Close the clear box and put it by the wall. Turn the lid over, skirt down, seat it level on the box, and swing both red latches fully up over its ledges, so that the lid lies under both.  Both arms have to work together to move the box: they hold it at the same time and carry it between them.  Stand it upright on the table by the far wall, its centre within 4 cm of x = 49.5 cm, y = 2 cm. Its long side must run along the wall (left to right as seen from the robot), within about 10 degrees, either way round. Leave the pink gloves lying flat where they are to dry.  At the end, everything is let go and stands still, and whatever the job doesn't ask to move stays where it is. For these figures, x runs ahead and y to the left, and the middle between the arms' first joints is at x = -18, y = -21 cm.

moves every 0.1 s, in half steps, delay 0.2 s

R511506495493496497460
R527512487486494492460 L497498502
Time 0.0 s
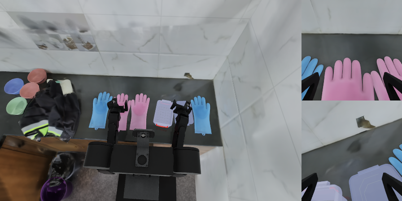C563 R558766385507534594593531482099e550781269 L443768391508535593600498493099e425779275

R559518477476488484460 L497498502
R582522469467482478460
R598522469465482475469
R594526469463482476484
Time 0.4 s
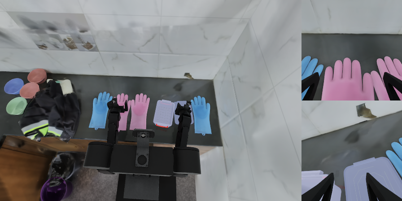C563 R562771382500548588596524487041e558779268 L443768391508535593600498493099e425779275

R579540476468486480500
R571550481473490484500
R555562482476490489500
R549568481477492491500
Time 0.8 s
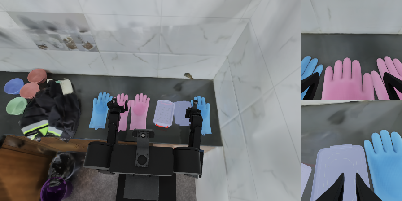C563 R577776376498566575600507497017e579773267 L443768391508535593600498493099e425779275

R540556484481496493500
R530546484485498495500
R513528487491498496500
R509520487
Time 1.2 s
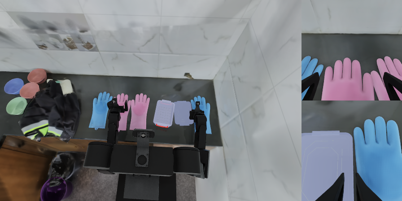C563 R585785375498574567600501501017e586770266 L443768391508535593600498493099e425779275

R506514491
R506512491
R506512491
R506512491
R505510492
R501506494
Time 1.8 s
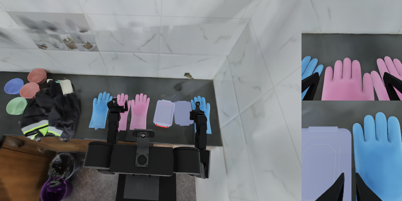C563 R585786374499576565600500502017e587769266 L443768391508535593600498493099e425779275

hold
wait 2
R500510507500500500494
R499520513500500500494
R497534521
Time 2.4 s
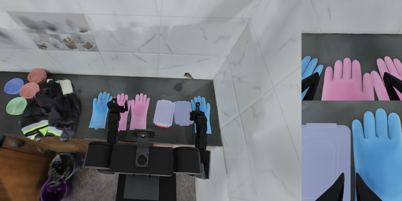C563 R586788373499577564600500502017e587769266 L443768391508535593600498493099e425779275

R497540528
R497530528
R493518526
R493510519
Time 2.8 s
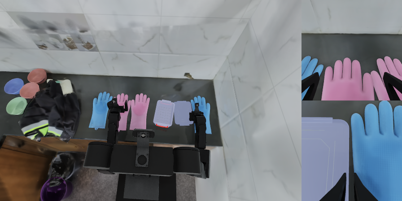C563 R586795375499577563600499502011e587769267 L443768391508535593600498493099e425779275

R491512515
R491512513
R492512510
R491512508
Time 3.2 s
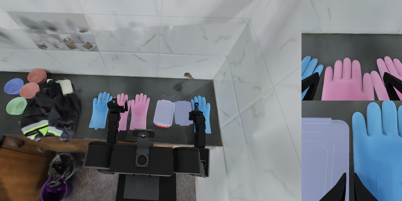C563 R586796377499577564600499502011e587769268 L443768391508535593600498493099e425779275

R493512507
R492512505
R492510505
R492512505
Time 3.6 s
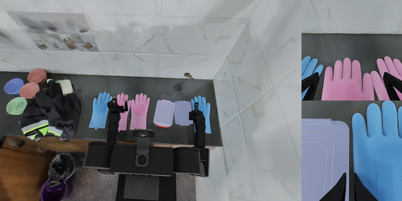C563 R586797378499576565600499502011e587769268 L443768391508535593600498493099e425779275

R492510505
R490510504
R490510504
R492510503
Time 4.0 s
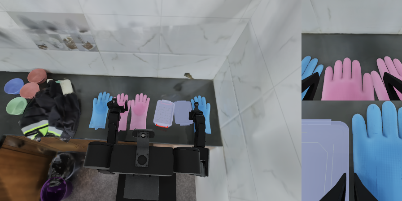C563 R586797378499576565600499502011e587769269 L443768391508535593600498493099e425779275

R490510504
R492510503
R492510503
R492510503
R492506503
R492502503
R492502503499500503488
R492502503499500503488
R489504502
R489504502
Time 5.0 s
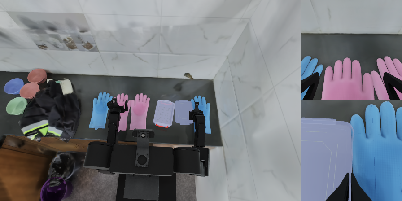C563 R587796378500576565600499501002e587769269 L443768391508535593600498493099e425779275

R489504502
R489504502
R489504502
R493506500
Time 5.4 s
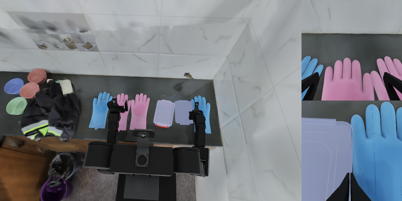C563 R587796378500576565600499501001e587769269 L443768391508535593600498493099e425779275

R498496501
R501490502
R514466503 L515494493504502500460
R525442506 L531486485506504498460
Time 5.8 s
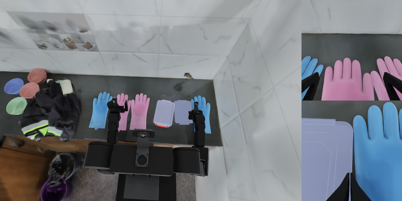C563 R586796379499576565600500502001e586770270 L443768391508535593600498493099e425779275

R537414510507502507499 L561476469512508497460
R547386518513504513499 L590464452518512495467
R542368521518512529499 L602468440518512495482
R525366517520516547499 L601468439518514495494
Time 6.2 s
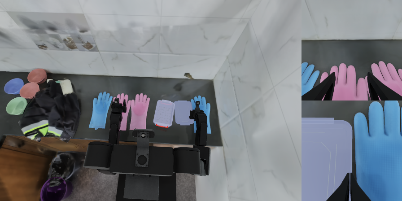C563 R587792377492580560600508502001e588769271 L450762390510527596599498490043e428780274

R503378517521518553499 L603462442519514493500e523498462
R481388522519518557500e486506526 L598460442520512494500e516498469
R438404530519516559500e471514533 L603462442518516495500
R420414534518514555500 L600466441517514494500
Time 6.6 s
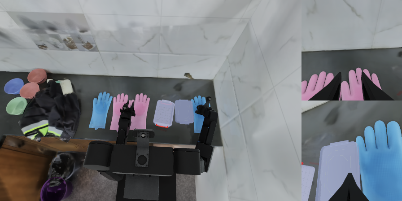C563 R589772380472568567590544493000e587769276 L469754381519511598598498482030e436780267

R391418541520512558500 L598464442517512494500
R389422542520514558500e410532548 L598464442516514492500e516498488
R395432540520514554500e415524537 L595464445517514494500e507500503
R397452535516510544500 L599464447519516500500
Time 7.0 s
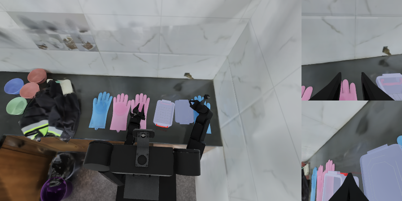C563 R574762386456551574566575488000e576774283 L486747373527498596596500473030e441780264

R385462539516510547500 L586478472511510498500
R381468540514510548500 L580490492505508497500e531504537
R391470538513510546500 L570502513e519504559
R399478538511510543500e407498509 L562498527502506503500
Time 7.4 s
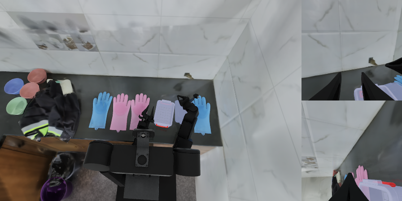C563 R548755395449523583528595491000e553778289 L505737364533483593594500467030e446780266

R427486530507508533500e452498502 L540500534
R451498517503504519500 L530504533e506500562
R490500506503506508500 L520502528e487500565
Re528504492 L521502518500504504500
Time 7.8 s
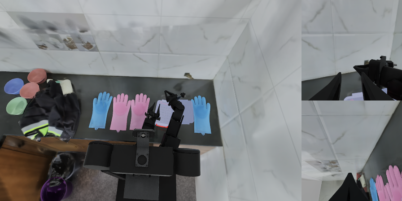C563 R528751402449503586500600496000e535778291 L513735369534482592594499466030e450781276

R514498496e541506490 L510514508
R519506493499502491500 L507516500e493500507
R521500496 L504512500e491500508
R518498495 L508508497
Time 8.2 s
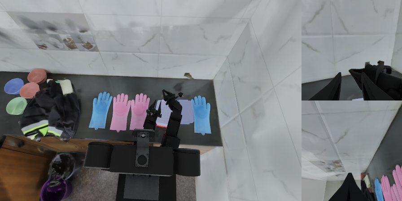C563 R525751403449500586496600497000e536779291 L515734372534482592594500466030e449781284

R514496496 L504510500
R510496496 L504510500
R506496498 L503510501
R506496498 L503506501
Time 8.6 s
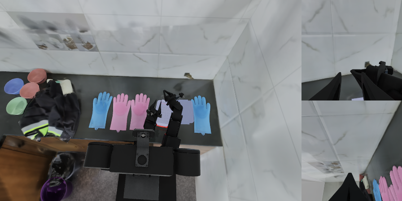C563 R526752402450501587497600497000e537779291 L516735372534482592594500465030e448781285

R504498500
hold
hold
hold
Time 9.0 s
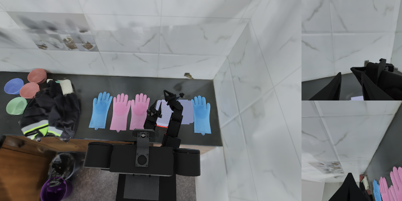C563 R527751402451501587498600497000e538779290 L516736372535483592594500465030e448781285

hold
R516504492498496489516 L491500494
R533508484496494479516 L484502489
R571512470496492456514 L464504477e449502494
R586516457493488443500e653488477 L450504465e435502487
R602518452492486434500e672474469 L444500457
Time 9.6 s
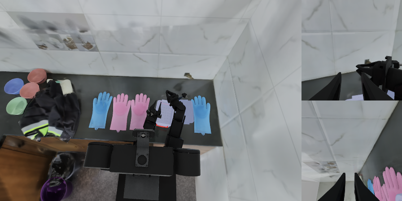C563 R533753400449508586508600495014e546778289 L515737372535484592594501465030e445781285

R603518449491484430500 L444500457
R597516451492484432500 L455502462
R593520448491484433500 L464500473
R600524449489484434500 L478496483
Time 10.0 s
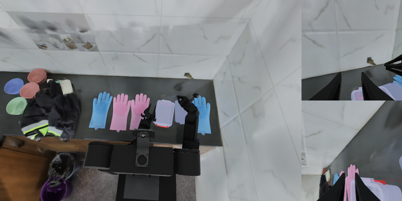C563 R554757391452537580552585491015e576773284 L506738366535484592593502464030e435781282

R598524450489484434500 L487496487
R586536457489486438500 L492498491
R569546463489486445500 L492498491
R545570474488490455500 L492498491
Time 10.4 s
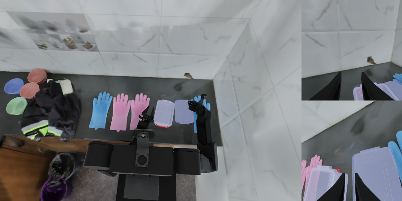C563 R575761381469561573586550494015e599761275 L504738365536483592593502464030e431780280

R531586482489492460500 L493498493
R521596484486492464500 L496498498
R521592484488492465500
R519572488490494473500e500500496
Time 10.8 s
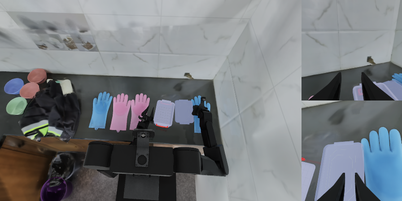C563 R584772377487571569598518500015e608753270 L503738363535483592593501464030e431780279

R514556489491498482500e496504498
R506534494494500494500 Le494500506
R497522495 Le494500506
R499514498
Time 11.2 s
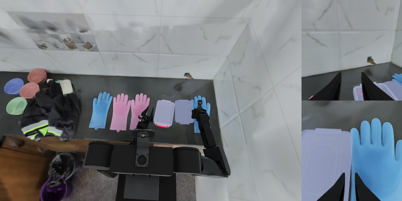C563 R588782375498575566600500503015e609751269 L502738364535483592594500465030e431780279

R499514498
R499512498
R499512498
R499510498
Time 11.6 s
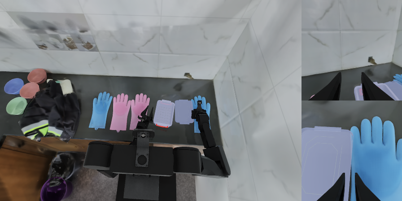C563 R588783375498576565600500503015e609751269 L502738363534484593594500465030e431780279

R500506500
hold
hold
hold
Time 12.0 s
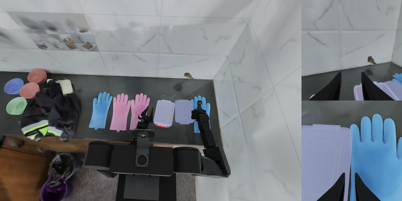C563 R588784375498576564600500502015e609751269 L502739363535484592594500465030e431780279

hold
hold
hold
hold
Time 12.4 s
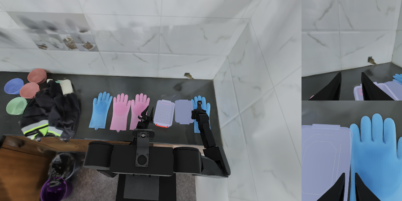C563 R588784375498577564600500502015e609752269 L502738363535483592594500465030e431780279

R497512507501504497496
R497522514500506496500
R491538520498508494500
R497536528500512493500
R496528524501508497500
R497522518
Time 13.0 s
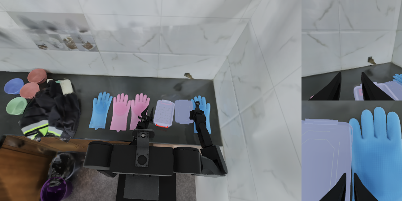C563 R587790376503577563600497499011e607754270 L502738363535483592594500465030e431780279

R507512512
R507508512
R504506507
R503506505
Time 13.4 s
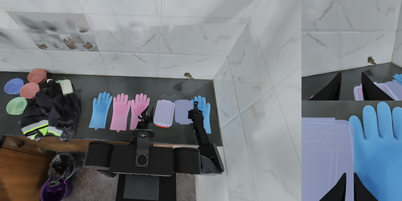C563 R586795379506577563600496495011e604757273 L502738363535483592594500465030e431780279

R503504505
R502504503
R502504503
R502504503
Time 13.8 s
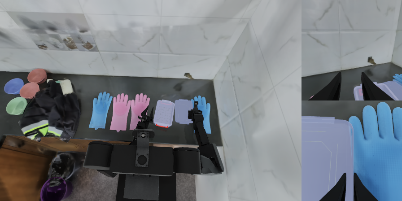C563 R586796379506577564600496496011e603757273 L502738363535483592594500465030e431780279

R502502503
R504502502
hold
hold
hold
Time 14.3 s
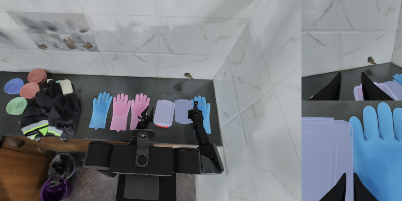C563 R586796380506577564600496496011e603758274 L502738363535483592594500465030e431780279

hold
hold
hold
hold
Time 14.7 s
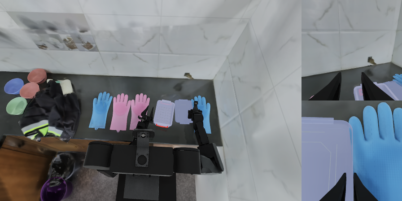C563 R586796380506577563600496496011e603758274 L502738363535483592594500465030e431780279

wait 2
R500500500
hold
R500502500500500500489
R500502500500500500489
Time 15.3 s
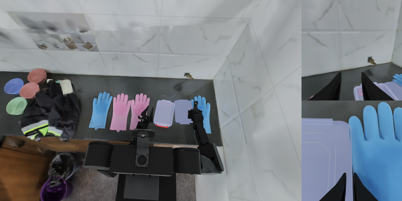C563 R587796380506577563600496496011e603758274 L502738363535483592594500465030e431780279

hold
hold
hold
hold
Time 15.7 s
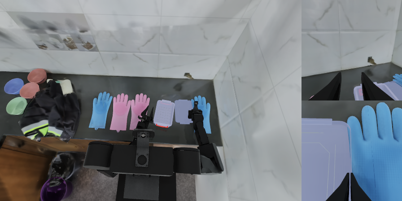C563 R587796380507577564600495495002e603758274 L502738363535483592594500465030e431780279

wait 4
R499498498
R499494498
R500488500
R500482500
R500474500
R500468500
R501468502
R503466505
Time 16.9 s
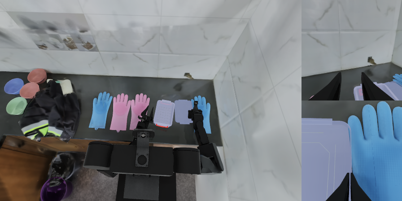C563 R587796379507578562600495495002e603757274 L502738363535483592594500465030e431780279

R503470505
R504472507506500498499
R504474507
R503474508
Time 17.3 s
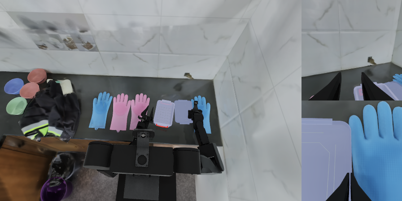C563 R586795379506579561600495495002e604757274 L502738363535483592594500465030e431780279

R503474508
R503474508506498498499
R504478507
R505486504
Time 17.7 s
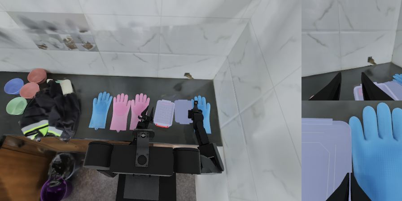C563 R586794379506578562600495495001e604757274 L502738363535483592594500465030e431780279

R499492503
hold
hold
hold
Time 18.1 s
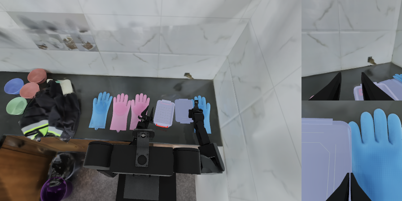C563 R587792379507577563600495496001e604756274 L502738363535483592594500465030e431780279

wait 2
R503496501
R506490501
R511474502502502506499
R517462504502502511499
R520444506506504520499
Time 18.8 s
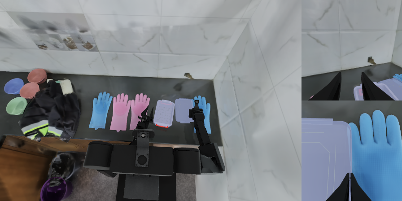C563 R587791380506577563600496495001e605756274 L502738363535483592594500465030e431780279

R519434507507506529499
R513426506510510541499
R506424506512512552499
R488428510513514554499
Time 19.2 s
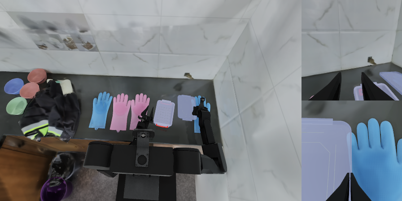C563 R590780380492576565598516492001e606755273 L502738363535483592594500465030e431780279

R464434514513514558499
R421440524513510562499
R403442530513512562499
R386446537513510562499e391570552
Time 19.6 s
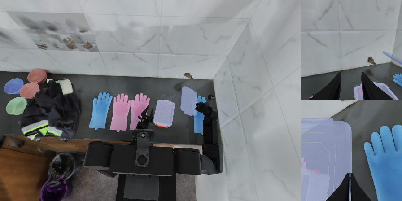C563 R588767382473565571586550487001e603758273 L502738363535483592594500465030e431780279

R382450534514510560499
R379464534514508555499 L507500503
R379476534512506549499 L516500506
R378490535508506547499 L532496513
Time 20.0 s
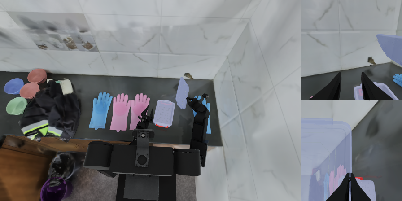C563 R568756388456544579555582485001e584770282 L502738363535483592594500465030e431780279

R374496537506506546499 L548496519
R375500534506504546499 L554494522
R377504533506504543499 L551496525e541498543
R407514525501502532499 L541500528e529496546
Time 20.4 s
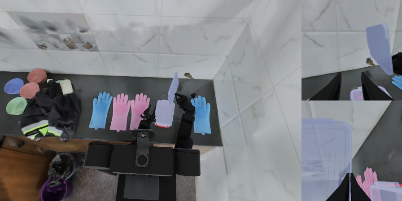C563 R544751396451519585522597491001e557778289 L507737366535483592594500465030e435781283

R430518516498498523499e464502499 L537498529
R468518509496498509499e511500495 L527500523
R486524500494496499499 L520502516
R494522499 L511504510e504496521
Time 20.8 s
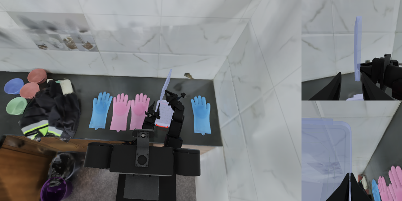C563 R528749401451504587500600496001e541779290 L514736371535482592594501465030e441780290

R492520498e508502495 L509504506e499496517
R492518498e507502493 L512500500
R492520498 L506508501
R494518499 L504510500
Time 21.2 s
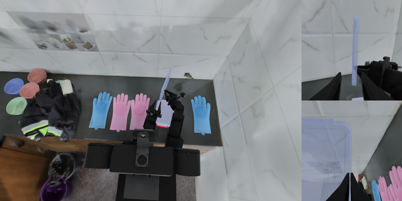C563 R528749401450504587500600496001e544779290 L515735372534482592594499465030e442780293

R495514496 L503508501
R495508496 L503506501
R497504499 L502504499
L502504499
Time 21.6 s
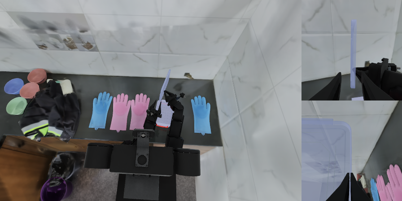C563 R527751401450505586501600494001e544779290 L516735372534483592594500465030e442780293

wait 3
L500496504500500500491
L501492509500500500491
L503486517501500502494
Re529498498 L505478523e500490545
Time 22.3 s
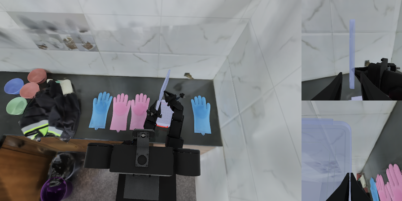C563 R527752401450506586501600494001e545779290 L516736373534483592594500465024e442779294

Re537498498 L504478526e499488550
R502504496 L509480522
L506496517
L504498514
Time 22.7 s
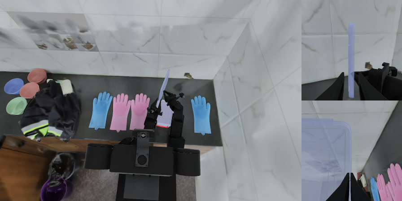C563 R526751401449505586501600494001e548779290 L517733376535483592594501465021e443778300

Re522498498 L500494512
Re522498498 L500490507e497494521
L499492506e496494519
L502492503
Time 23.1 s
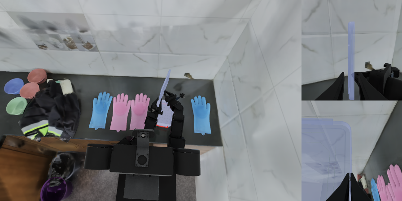C563 R527751401450505586500600494001e549779289 L518734378535484592594501465021e443778302

L499496503
hold
L499498503500500500478
L499496503500500500478
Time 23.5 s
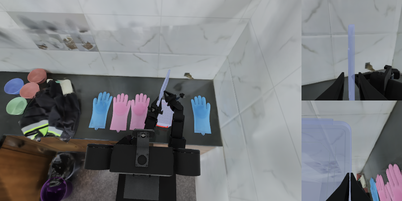C563 R527752401450506586501600494001e550779289 L518733378535483592594501465021e443777303

L498496501500500500491
hold
hold
hold
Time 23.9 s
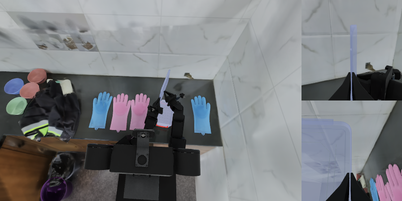C563 R527752401450506586501600493002e551779289 L518733378534484592594501465001e442777304

hold
hold
R500498500500500500523
R500498500500500500523
R501498502500500500517
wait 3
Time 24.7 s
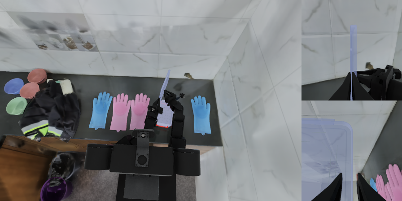C563 R527752401450506586501600494023e551779289 L517733378535484592594501465001e442777304

hold
R507498493
R514498484
R528496466
R542500450
R557504445509500487517e551500439 L502504492504500514498e482492521
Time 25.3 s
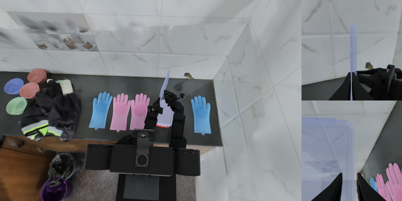C563 R528751399449506586500600494023e553779288 L517733378535484592594501465001e442777304

R562502449517498478517e565496438 L504508483507498526498e471492525
R572514452525494461510 L506512465520498551498
R574518456532492454500 L508520452524498568498
R581534460531492447500 L510530444523500573498
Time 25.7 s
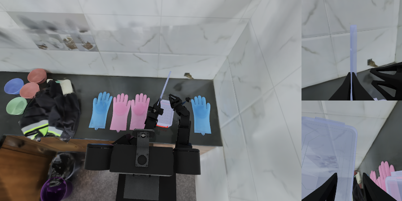C563 R537750389447502585511599504038e562778278 L518734376535485592593516467001e438776307

R586544464529492449500 L502520444525498574498
R586544464529492449500 L506526439527500573498
R586544464529494449500 L507534432526500571498
R585544465527494450500 L509560424524500572498e471498492
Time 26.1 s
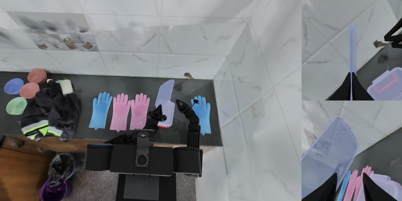C563 R551750380440498580543583535039e579773267 L519741366539491592569568477001e429774310

R582546469527494450500 L511572417524500572498
R561556480530494450500 L509586421518498566498
R539570490531494452500 L510592418514500560498
R513578501529494456500 L505586445507500538498
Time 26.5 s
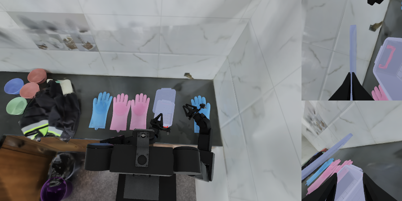C563 R563756373433501574566547558039e590767263 L521752354540495591524597495001e425772312

R500572514532494461500 L503584467498502520498
R493546519527496476500 L498568485499500513498
R499526517517500489500 L496552490498500508498
R503510508510500494500 L498534489
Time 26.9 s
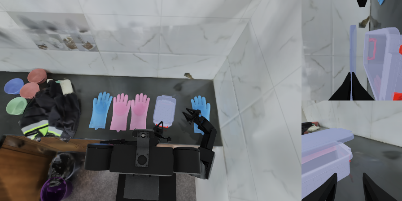C563 R564771371429510570571507570039e587769265 L522765346541498591502600501001e424773310

R505498508e499500506 L497524488
R501496509e504498502 L499518487
R498504504 L497518488
L497516488
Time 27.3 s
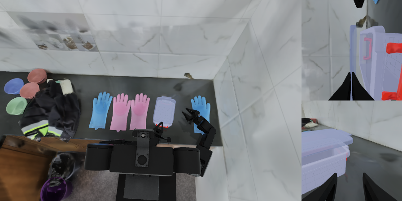C563 R564773372430509571571499571039e582772268 L522768346541499591500600502001e424773310

L497518488
L498514489
L500506496
hold
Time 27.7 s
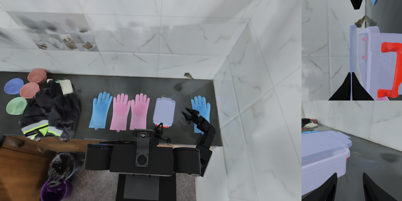C563 R564774372430508571571500571039e582772269 L522769345541500591499600501001e423773309

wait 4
L499504498
L499506498
L502512499
L502516499
L501516497500500500499
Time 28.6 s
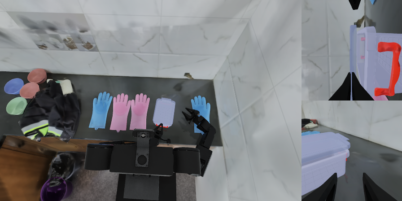C563 R564774372430508571571500570039e583772269 L522770344541500591499600501001e423774308

L501512497
L502508499
hold
hold
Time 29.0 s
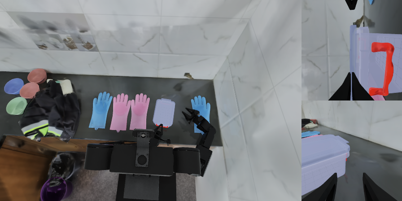C563 R564774372430508571571500570039e583772269 L522773344541500591499600501001e423774307

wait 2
L502502499
L502506499
L502508499
Re524486489 L502512499
Re529484489 L502508499
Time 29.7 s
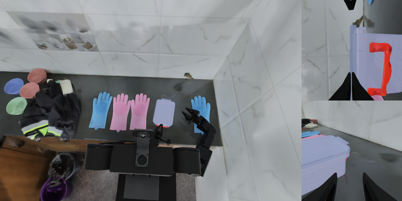C563 R564774372430508571571500570039e583771269 L522773344541500591499600501001e423774307

R496508490495498496500 L502506499
R496504493
R494500494
R496498498 L502500499499500498514
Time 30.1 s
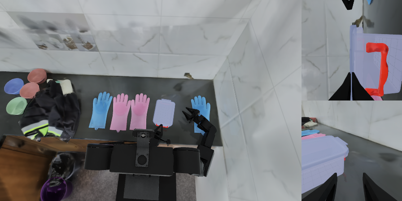C563 R565774373430510570571499571039e586770269 L522774344541499591499600501001e423774307

L502496499499500498508
L498494494500500500505
Re518490495 L496494490
Re519488497 L492494477
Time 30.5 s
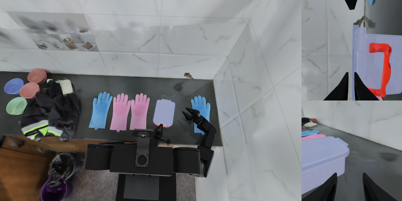C563 R564774373430509571571500570039e586769267 L522774344541498591501600502008e423774307

R501504497 L486496466
R504498502 L485496465
R502498503 L487490473
R502498503 L477484493501510497532
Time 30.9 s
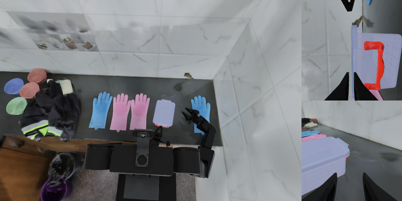C563 R564774372430509571571500570039e588769267 L521775340541500591499600501007e422774305

L462484507499518498532
L423482535498530501521
L405468555501542502500
R499500498510496494500e509494499 L406460588508548505540
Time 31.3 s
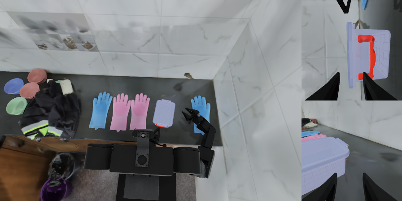C563 R564774373430509571571500570039e588768267 L516777337551504586498600497037e413770306

R495500496520492487500e510494501 L430466599506552506540
R491504489535486473500 L462470619505556504540
R484496486553482464500 L473486638505560508527
R480488484560478464500 L481500654509556511516
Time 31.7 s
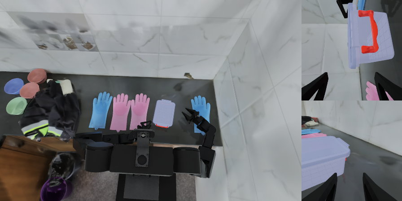C563 R564775372428506569568487572039e590767267 L502774349581507558495600495077e390751319

R477496474559476458500 L486506658507552512506e533444583
R474512469553476460500 L506512652505552511500e569466587
R470514472554476461500 L527506655504550507500
R475510476555476460500 L541502647505544508500
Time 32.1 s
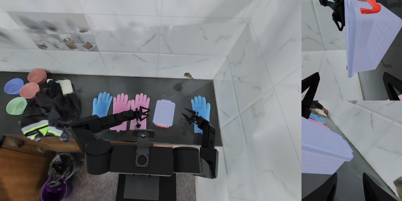C563 R562773370420499560549439563039e597763266 L500776370598512513488599498098e391736336

R480510475554478461500 L545504639505538508500
R483514477554480461500 L559504600503530505500
R483518477554480461500 L574508576502522506500
R483520485542484469500 L577498551502514503500
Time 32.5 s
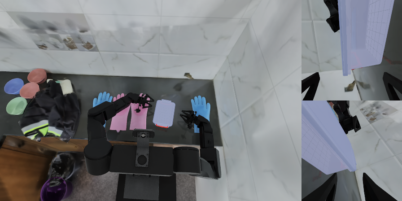C563 R557773366411500546517407533039e600760266 L508779389595516475485599504098e416734352

R481518493531488478500e509494511 L570490543504506502500
R476514503516494488500e507496515 L553488523
R473516510501498494500 L547486515
R480502517 L537486498
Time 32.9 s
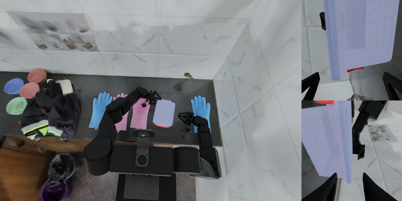C563 R553775362407506537495400503039e600760267 L521781395591519462482598506098e441733357

R484498515 L528484496
R488500510 L518486498
R493500507 L515484498
R495500508 L514484496
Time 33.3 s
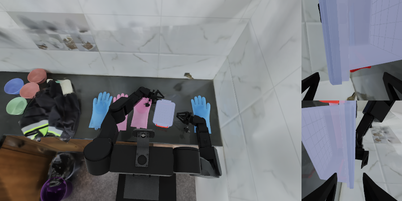C563 R550776364407507537493400503039e601760268 L526781396592518465483598505098e445733358

R495498508 L512484497
R495498508 L512484497
R494500506 L511484498
R496500505 L511486498
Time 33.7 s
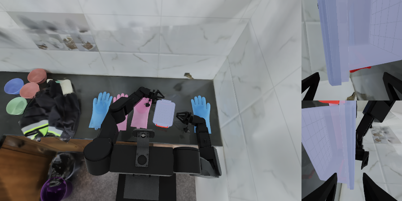C563 R550776364407507537493400503039e600760269 L526781397592518466482598505098e445733358

L511488498
L507490500
L502492503
L500494504
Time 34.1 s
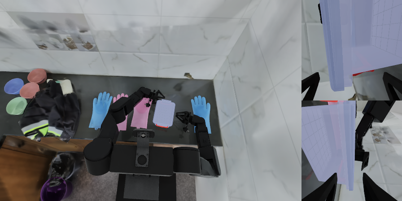C563 R549776364407507537494400503039e600761269 L528780396592518465483598506098e446733358

L499496503
hold
hold
hold
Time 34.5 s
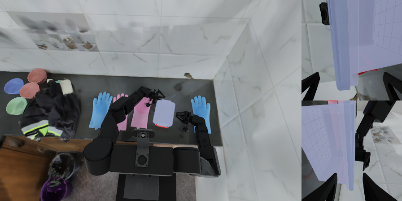C563 R549776364407507537494400503039e600761269 L528779396592518464483598506098e446732358

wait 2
R492500503 L497500495
R484500505 L496500490500502500500
R473500505 L491500482
R467498507 L487502482
R467496504 L484502479
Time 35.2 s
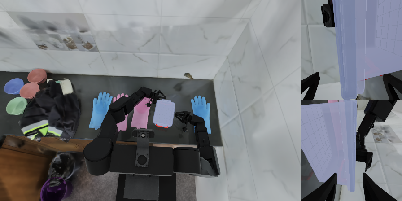C563 R548777365408507538493400503039e599761270 L529778395592517464484598507098e445732358

R472492504 L489504479
R484490501 L495506484
R490490499 L495508489
R494490499 L494512494
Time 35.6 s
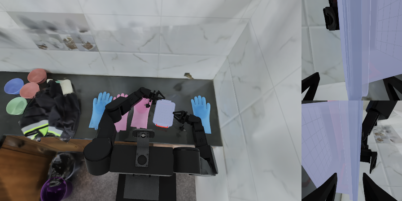C563 R543778367408508538494400504039e597763271 L527777392591518464484598508098e439732358

R494490499 L494512494
R496490498502498499461 L495512496
R496490498502498499461 L495512496
R497492499503498501475 L495512496
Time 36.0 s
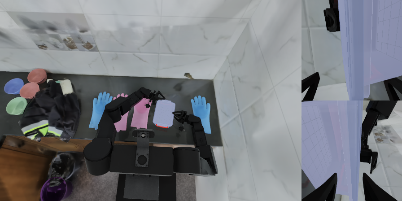C563 R543778367408508538494400504032e597763271 L528777392591518463484598508098e439732358

R501502497500500500487 L497510495
R502504499499502498487 L498508497
R502502499499500498487 L498504497
L499504498
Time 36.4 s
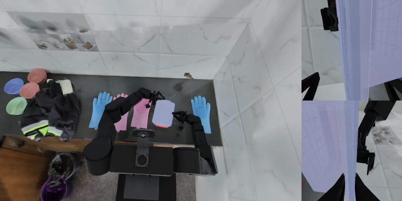C563 R542777367407507537494400503014e597763271 L527778392591518464484598507098e438732358

L499504498
L499492498
L499480498
L499470498
L504460500
L508462502
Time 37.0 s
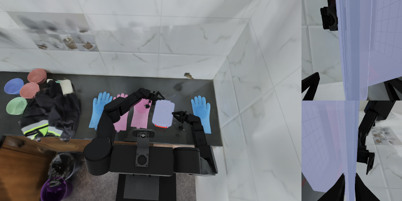C563 R541777366407507537493400503014e597763271 L526778392592518465482598506098e437732358

L510466501504506495500
L512468504505506497500
L511470507
L513470509
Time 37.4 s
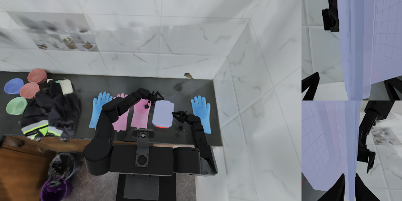C563 R541776366407507537493400503014e597763271 L525777391591519464482598504099e434732358

L513470509
L513474506
L512478504
L509482504
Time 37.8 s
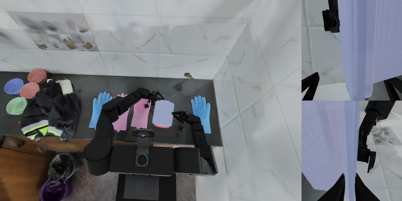C563 R541776367407507537493400502014e597763272 L525777391591519463481598505100e434731358

R499504498 L508484502
R499504498 L507488500
R499504498 L506490498
R499504498 L506492498
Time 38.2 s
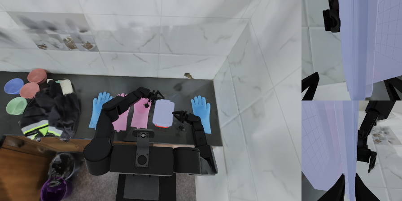C563 R542776367408507538493400502014e597763272 L525775391591520463481598506100e435730359

R499504498 L506492498
R499504498 L506492498
R499504498 L506494498
R499504498 L506494498
R498506497 L505494497
R498504497 L505496497
R498506497 L505496497
R498506497 L503496498
R498506497 L503496498
R496506498 L503498498
R496506498 L503498498
R496506498 L503498498
R496506498
R496506498
R495506496
R496506498
R496506498
R496506498 L504498502
R496506498 L504496507
R496506498 L504492514
R495506496 L504492521
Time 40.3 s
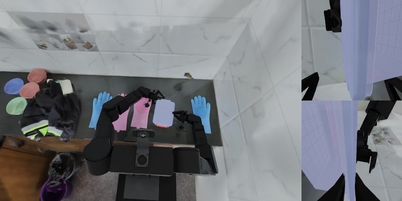C563 R542775367408507537493400501014e597763272 L526774392591519463482598506100e435730359

R493508497 L504490526
R492508495 L504490528
R492508495 L496490524
R491510494 L491490520
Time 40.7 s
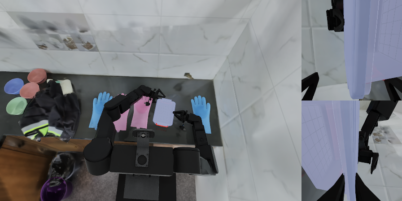C563 R543775368408507539493400501015e597763272 L528772393590519461483598506101e438729359

R490512492 L488486515
R489512490 L486482511
R490512492 L483476511
R490512492 L483474511
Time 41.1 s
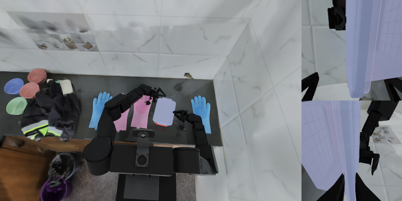C563 R543775368408507539493400500015e597762272 L528771394590519462482598506101e438728360

R490512492 L484474508
R490512492 L484474508
R490512492 L483484499
R490512492 L483490492
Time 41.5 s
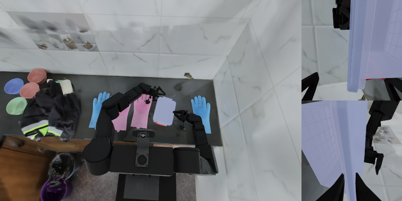C563 R543775368408507539493400500016e597762272 L527766395591519462482598506101e435726361

R490512492 L485496491
R490512492 L487500491
R490512492 L492504495
R490512492 L492504495
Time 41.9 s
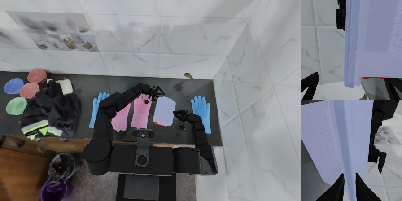C563 R543775368408507538493400500016e597762272 L526764394591519463483598506101e431725361

R490512492 L496506512
R490512492 L499508524
R491512494 L506510539
R490512492 L503510546498494501500
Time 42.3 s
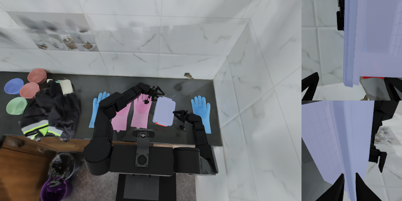C563 R543775368408507538493400500016e597762272 L525764394590518461483598507101e432725361

R489512490 L482514542498492504500
R489512490 L462518538499490506500
R489512490 L430526535499490506500
R491510494 L406534538499488506500
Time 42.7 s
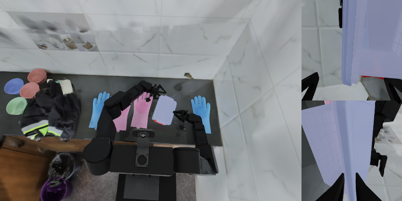C563 R543775368408507539493400501016e597762272 L528763396589517459485599507101e438724362

R495508496 L400550521496486505460
R503504498 L402568498494486506460
R509496504 L412584466492490505460
R504484507506502501491 L417606448487492506473
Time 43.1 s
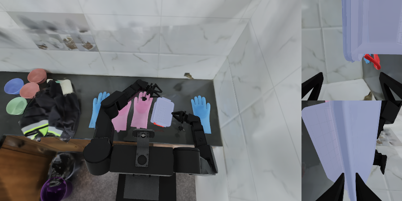C563 R541778366407508536493400504013e597763272 L520761398590514460489599510076e433724361

R503486505506500501493 L429606451486492509489e445542469
R500488504504500502493 L440598462489492512500e458530475
R500490504501500502493 L461584468491496515500
R500494504 L474580474491496515500
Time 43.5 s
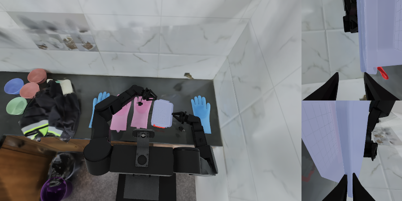C563 R542778366407508537493400503007e597763271 L513765392592508462495599509039e423729357

R499496503 L472578475491498515500
R499496503 L472578475490500514500
R499496503 L471576476490500514500
R499496503 L472578478488498515500
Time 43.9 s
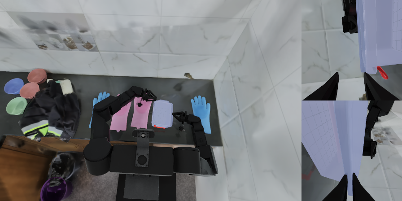C563 R542778366407508537493400503007e597763271 L513766391593509463494599509039e422729357

R499496503 L472578478488498515500
R499496503 L472576478490498514500
R499496503 L472576478490498514500
L472578478488498515500
R499496503 L472578478488498515500
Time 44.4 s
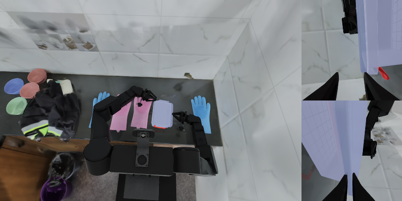C563 R542777366407508537493400503007e597763271 L513766391592509463495599509039e422729357

L476570480491498513500
L481546493494496509500
L481544496495496510500
L481544496495496510500
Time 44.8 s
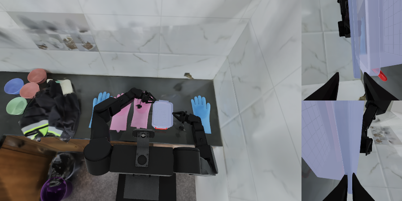C563 R542777367408507537493400503006e597763271 L512770389592509462493600507037e422730356

L481544496495496510500
R497502499 L481544496495498510500
L480544494495498510500
L481544496495496510500
L481542496495496510500
L481542496495496510500
L480544494495498510500
L478544495495498510500
L500500500500500500500
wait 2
L491508508
L481512515500494504500
L482512513500494504500
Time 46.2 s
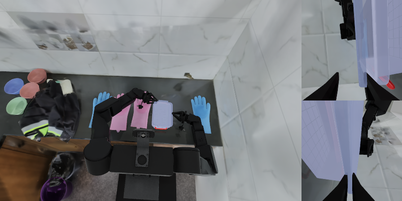C563 R542776367407507537493400503006e597763272 L515769387591508460495600507038e423731356

L483510511
L486508509
L493506504
L498504504
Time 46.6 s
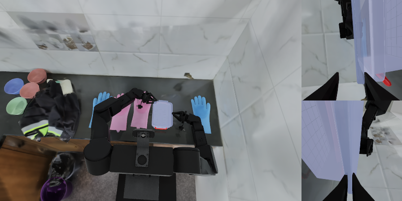C563 R542776367407507537493400503006e597763272 L513769387592508461494600507038e422731356

L498502504
L498502504
L490502506
L482502509
R502498499 L470502516
R502494499 L457502522
R500486500503498501494 L442502532
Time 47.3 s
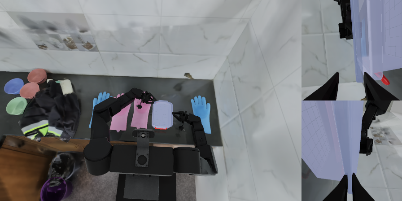C563 R542776367407507537493400503006e597763272 L513770388591509461494600508038e422731356

R500476500504496502494 L434502537
R493474497504496502494 L443500536
R486472497507494503494 L460494530
R479474497507494503494 L485486517
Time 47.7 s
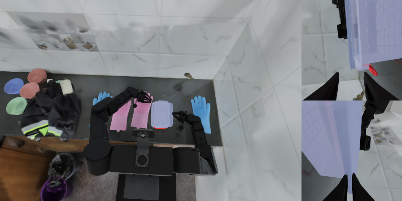C563 R542777366407507536494400504006e597763272 L504771390591511459492599507038e418730355

R473472498508492505494 L498486511
R473472498508492505494 L501484509
R476472499508494505494 L503484508e505486508
R486474500508498502494 L503484508e505486508
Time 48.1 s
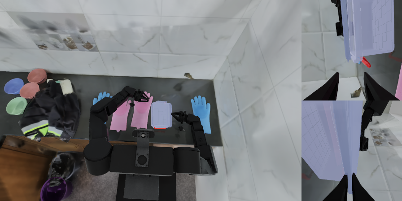C563 R540776366406506534495400505006e597763272 L498773393591511461490599507038e417730355

R490474499508498502494 L499496503
R490476499508496502494 L499486510
R493478500506498501494 L501486509
R493478500506498501494 L500492507
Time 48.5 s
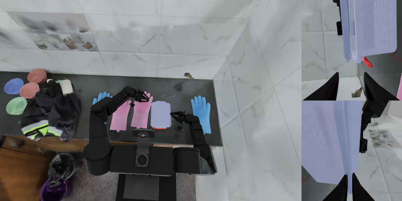C563 R538776365406505533496400504006e596764273 L498772393592510461492600506038e417729356

R493476500508498502494 L499496503
R496480500506498501494 L500500500
R497488502
R499492503
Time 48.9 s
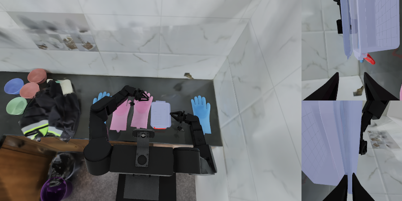C563 R537774365405504532496400502006e596764273 L498771394592510462492599507038e417728356

R501494502
hold
hold
hold
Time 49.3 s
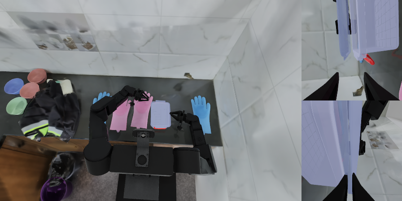C563 R537773365405504532497400501006e596764273 L498771394592510461492599507038e417728356

hold
R501500502501500497494
R500500500500502496494
R499500503499502491494
R498500501500502488494
R501500502500502486494
R500498500500502486494
R499498503500502486494
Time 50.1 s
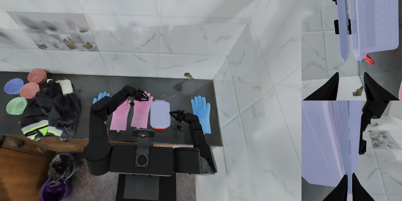C563 R536772366406507533493400502006e596763273 L498771394592510462492599507038e417728356

R500500500499502487494
R501500502500500488494
R500500500501500490494
R501502502500500493494
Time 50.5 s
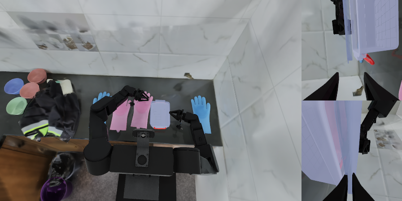C563 R536772366407515535486401503006e598762273 L498771394592510462492599507038e417728356

hold
R503504501
R504504500
R504504500
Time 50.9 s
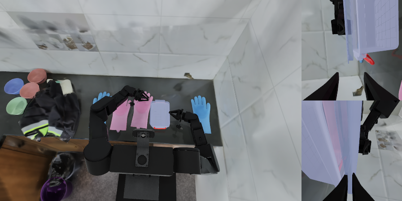C563 R536771367408516535483401502006e599761274 L498771394592510462492599507038e417728356

hold
hold
hold
hold
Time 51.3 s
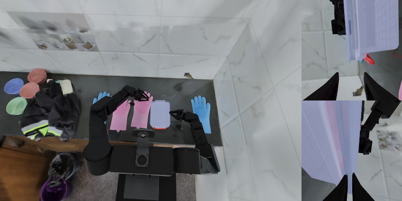C563 R536772366408518535482402503006e599761274 L498771394592510462492599507038e417728356

R500504500
R500506500
R501510502499500498494
R501514502498502497494
R501516502
R503514501499500498494
R503514501
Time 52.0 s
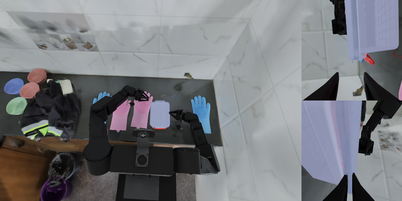C563 R536773366408520535480402502006e599761274 L498771394592510462492599507038e417728356

R504512502
R504510502
R504508502
R504508502497502499514
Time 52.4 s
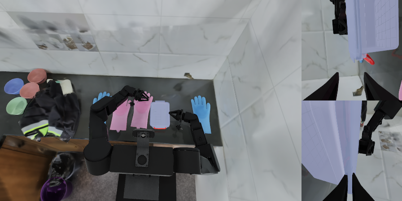C563 R536774366408520535479402502006e599761274 L498771394592510462492599507038e417728356

R503504501497502499507
R503500501500500500505
R507504496
R510504494
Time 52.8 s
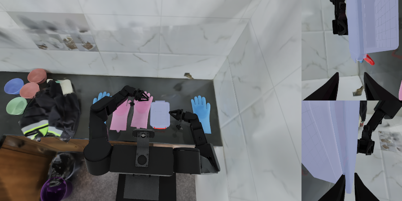C563 R536773367408520535479402502013e600761274 L498771394592510462492599507038e417728356

R515506493
R518510491497502499513
R521512492497502499513
R520518490496496505522
R519520488495492510515
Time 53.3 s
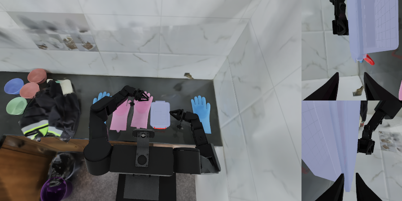C563 R538773367408521534478402501021e600760274 L498771394592510462492599507038e417728356

R517522494494490513509
R512518497495486518500
R510514505495490515500
R503512508497492514500e503496527
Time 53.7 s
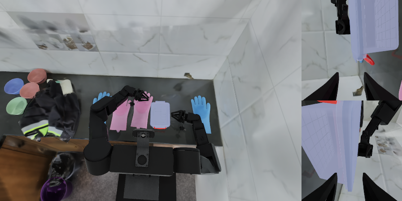C563 R541776364405515526485401500038e601760274 L498771394592510462492599507038e417728356

R498508501496494509500e507494515
R500514500
R507504500
R506502501
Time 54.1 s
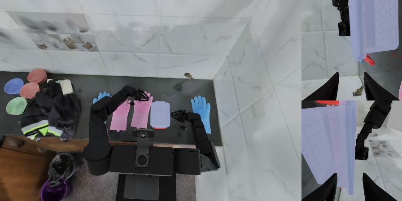C563 R540777364402507520493400501039e600760278 L498771394592510462492599507038e417728356

R506500501
R506500501
R504500500
hold
hold
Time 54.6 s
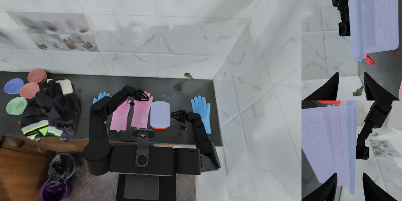C563 R540777364402507520493400501039e600760278 L498771394592510462492599507038e417728356

R494502502 L503502501498500501540
R486502504 L507506500499500503540
R474502504 L516510499499498506540
R464500506e499500513 L523514499500498507528
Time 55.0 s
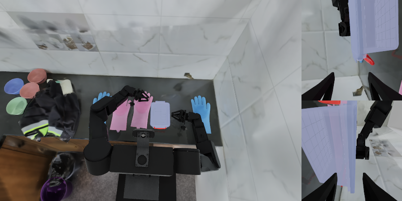C563 R541777365402507520493400502039e600760279 L498771394592510462492599507062e418728356

R458498505e498500515 L527516495500500507516
R464498499 L533516493500500507506
R478494499 L536516489500500507500
R483492499 L534512490500500507500
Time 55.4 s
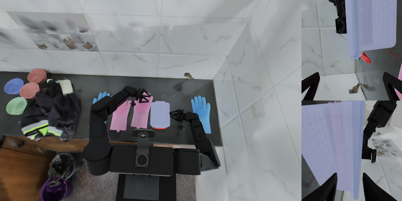C563 R537779366403509521491400503039e600759280 L500774395593514465488599506098e418728356

R482492497 L541504486
R485490498 L549498483
R485490498504498502461 L554496480502506499500
R485490498504498502461 L552498481502506499500
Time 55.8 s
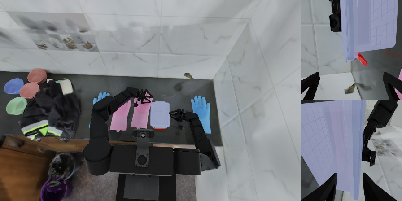C563 R537779366403509521491400503039e600759281 L505776395593517468483598505098e421728357

R486494497501500502475e505496504 L540500484
R492502495498500501487e507494503 L532500487
R498504494499498498487 L519502493
R504504500499500498487 L514500491
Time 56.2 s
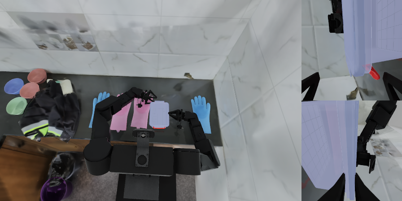C563 R534777367403507521493400501014e600760281 L512775393593517466484599505098e425728358

R507504500 L512500493
R504502500 L512500493
R504502500 L512500493
L512500493
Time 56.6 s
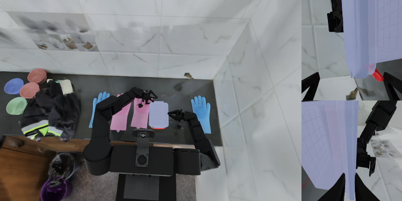C563 R534777366402507521493400501014e600759281 L513775393593517467484599505098e425728358

L508500495
L505500497
hold
hold
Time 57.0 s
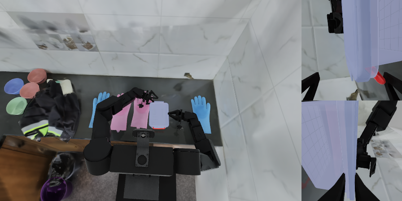C563 R534777366402508521492400501014e601759281 L514775392592517466484599506098e426728358

R500502500500500500514 L496500498
R500502500500500500509 L491500496
R498502501500500500507 L487500494
R495500503 L482502495
R493498504 L481504500
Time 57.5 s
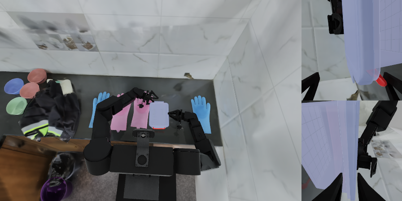C563 R534777366402508520492400501022e601759281 L515775392592517465484599506098e426728358

R490498504 L485504502
R492496503 L489504502
R493494504 L491502501
R495494503 L491504501
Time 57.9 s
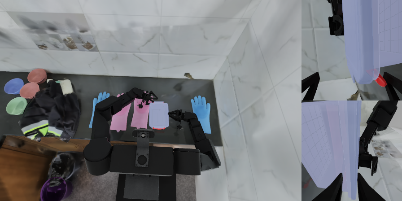C563 R534778366402508520492400502022e601759281 L514775391592517465484599506098e425728358

R495494503 L491504501
R495494503501500502478 L494504502
R495494503501500502478 L497502499
R496500500500500500486
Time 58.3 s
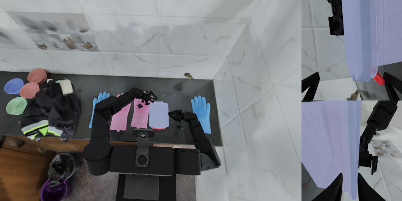C563 R534777366402508521492400502018e601759281 L513775391592517465484599506098e424728358

R496502500501500502487
R496500500501500502487
hold
hold
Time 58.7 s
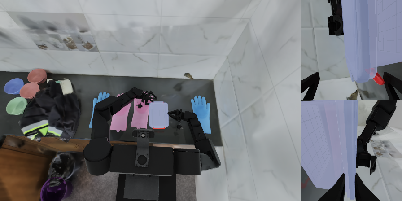C563 R533777366402508521493400501014e601759282 L512775391592517465484599506098e424728358

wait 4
L494500502498498501500
L487498501
L484490505500496500500
L490484506
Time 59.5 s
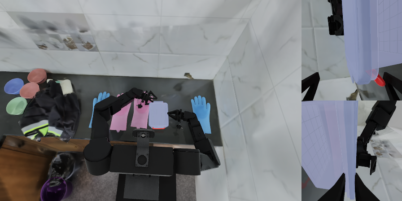C563 R533777366402507521493400501014e600759282 L512775391592517466484598506098e423728358

L496476505
L502470511
L502464515
L501462516
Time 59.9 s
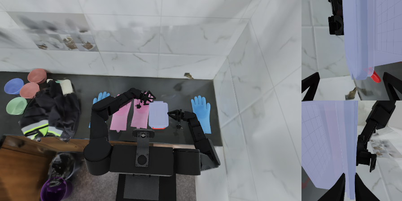C563 R533777366402507521493400501014e600759282 L510775391593518467483598504098e420728357

L499458510
L500456507
L499456503
L501460502
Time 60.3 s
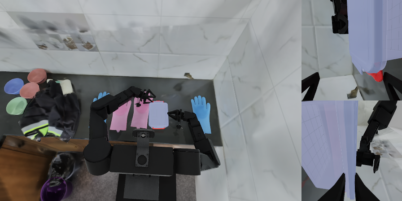C563 R533777366402507521493400501014e600759282 L509771392592519467481598505098e418725358

L504468502
L507476503
L508482505
L508482505
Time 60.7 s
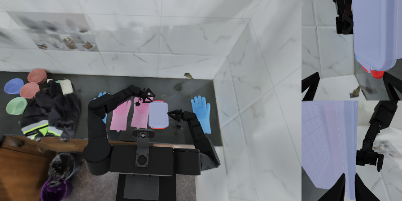C563 R533777366402507521493400501014e600759282 L508767392592519467481598505098e416722358

L508482505
L508482505
L505484504
L504488502
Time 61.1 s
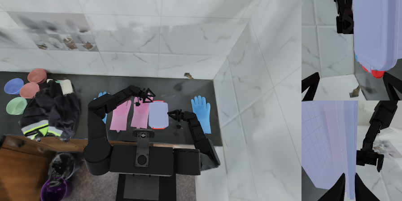C563 R533777366402507521493400501014e600759282 L508767392592519467481598504098e416722358

L503494501
hold
hold
hold
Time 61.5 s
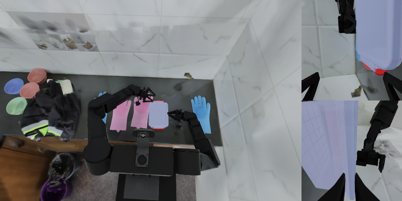C563 R533777367402507521493400501014e600759282 L509765392593518467482598505099e416722358

L500498507
L500496514499502498500
L506496517
L515498519
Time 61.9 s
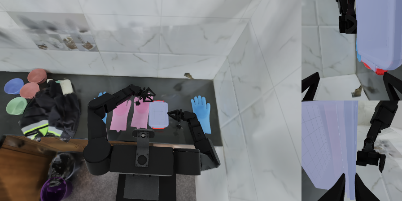C563 R533777367402507521493400501014e600759282 L509764392592517466483598505099e416722358

L512498511
L509498506
L504500495
L501502487
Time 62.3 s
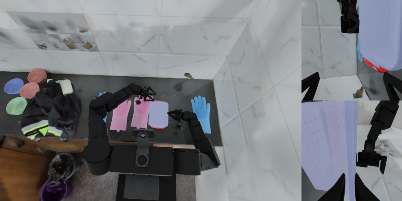C563 R533777367403507521493400501014e600759282 L510763394592517465483599505099e418721359

L499502477
L499504472
L499508472
L499510472
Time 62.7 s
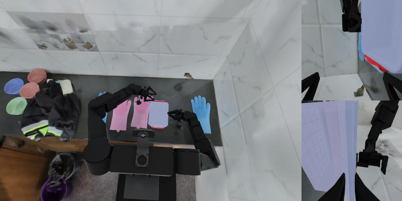C563 R533777367403507521493400501014e600759282 L510762393593517468484599504099e416721359

L499512479
L501514483
L500518493
L500518500
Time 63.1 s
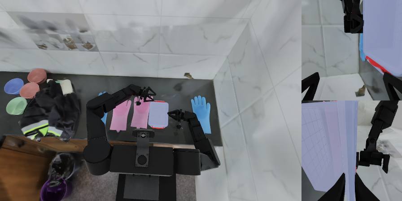C563 R533777366402507521493400501014e600759282 L510761392594516468485599505099e414720358

L501518513
L503520527
L502518522
L500518514
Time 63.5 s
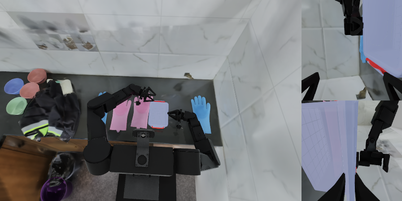C563 R533777367402507521493400501014e600759282 L510761392592516465485599506099e415721359

L495514508
L495514508
L497514507
L497514507
L496512505
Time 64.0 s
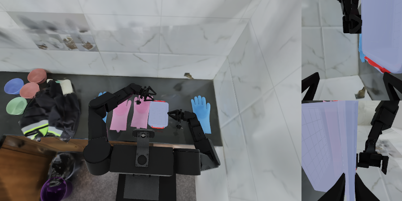C563 R533777367402507521493400501014e600759282 L510762393592516465485599505099e417721359

L497510502
L499506498
L501506497
L501504497
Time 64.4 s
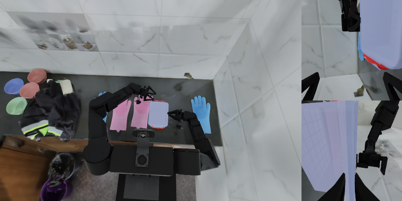C563 R533777367402507521493400501014e600759282 L510763394593517466484599505099e418721359

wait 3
L485506507
L471510514
L453522516500498500460
L440532510499498498460
L440548484496496498460
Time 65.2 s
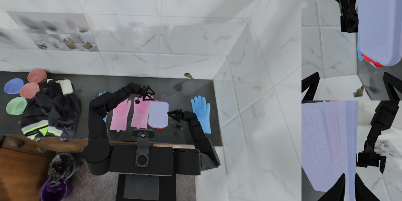C563 R533777367402507521493400501014e600759282 L508764395592517464484598506092e417721359

L443560463493494497474
L454556442493500497490
L472546433494504494500
L502526447497504495500
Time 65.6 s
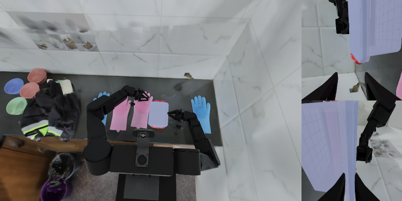C563 R533777367402507521493400501014e600759282 L497771393593515466486599505040e413725356

L519520459
L531510466
L535506469
L535506469499506498500
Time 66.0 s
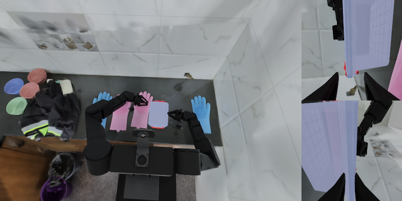C563 R533777367402507521493400501014e600759282 L497776386594513467488599504039e410729352

L530506469499506498500
L516508476
L506506480
L504506481
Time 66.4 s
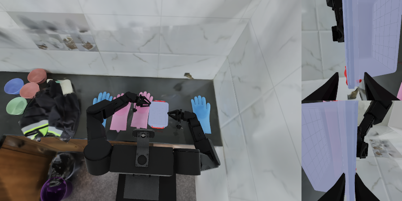C563 R533777367402507521493400501014e600759282 L502776385594512467489599505039e412730353

L504506483
L504506481497504499460
L503504486497502499460
L502502492500502500475
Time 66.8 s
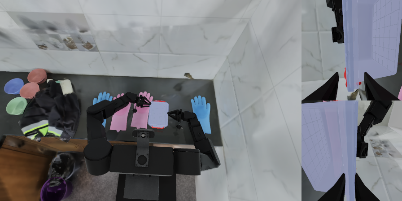C563 R533777367402507521493400501014e600759282 L502777383593512466489599504032e412730353

L501498494500502500486
L500500496500502500486
L501498497500502500486
L501500497
hold
R500500500500500500527
R500500500500500500527
R500500500500500500522
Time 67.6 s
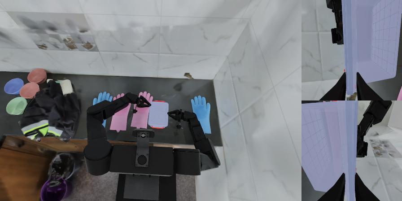C563 R533777366402507521493400501015e600759282 L503777383593512466489599504014e412731353

L498500508
L498500508
L498500508
L497500507
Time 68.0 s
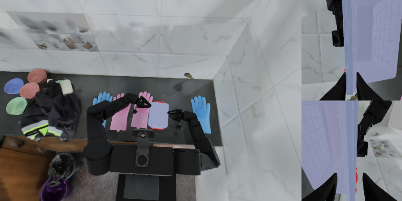C563 R533777366402507521493400501038e600759281 L503777381593512464489599504014e412731353

R510500496 L499500506
R519500493 L498500504
R535498488501510497500 L499500503
R548500482499518498500
R542500476499536498500
R525496484500554500500e508494408
R510490475501560502500e491502397
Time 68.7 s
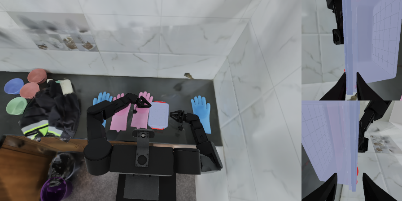C563 R539778365405508531493400502038e602758275 L503777381593512464489599504014e412731353

R509492473500562500500
R506486475503564501500
R495482477505564504500
R482480457503564505540
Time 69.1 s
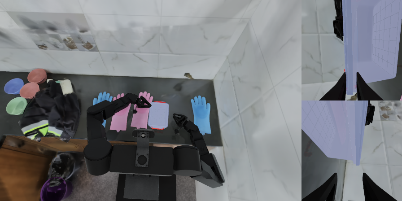C563 R545779364431510571493401507038e599759257 L503777381593512464489599504014e412731353

R475480442502564503540
R457480416503564505540
R449478404504566507528
R438484395501564509516e340488388
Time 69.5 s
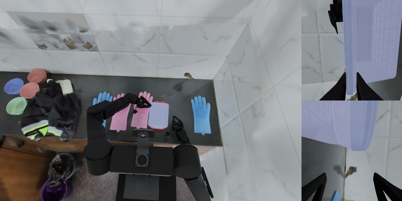C563 R544778356474510596495400509077e581764237 L503777381593512464489599504014e412731353

R442488397500566507506e343474405
R435492420500554507500
R454502461498526508500e437490478 Le499500498
R479510490496506505500e511504507 Le500500500
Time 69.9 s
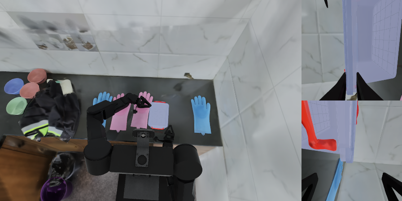C563 R535775337522507597499400507098e553763218 L503777381593512464489599504014e412731353

R502508499e555510515 Le499500498
R502502506e548510519 Le500500500
R497498507e540510522 Le500500500
R474498486502516499500
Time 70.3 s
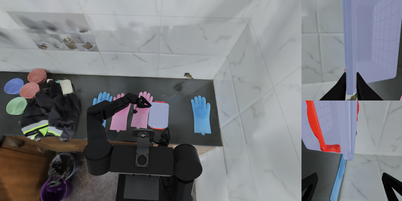C563 R531776333530509595503400509098e548763216 L503777381593512464489599504014e412731353

R474502481500516500500e483506506 Le499500498
R472512489497506507500e504510514 Le500500500
R497510492e548508519 Le500500500
R505508497e550510523 Le500500500
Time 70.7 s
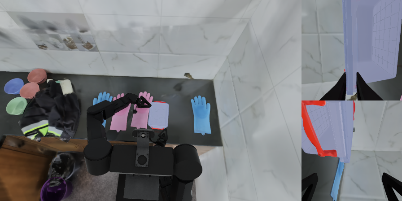C563 R527774331536507593504400506098e547764219 L503777381593512464489599504014e412731353

R463508509500504500500
R463508509e495522534 Le500500500
R473508505e512520535 Le500500500
Re545512531 Le500500500
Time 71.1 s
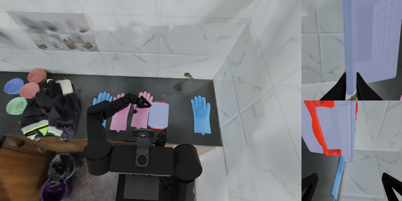C563 R525776331538507592503400507098e552766222 L503777381593512464489599504014e412731353

R505504497e549508528 Le500500500
Re544510529 Le500500500
R465506508500504500500
R467506507e494518535 Le500500500
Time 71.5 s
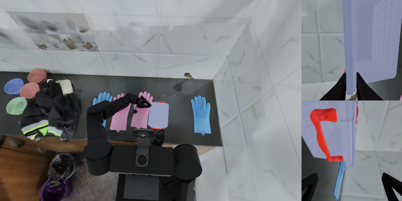C563 R522776332538508592504400507098e553769227 L503777381593512464489599504014e412731353

R474508504e508516535 Le500500500
Re537510533 Le500500500
R471510507
R467508507e493518538 Le500500500
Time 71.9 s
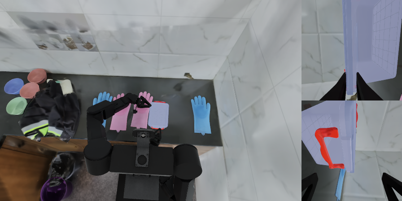C563 R517776333540508591505400507098e552771232 L503777381593512464489599504014e412731353

R476508503e502516537 Le500500500
R498504497e528510537 Le500500500
R468512506498504497500
R467510507e489516542 Le500500500
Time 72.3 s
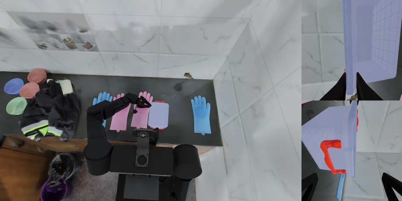C563 R513777334540508591505400507098e552774238 L503777381593512464489599504014e412731353

R459510517498504501500
R480504510e500512538 Le500500500
R495510503e515508535 Le500500500
R482508509
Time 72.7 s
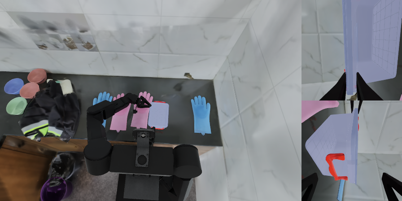C563 R508778336541508591504400507098e550777244 L503777381593512464489599504014e412731353

R487508513
R497510514
R502506506e493502504
R503504501e494500499
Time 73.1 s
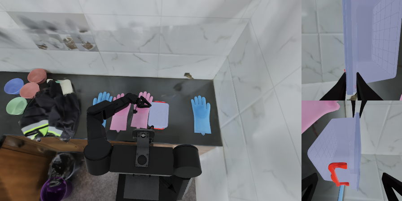C563 R505779339541507591504400506098e550778249 L503777381593512464489599504014e412731353

R507506496497506499500
R505506492
R506508491
R505508492
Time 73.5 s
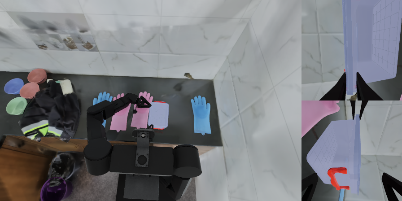C563 R505779341541508591505400507098e548778249 L503777381593512464489599504014e412731353

R503506493
R502504496
hold
hold
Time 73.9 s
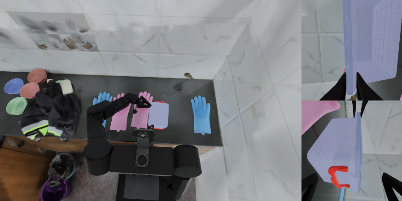C563 R505779340543508590505400507098e548778249 L503777381593512464489599504014e412731353

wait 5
R500500507
R500500512
R502498518
R503494527501504502500
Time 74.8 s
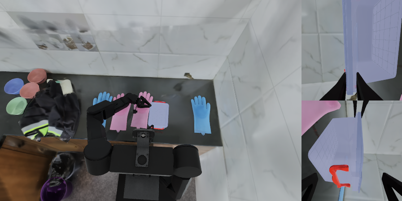C563 R505780340543508590504400507098e548778249 L503777381593512464489599504014e412731353

R502492529
R503494527
R501494516
R500496512
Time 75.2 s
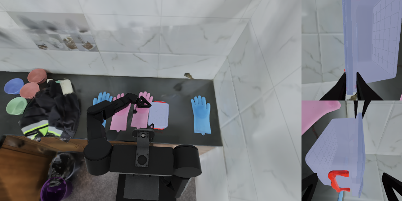C563 R506780343543508590503400508098e548779251 L503777381593512464489599504014e412731353

R501486509
R500476507
R500466507
R500458507505502504500
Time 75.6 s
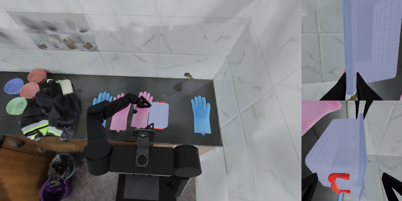C563 R506780343543509590502400509098e548779252 L503777381593512464489599504014e412731353

R500468507505502504500
R499478506503502505500
R499484506
R499482506505502504500
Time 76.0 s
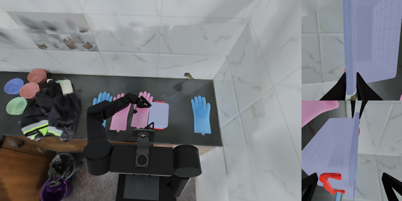C563 R506777344544509589502400510098e547779252 L503777381593512464489599504014e412731353

R498484501505502504500
R497484495
R497484488
R495482484
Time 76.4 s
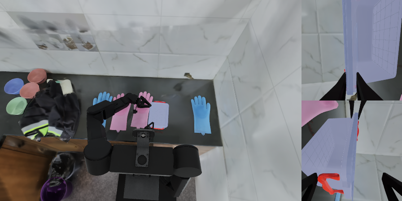C563 R506777344544509589502400509099e547779252 L503777381593512464489599504014e412731353

R497484488e506500498 Le500500500
R499482487
R498480485
R501482490e506500498 Le500500500
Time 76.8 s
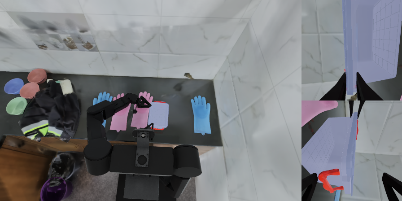C563 R505776341545509589502400509099e547779251 L503777381593512464489599504014e412731353

R500478488
R501480494e508500505 Le500500500
R502480492
R502476492
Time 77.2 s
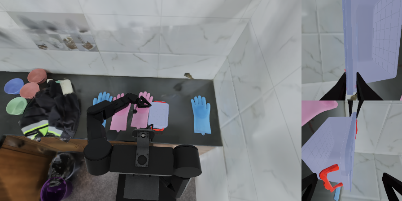C563 R505775339544509589502400509100e548779251 L503777382593512465489599504014e412731353

R501482494e506500501 Le500500500
R501482494
R502488496
R503492498
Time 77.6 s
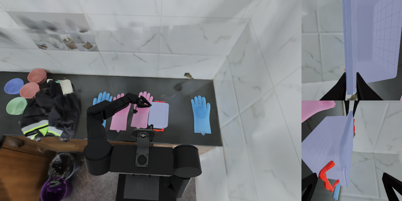C563 R505773338545509589503400508100e548779251 L503777382593512465489599504014e412731353

R504492500
R503492501
R503492501
R502496499
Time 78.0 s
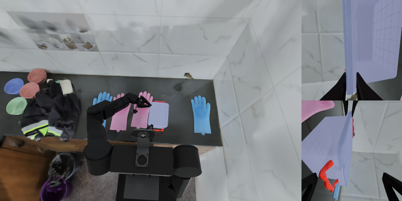C563 R504772338544508589503400508100e549779251 L503777382593512465489599504014e412731353

hold
hold
hold
R501494502
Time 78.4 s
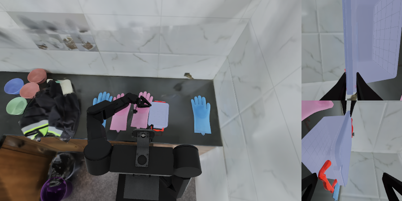C563 R505771338544508589504400507100e549779251 L503777382593512465489599504014e412731353

R499488503
R499490503e499502506 Le500500500
R498484504
R496476505
R497480507e493502511 Le500500500
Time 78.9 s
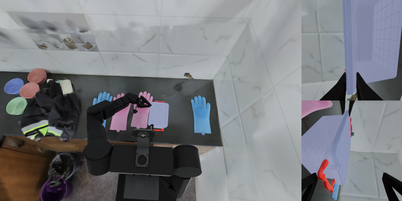C563 R505770338544508589503400508100e549779251 L503777382593512465489599504014e412731353

R497478507
R495470508
R497472514e477502501
R498476520
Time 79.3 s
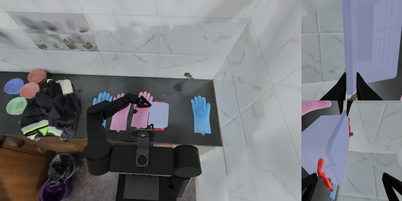C563 R505768338544509589502400509100e548779252 L503777382593512465489599504014e412731353

R502488522
R505496523
R504494521
R502496518
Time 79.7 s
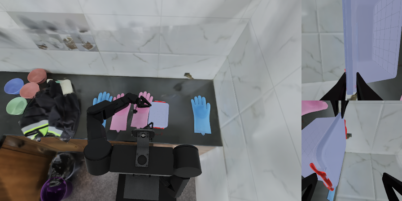C563 R505764340544508590503400508100e546779252 L503777382593512465489599504014e412731353

R499498513e482500497
R500498512e482500497
R501502509e494502509 Le500500500
R498500494 L502498496
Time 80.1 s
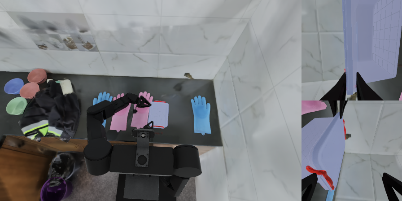C563 R505764341544508590503400508100e546779253 L503777382593512466489599504014e412731353

R497498495e507502512 Le500500500
R496500486
R496500490e510500505 Le500500500
R498502482
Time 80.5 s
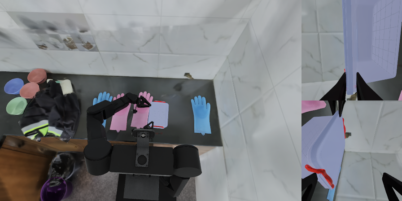C563 R505764340545508589504400507100e545779253 L503777382593512465489599504014e412731353

R497502488e511500507 Le500500500
R497502481
R481506488
R482504495e495504515 Le500500500
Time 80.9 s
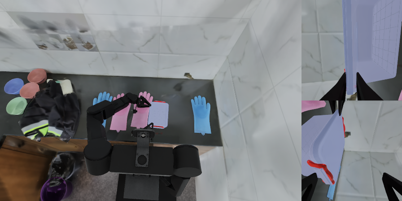C563 R505764338545508589503400507100e547779254 L503777382593512465489599504014e412731353

R471510499
R474506504499498498460e492506529 Le500500500
R467530504497500499460
R458546505500498500460
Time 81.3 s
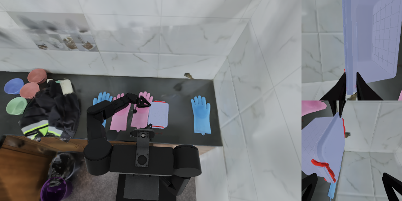C563 R503764336545507589504400506100e548779255 L503777382593512465489599504014e412731353

R465568508498498497474
R478572509497498495490
R495552515497500495500
R503530519497500495500e489498490
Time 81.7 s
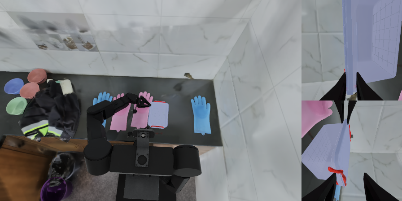C563 R497771337544507589505400505040e545780258 L503777382593512465489599504014e412731353

R505510516e488498484
R506510501
R496512490
R495512492
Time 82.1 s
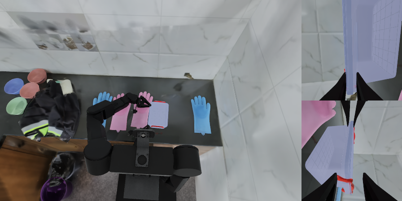C563 R498775341545506589504400505039e545780259 L503777382593512465489599504014e412731353

R496510493
R496510493
R497508495
R496504498
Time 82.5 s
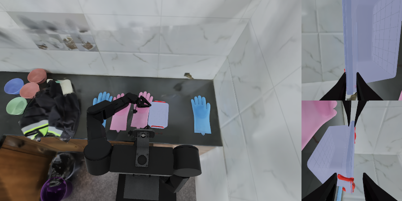C563 R497776341545507589504400506039e545780258 L503777382593512465489599504014e412731353

hold
hold
hold
hold
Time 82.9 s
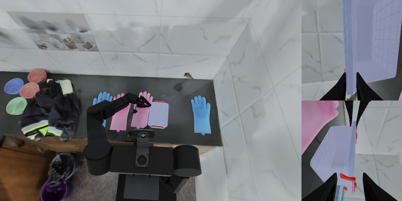C563 R497776340545508589504400507039e544780258 L503777382593512465489599504014e412731353

R504502507
R507502515
R512504526e490500492
R517502534e488500496
R517502527
R511504521
R508500516
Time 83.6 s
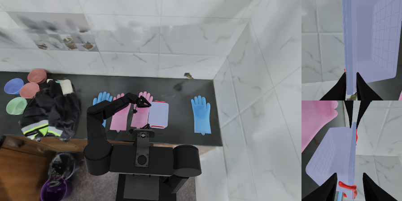C563 R498777344544507589503400506039e543780257 L503777382593512465489599504014e412731353

R505498511
R504496510
R504496510
R504496510
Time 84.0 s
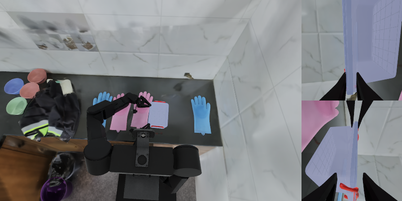C563 R499778345545508589503400507039e543780257 L503777382593512465489599504014e412731353

R504496510
R504496510502500499460
R502498506502500499460
R501500502500500500475
R501500502500500500486
R501498502500500500486
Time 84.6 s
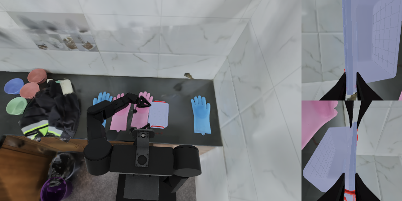C563 R499777346545507589503400506014e543780258 L503777382593512465489599504014e412731353

R501498502500500500486
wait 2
R500490500 L500492500
R500482500 L500484500
R500466500 L497466499
R499452498 L499448498
R497452499e482498490 L498444497
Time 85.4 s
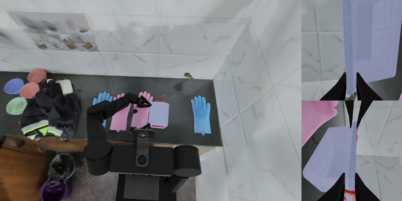C563 R500777346545508589502400507014e543780258 L503777382593512466488599503014e412731353

R497460499503500505490 L500452496503504498490
R500476496 L500470493
R500486496 L502482492502504496490
R500492496 L500488493
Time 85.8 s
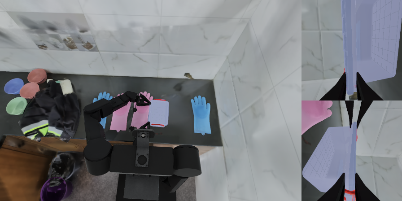C563 R500770347544508589503400508014e541780258 L503771383593513467487599503014e408727353

R500492496 L500488493
R500494496 L500488496
R500494496 L500488496
R500494496 L500490493
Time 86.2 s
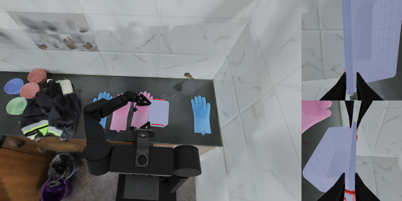C563 R500770347544508589503400508014e541780258 L503770383594513467487599503014e408727353

R501494497 L501492494
L501494497
L501496497
hold
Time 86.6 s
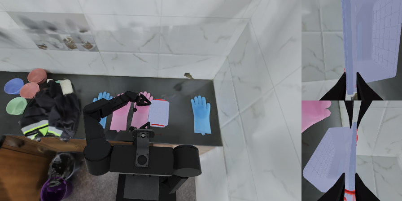C563 R500769346545508589504400507014e540780257 L503769382593512466488599503014e408726353

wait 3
R496502505500496500490 L489500505498496501490
R491502513500492500490 L479500511498492501490
R482502531499480498490 L452502525500478500490
R477500545501472497490 L433502540500466500490
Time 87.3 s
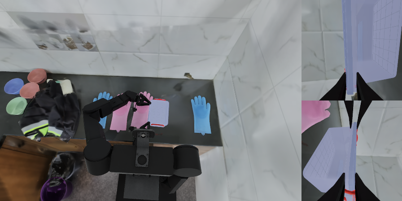C563 R499768347543508590504400507014e541780258 L502769383594512467488599503014e406726352

R471500559502464496490 L414504547498458501490
R470502561502462496490e554504582 L412510544497456499490
R472504565501462494490e558500589 L409512543497454499490
R476500570505462492490 L409510543497454499490
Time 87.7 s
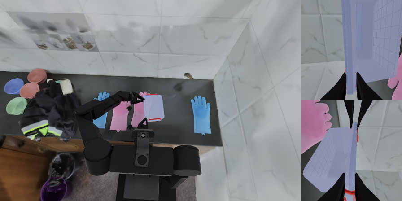C563 R494768354527508596504400507014e543781263 L491767390598513486487599503014e397723349

R474502575504462495490 L414512543496454500490
R476506579501462494490 L415518542496452500490
R479506582500464493490 L419518540496454500490e459512455
R479504587503466493490 L420516539496454500490e465514456
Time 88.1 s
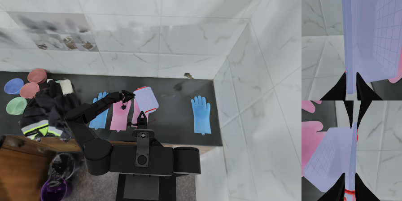C563 R485767369494507600502400508014e553780281 L471767401597513522488599498014e384721339

R481508593503466493490 L423518539497454499490
R480512596501464494490 L427516539496456500490
R481512602500464493490 L432518538496454500490
R482512606500466493490 L435516536496454500490
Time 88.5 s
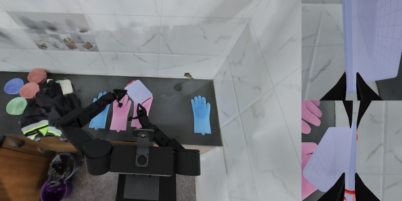C563 R479767384466506594500400507014e559775297 L455766411585511552490599495014e377722332

R482514606500468493490 L440520536496458500490
R482516606500470493490 L444520535496460500490
R483520601498474494490 L451522531496462500490
R483522596497478492490 L456524528496466500490
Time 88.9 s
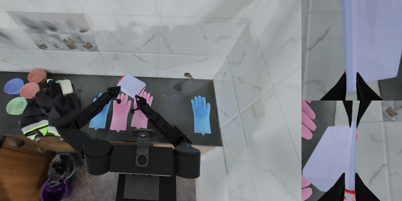C563 R472766401440505580498400505014e562767315 L442766420564511576492599492014e375721329

R484524591496480493490 L462528526496470500490
R487526591496482493490 L468530528496470500490
R494534580496488493490 L479538523496476500490
R496540569496492493490 L485544517494480499490
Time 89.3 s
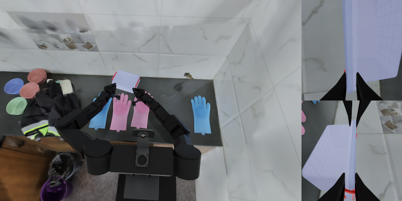C563 R467766415426504567497400503014e558759329 L433765426546511588494599491014e374722329

R500548552496494493490 L492554510493486500490
R504550544496498493490 L497556507494490502490
R509544532496502493490 L502552503496494500490
R511540524494504494490 L504548500
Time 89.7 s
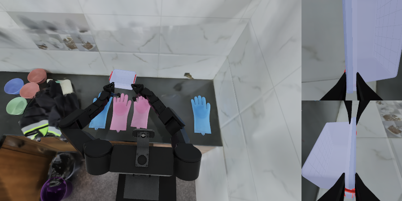C563 R463770426418504557496400502014e549750339 L427769431532511594496599489014e377725330

R513534518495504496490 L507544496
R511532514497504495490e490482514 L507540496
R511526514497504495490e494482513 L508534495
R511524510499502491490 L507532496
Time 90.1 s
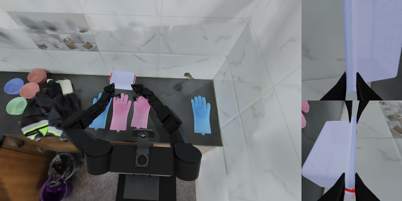C563 R463774428417505556496400503014e544748341 L427774432530512595496599489014e379728331

R510516508498504494490 L505526497
R507514507498504494490 L502522496
R507512507 L502522496
R508512505 L502522496
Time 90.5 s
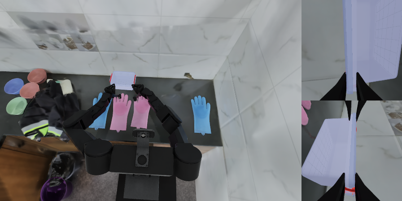C563 R463776429418505557496400504014e544747342 L427776432530512595497599488014e380729331

R506512506 L502520496
R508510505 L502516496
R507510503 L502514496
R506510501 L500514496
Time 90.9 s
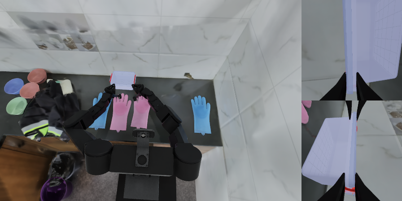C563 R463776430418506558495400504014e544746343 L428776432530511595497599489014e381729331

R506508501 L500512496
R506508501 L501510497
R504508500 L501510497
R504506500 L500510496
R503506501 L498508497
R499504498 L499508498
R502504499 L499508498
L499504498
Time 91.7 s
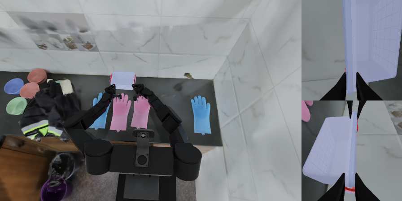C563 R464777430419507558494400504014e544746343 L428777432530511595497599489014e381730331

L501504497
hold
L499504498
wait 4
R500498500501498502533 L499502498500498500532
R498498501501498502533 L499502498500498500532
R501500502500500500527 L498500501500498500526
R498494501501500502507 L492482510504498500506
R494490499 L491476513
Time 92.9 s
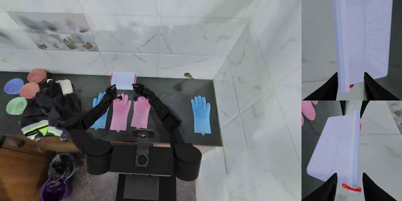C563 R465778430419509558493400505038e544746343 L429780430530514594496599487039e381731331

R497492499 L493476511
R497494499 L493478511
R497494499 L493478511
R497494499 L492482510
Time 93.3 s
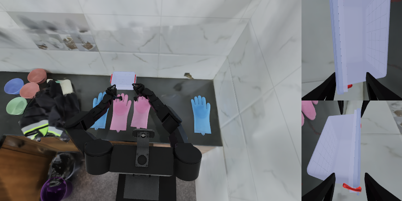C563 R465779430419509558493400505045e544746343 L429781430531514594496599486045e381731331

R504496495 L491482501
R511496491 L491482494
R526488481 L488480474
R549498473 L485480457
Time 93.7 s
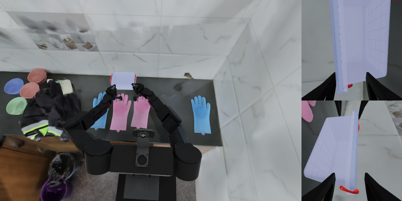C563 R463776430418507557494400504045e545746342 L429780430530514594496599486045e381731330

R559494465500502500540 L484478444499502498540
R552480462500500500540 L485482436497502499540
R541458460501498502540 L490472435497502499540
R539446464502498503522 L494460438499504498521
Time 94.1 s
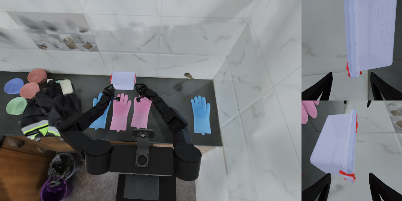C563 R472775426419509558492400505068e555750338 L425774424529512595496599488068e375726326

R530456469504498502510 L498468449498504497510
R526470477 L500482460
R515490486 L503498475
R510500494 L504504483
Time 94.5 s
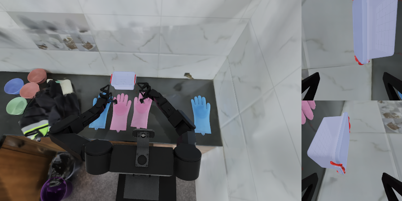C563 R478767420419508558492400503098e566751334 L422767415529512595496599489098e368720320

R509508499 L498508489
R509508499 L498510489
R509508499 L498510489
R509508499 L497506492
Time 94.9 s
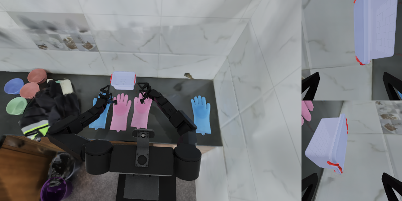C563 R478765419418507557493400502098e568751333 L423766414530512595496599489098e367719319

R509508499
R507504500
hold
hold
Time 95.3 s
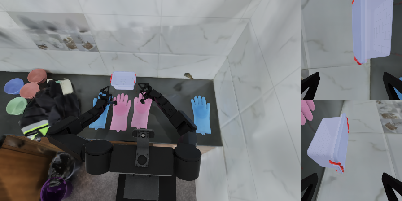C563 R479766419418508557493400503098e568751333 L423767413530513594496599488098e367719318

hold
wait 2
R510506501494498490460
R522510501486496478460
R545506507479494459460
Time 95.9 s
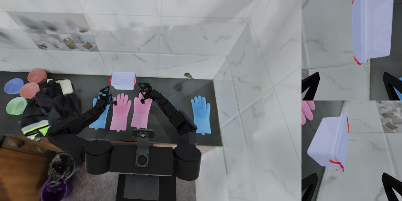C563 R480767418419510557492400505092e570750333 L423767413530513594496599488098e367719318

R556496514473492446460
R558480518475488442460
R555486515473488442473
R550514511474490443493
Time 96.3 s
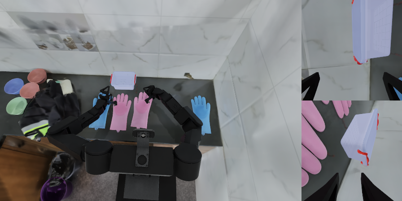C563 R490775418426547549461412527023e576741338 L423767413530513594496599488098e367719318

R550534516474490448500
R556558517472494449500
R549564518476496451500
R536546520484498463500
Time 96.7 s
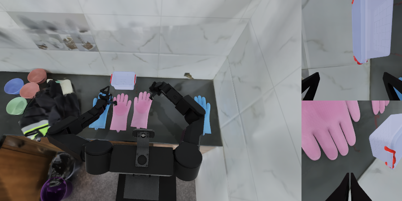C563 R501779418447579529431439538002e575724349 L423767413530513594496599488098e367719318

R531532518489500471500
R521510518497502483500
R511496517500502493500
R501490513
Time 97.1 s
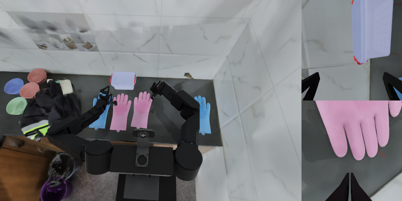C563 R507789419465592517418461543002e566718355 L423767413530513594496599488098e367719318

R501490513
R499488513
R498488511
R499490510
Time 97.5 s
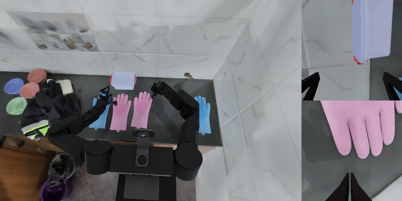C563 R508790419466593516418462544002e565717355 L423767413530513594496599488098e367719318

R500496504
hold
hold
hold
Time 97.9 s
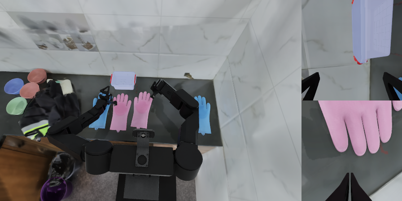C563 R508788420467593517418463543002e564716356 L423767413530513594496599488098e367719318

R494512499
R490524495
R484540489
R483552485
R490554480
R498544482
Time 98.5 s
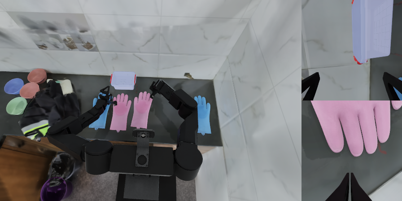C563 R506790421467592519418462542002e562717356 L423767413530513594496599488098e367719318

R497526488
R491516486
R480514480
R473514477
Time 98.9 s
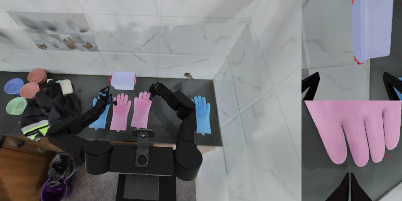C563 R505795420467593519418462543002e560720355 L423767413530513594496599488098e367719318

R467514474
R461510475
R462508477499496506500
R462508477
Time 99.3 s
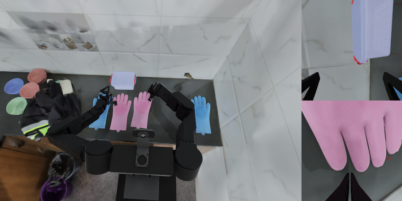C563 R503796419469593519417464543002e559721355 L423767413530513594496599488098e367719318

R462510474
R461508475
R467506478
R476504480
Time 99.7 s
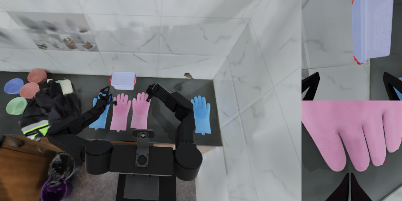C563 R499796418469593520417463543002e557722355 L423767413530513594496599488098e367719318

R493490485
R502476489
R511446495
R524424504
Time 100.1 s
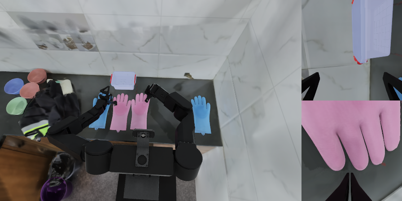C563 R497795416469593519417464542002e557721355 L423767413530513594496599488098e367719318

R522414512
R513426506
R501462494
R498488494
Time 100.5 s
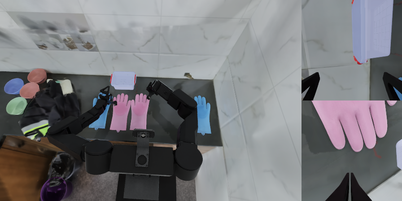C563 R501783417469593519417464543002e562716356 L423767413530513594496599488098e367719318

R500498496
R500498496
R500498496
R500498496
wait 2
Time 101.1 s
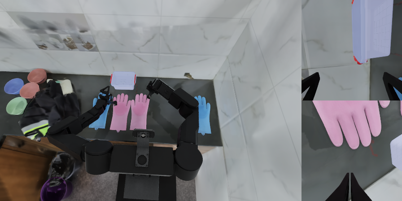C563 R501780417468593519417463542002e564714356 L423767413530513594496599488098e367719318

hold
hold
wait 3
R503494498500500500540
R507488496500500500540
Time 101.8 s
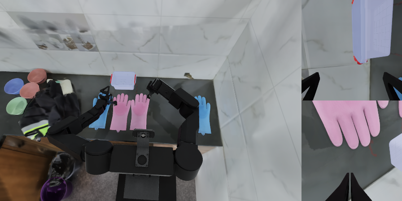C563 R501780416467593519417462542002e565714356 L423767413530513594496599488098e367719318

R509476492500500500540
R510466489500500500540
R508456490503500501540
R507450493504498500537
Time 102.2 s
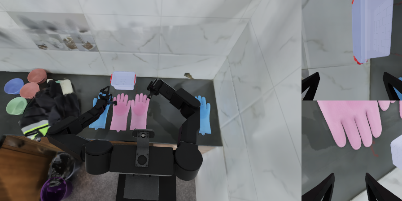C563 R502778414467593517418463543055e567714356 L423767413530513594496599488098e367719318

R506460494504498500521
R503470498503498501509
R500484500
R500490504
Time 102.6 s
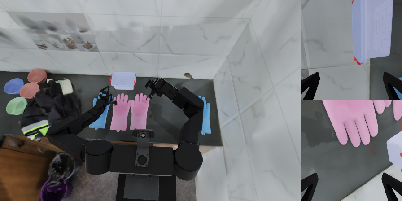C563 R504772412468593517417463543098e571712355 L423767413530513594496599488098e367719318

R500492504
R500494504
R500494504
R500494504
R500494504
hold
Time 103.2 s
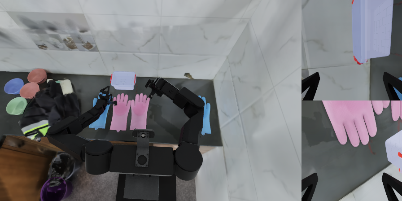C563 R504771412467593518417463542098e571711355 L423767413530513594496599488098e367719318

hold
hold
hold
hold
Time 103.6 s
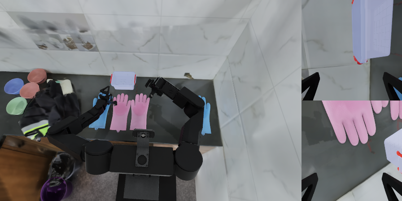C563 R504770412467593518417462542098e571711355 L423767413530513594496599488098e367719318

hold
hold
hold
hold
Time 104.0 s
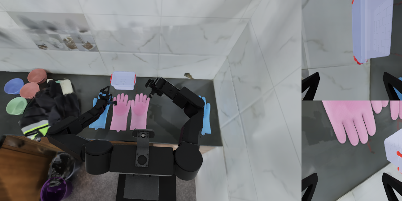C563 R504770412467593518417462542098e571711355 L423767413530513594496599488098e367719318

hold
hold
hold
hold
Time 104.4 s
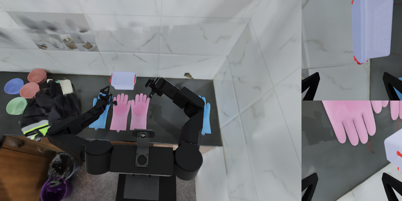C563 R504770412467593518417462542098e571711355 L423767413530513594496599488098e367719318

hold
hold
hold
hold
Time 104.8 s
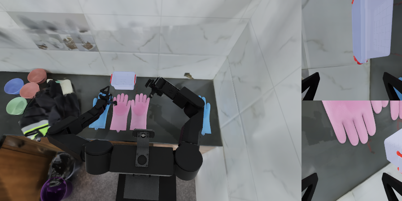C563 R504770412467593518417462542098e571711355 L423767413530513594496599488098e367719318

done
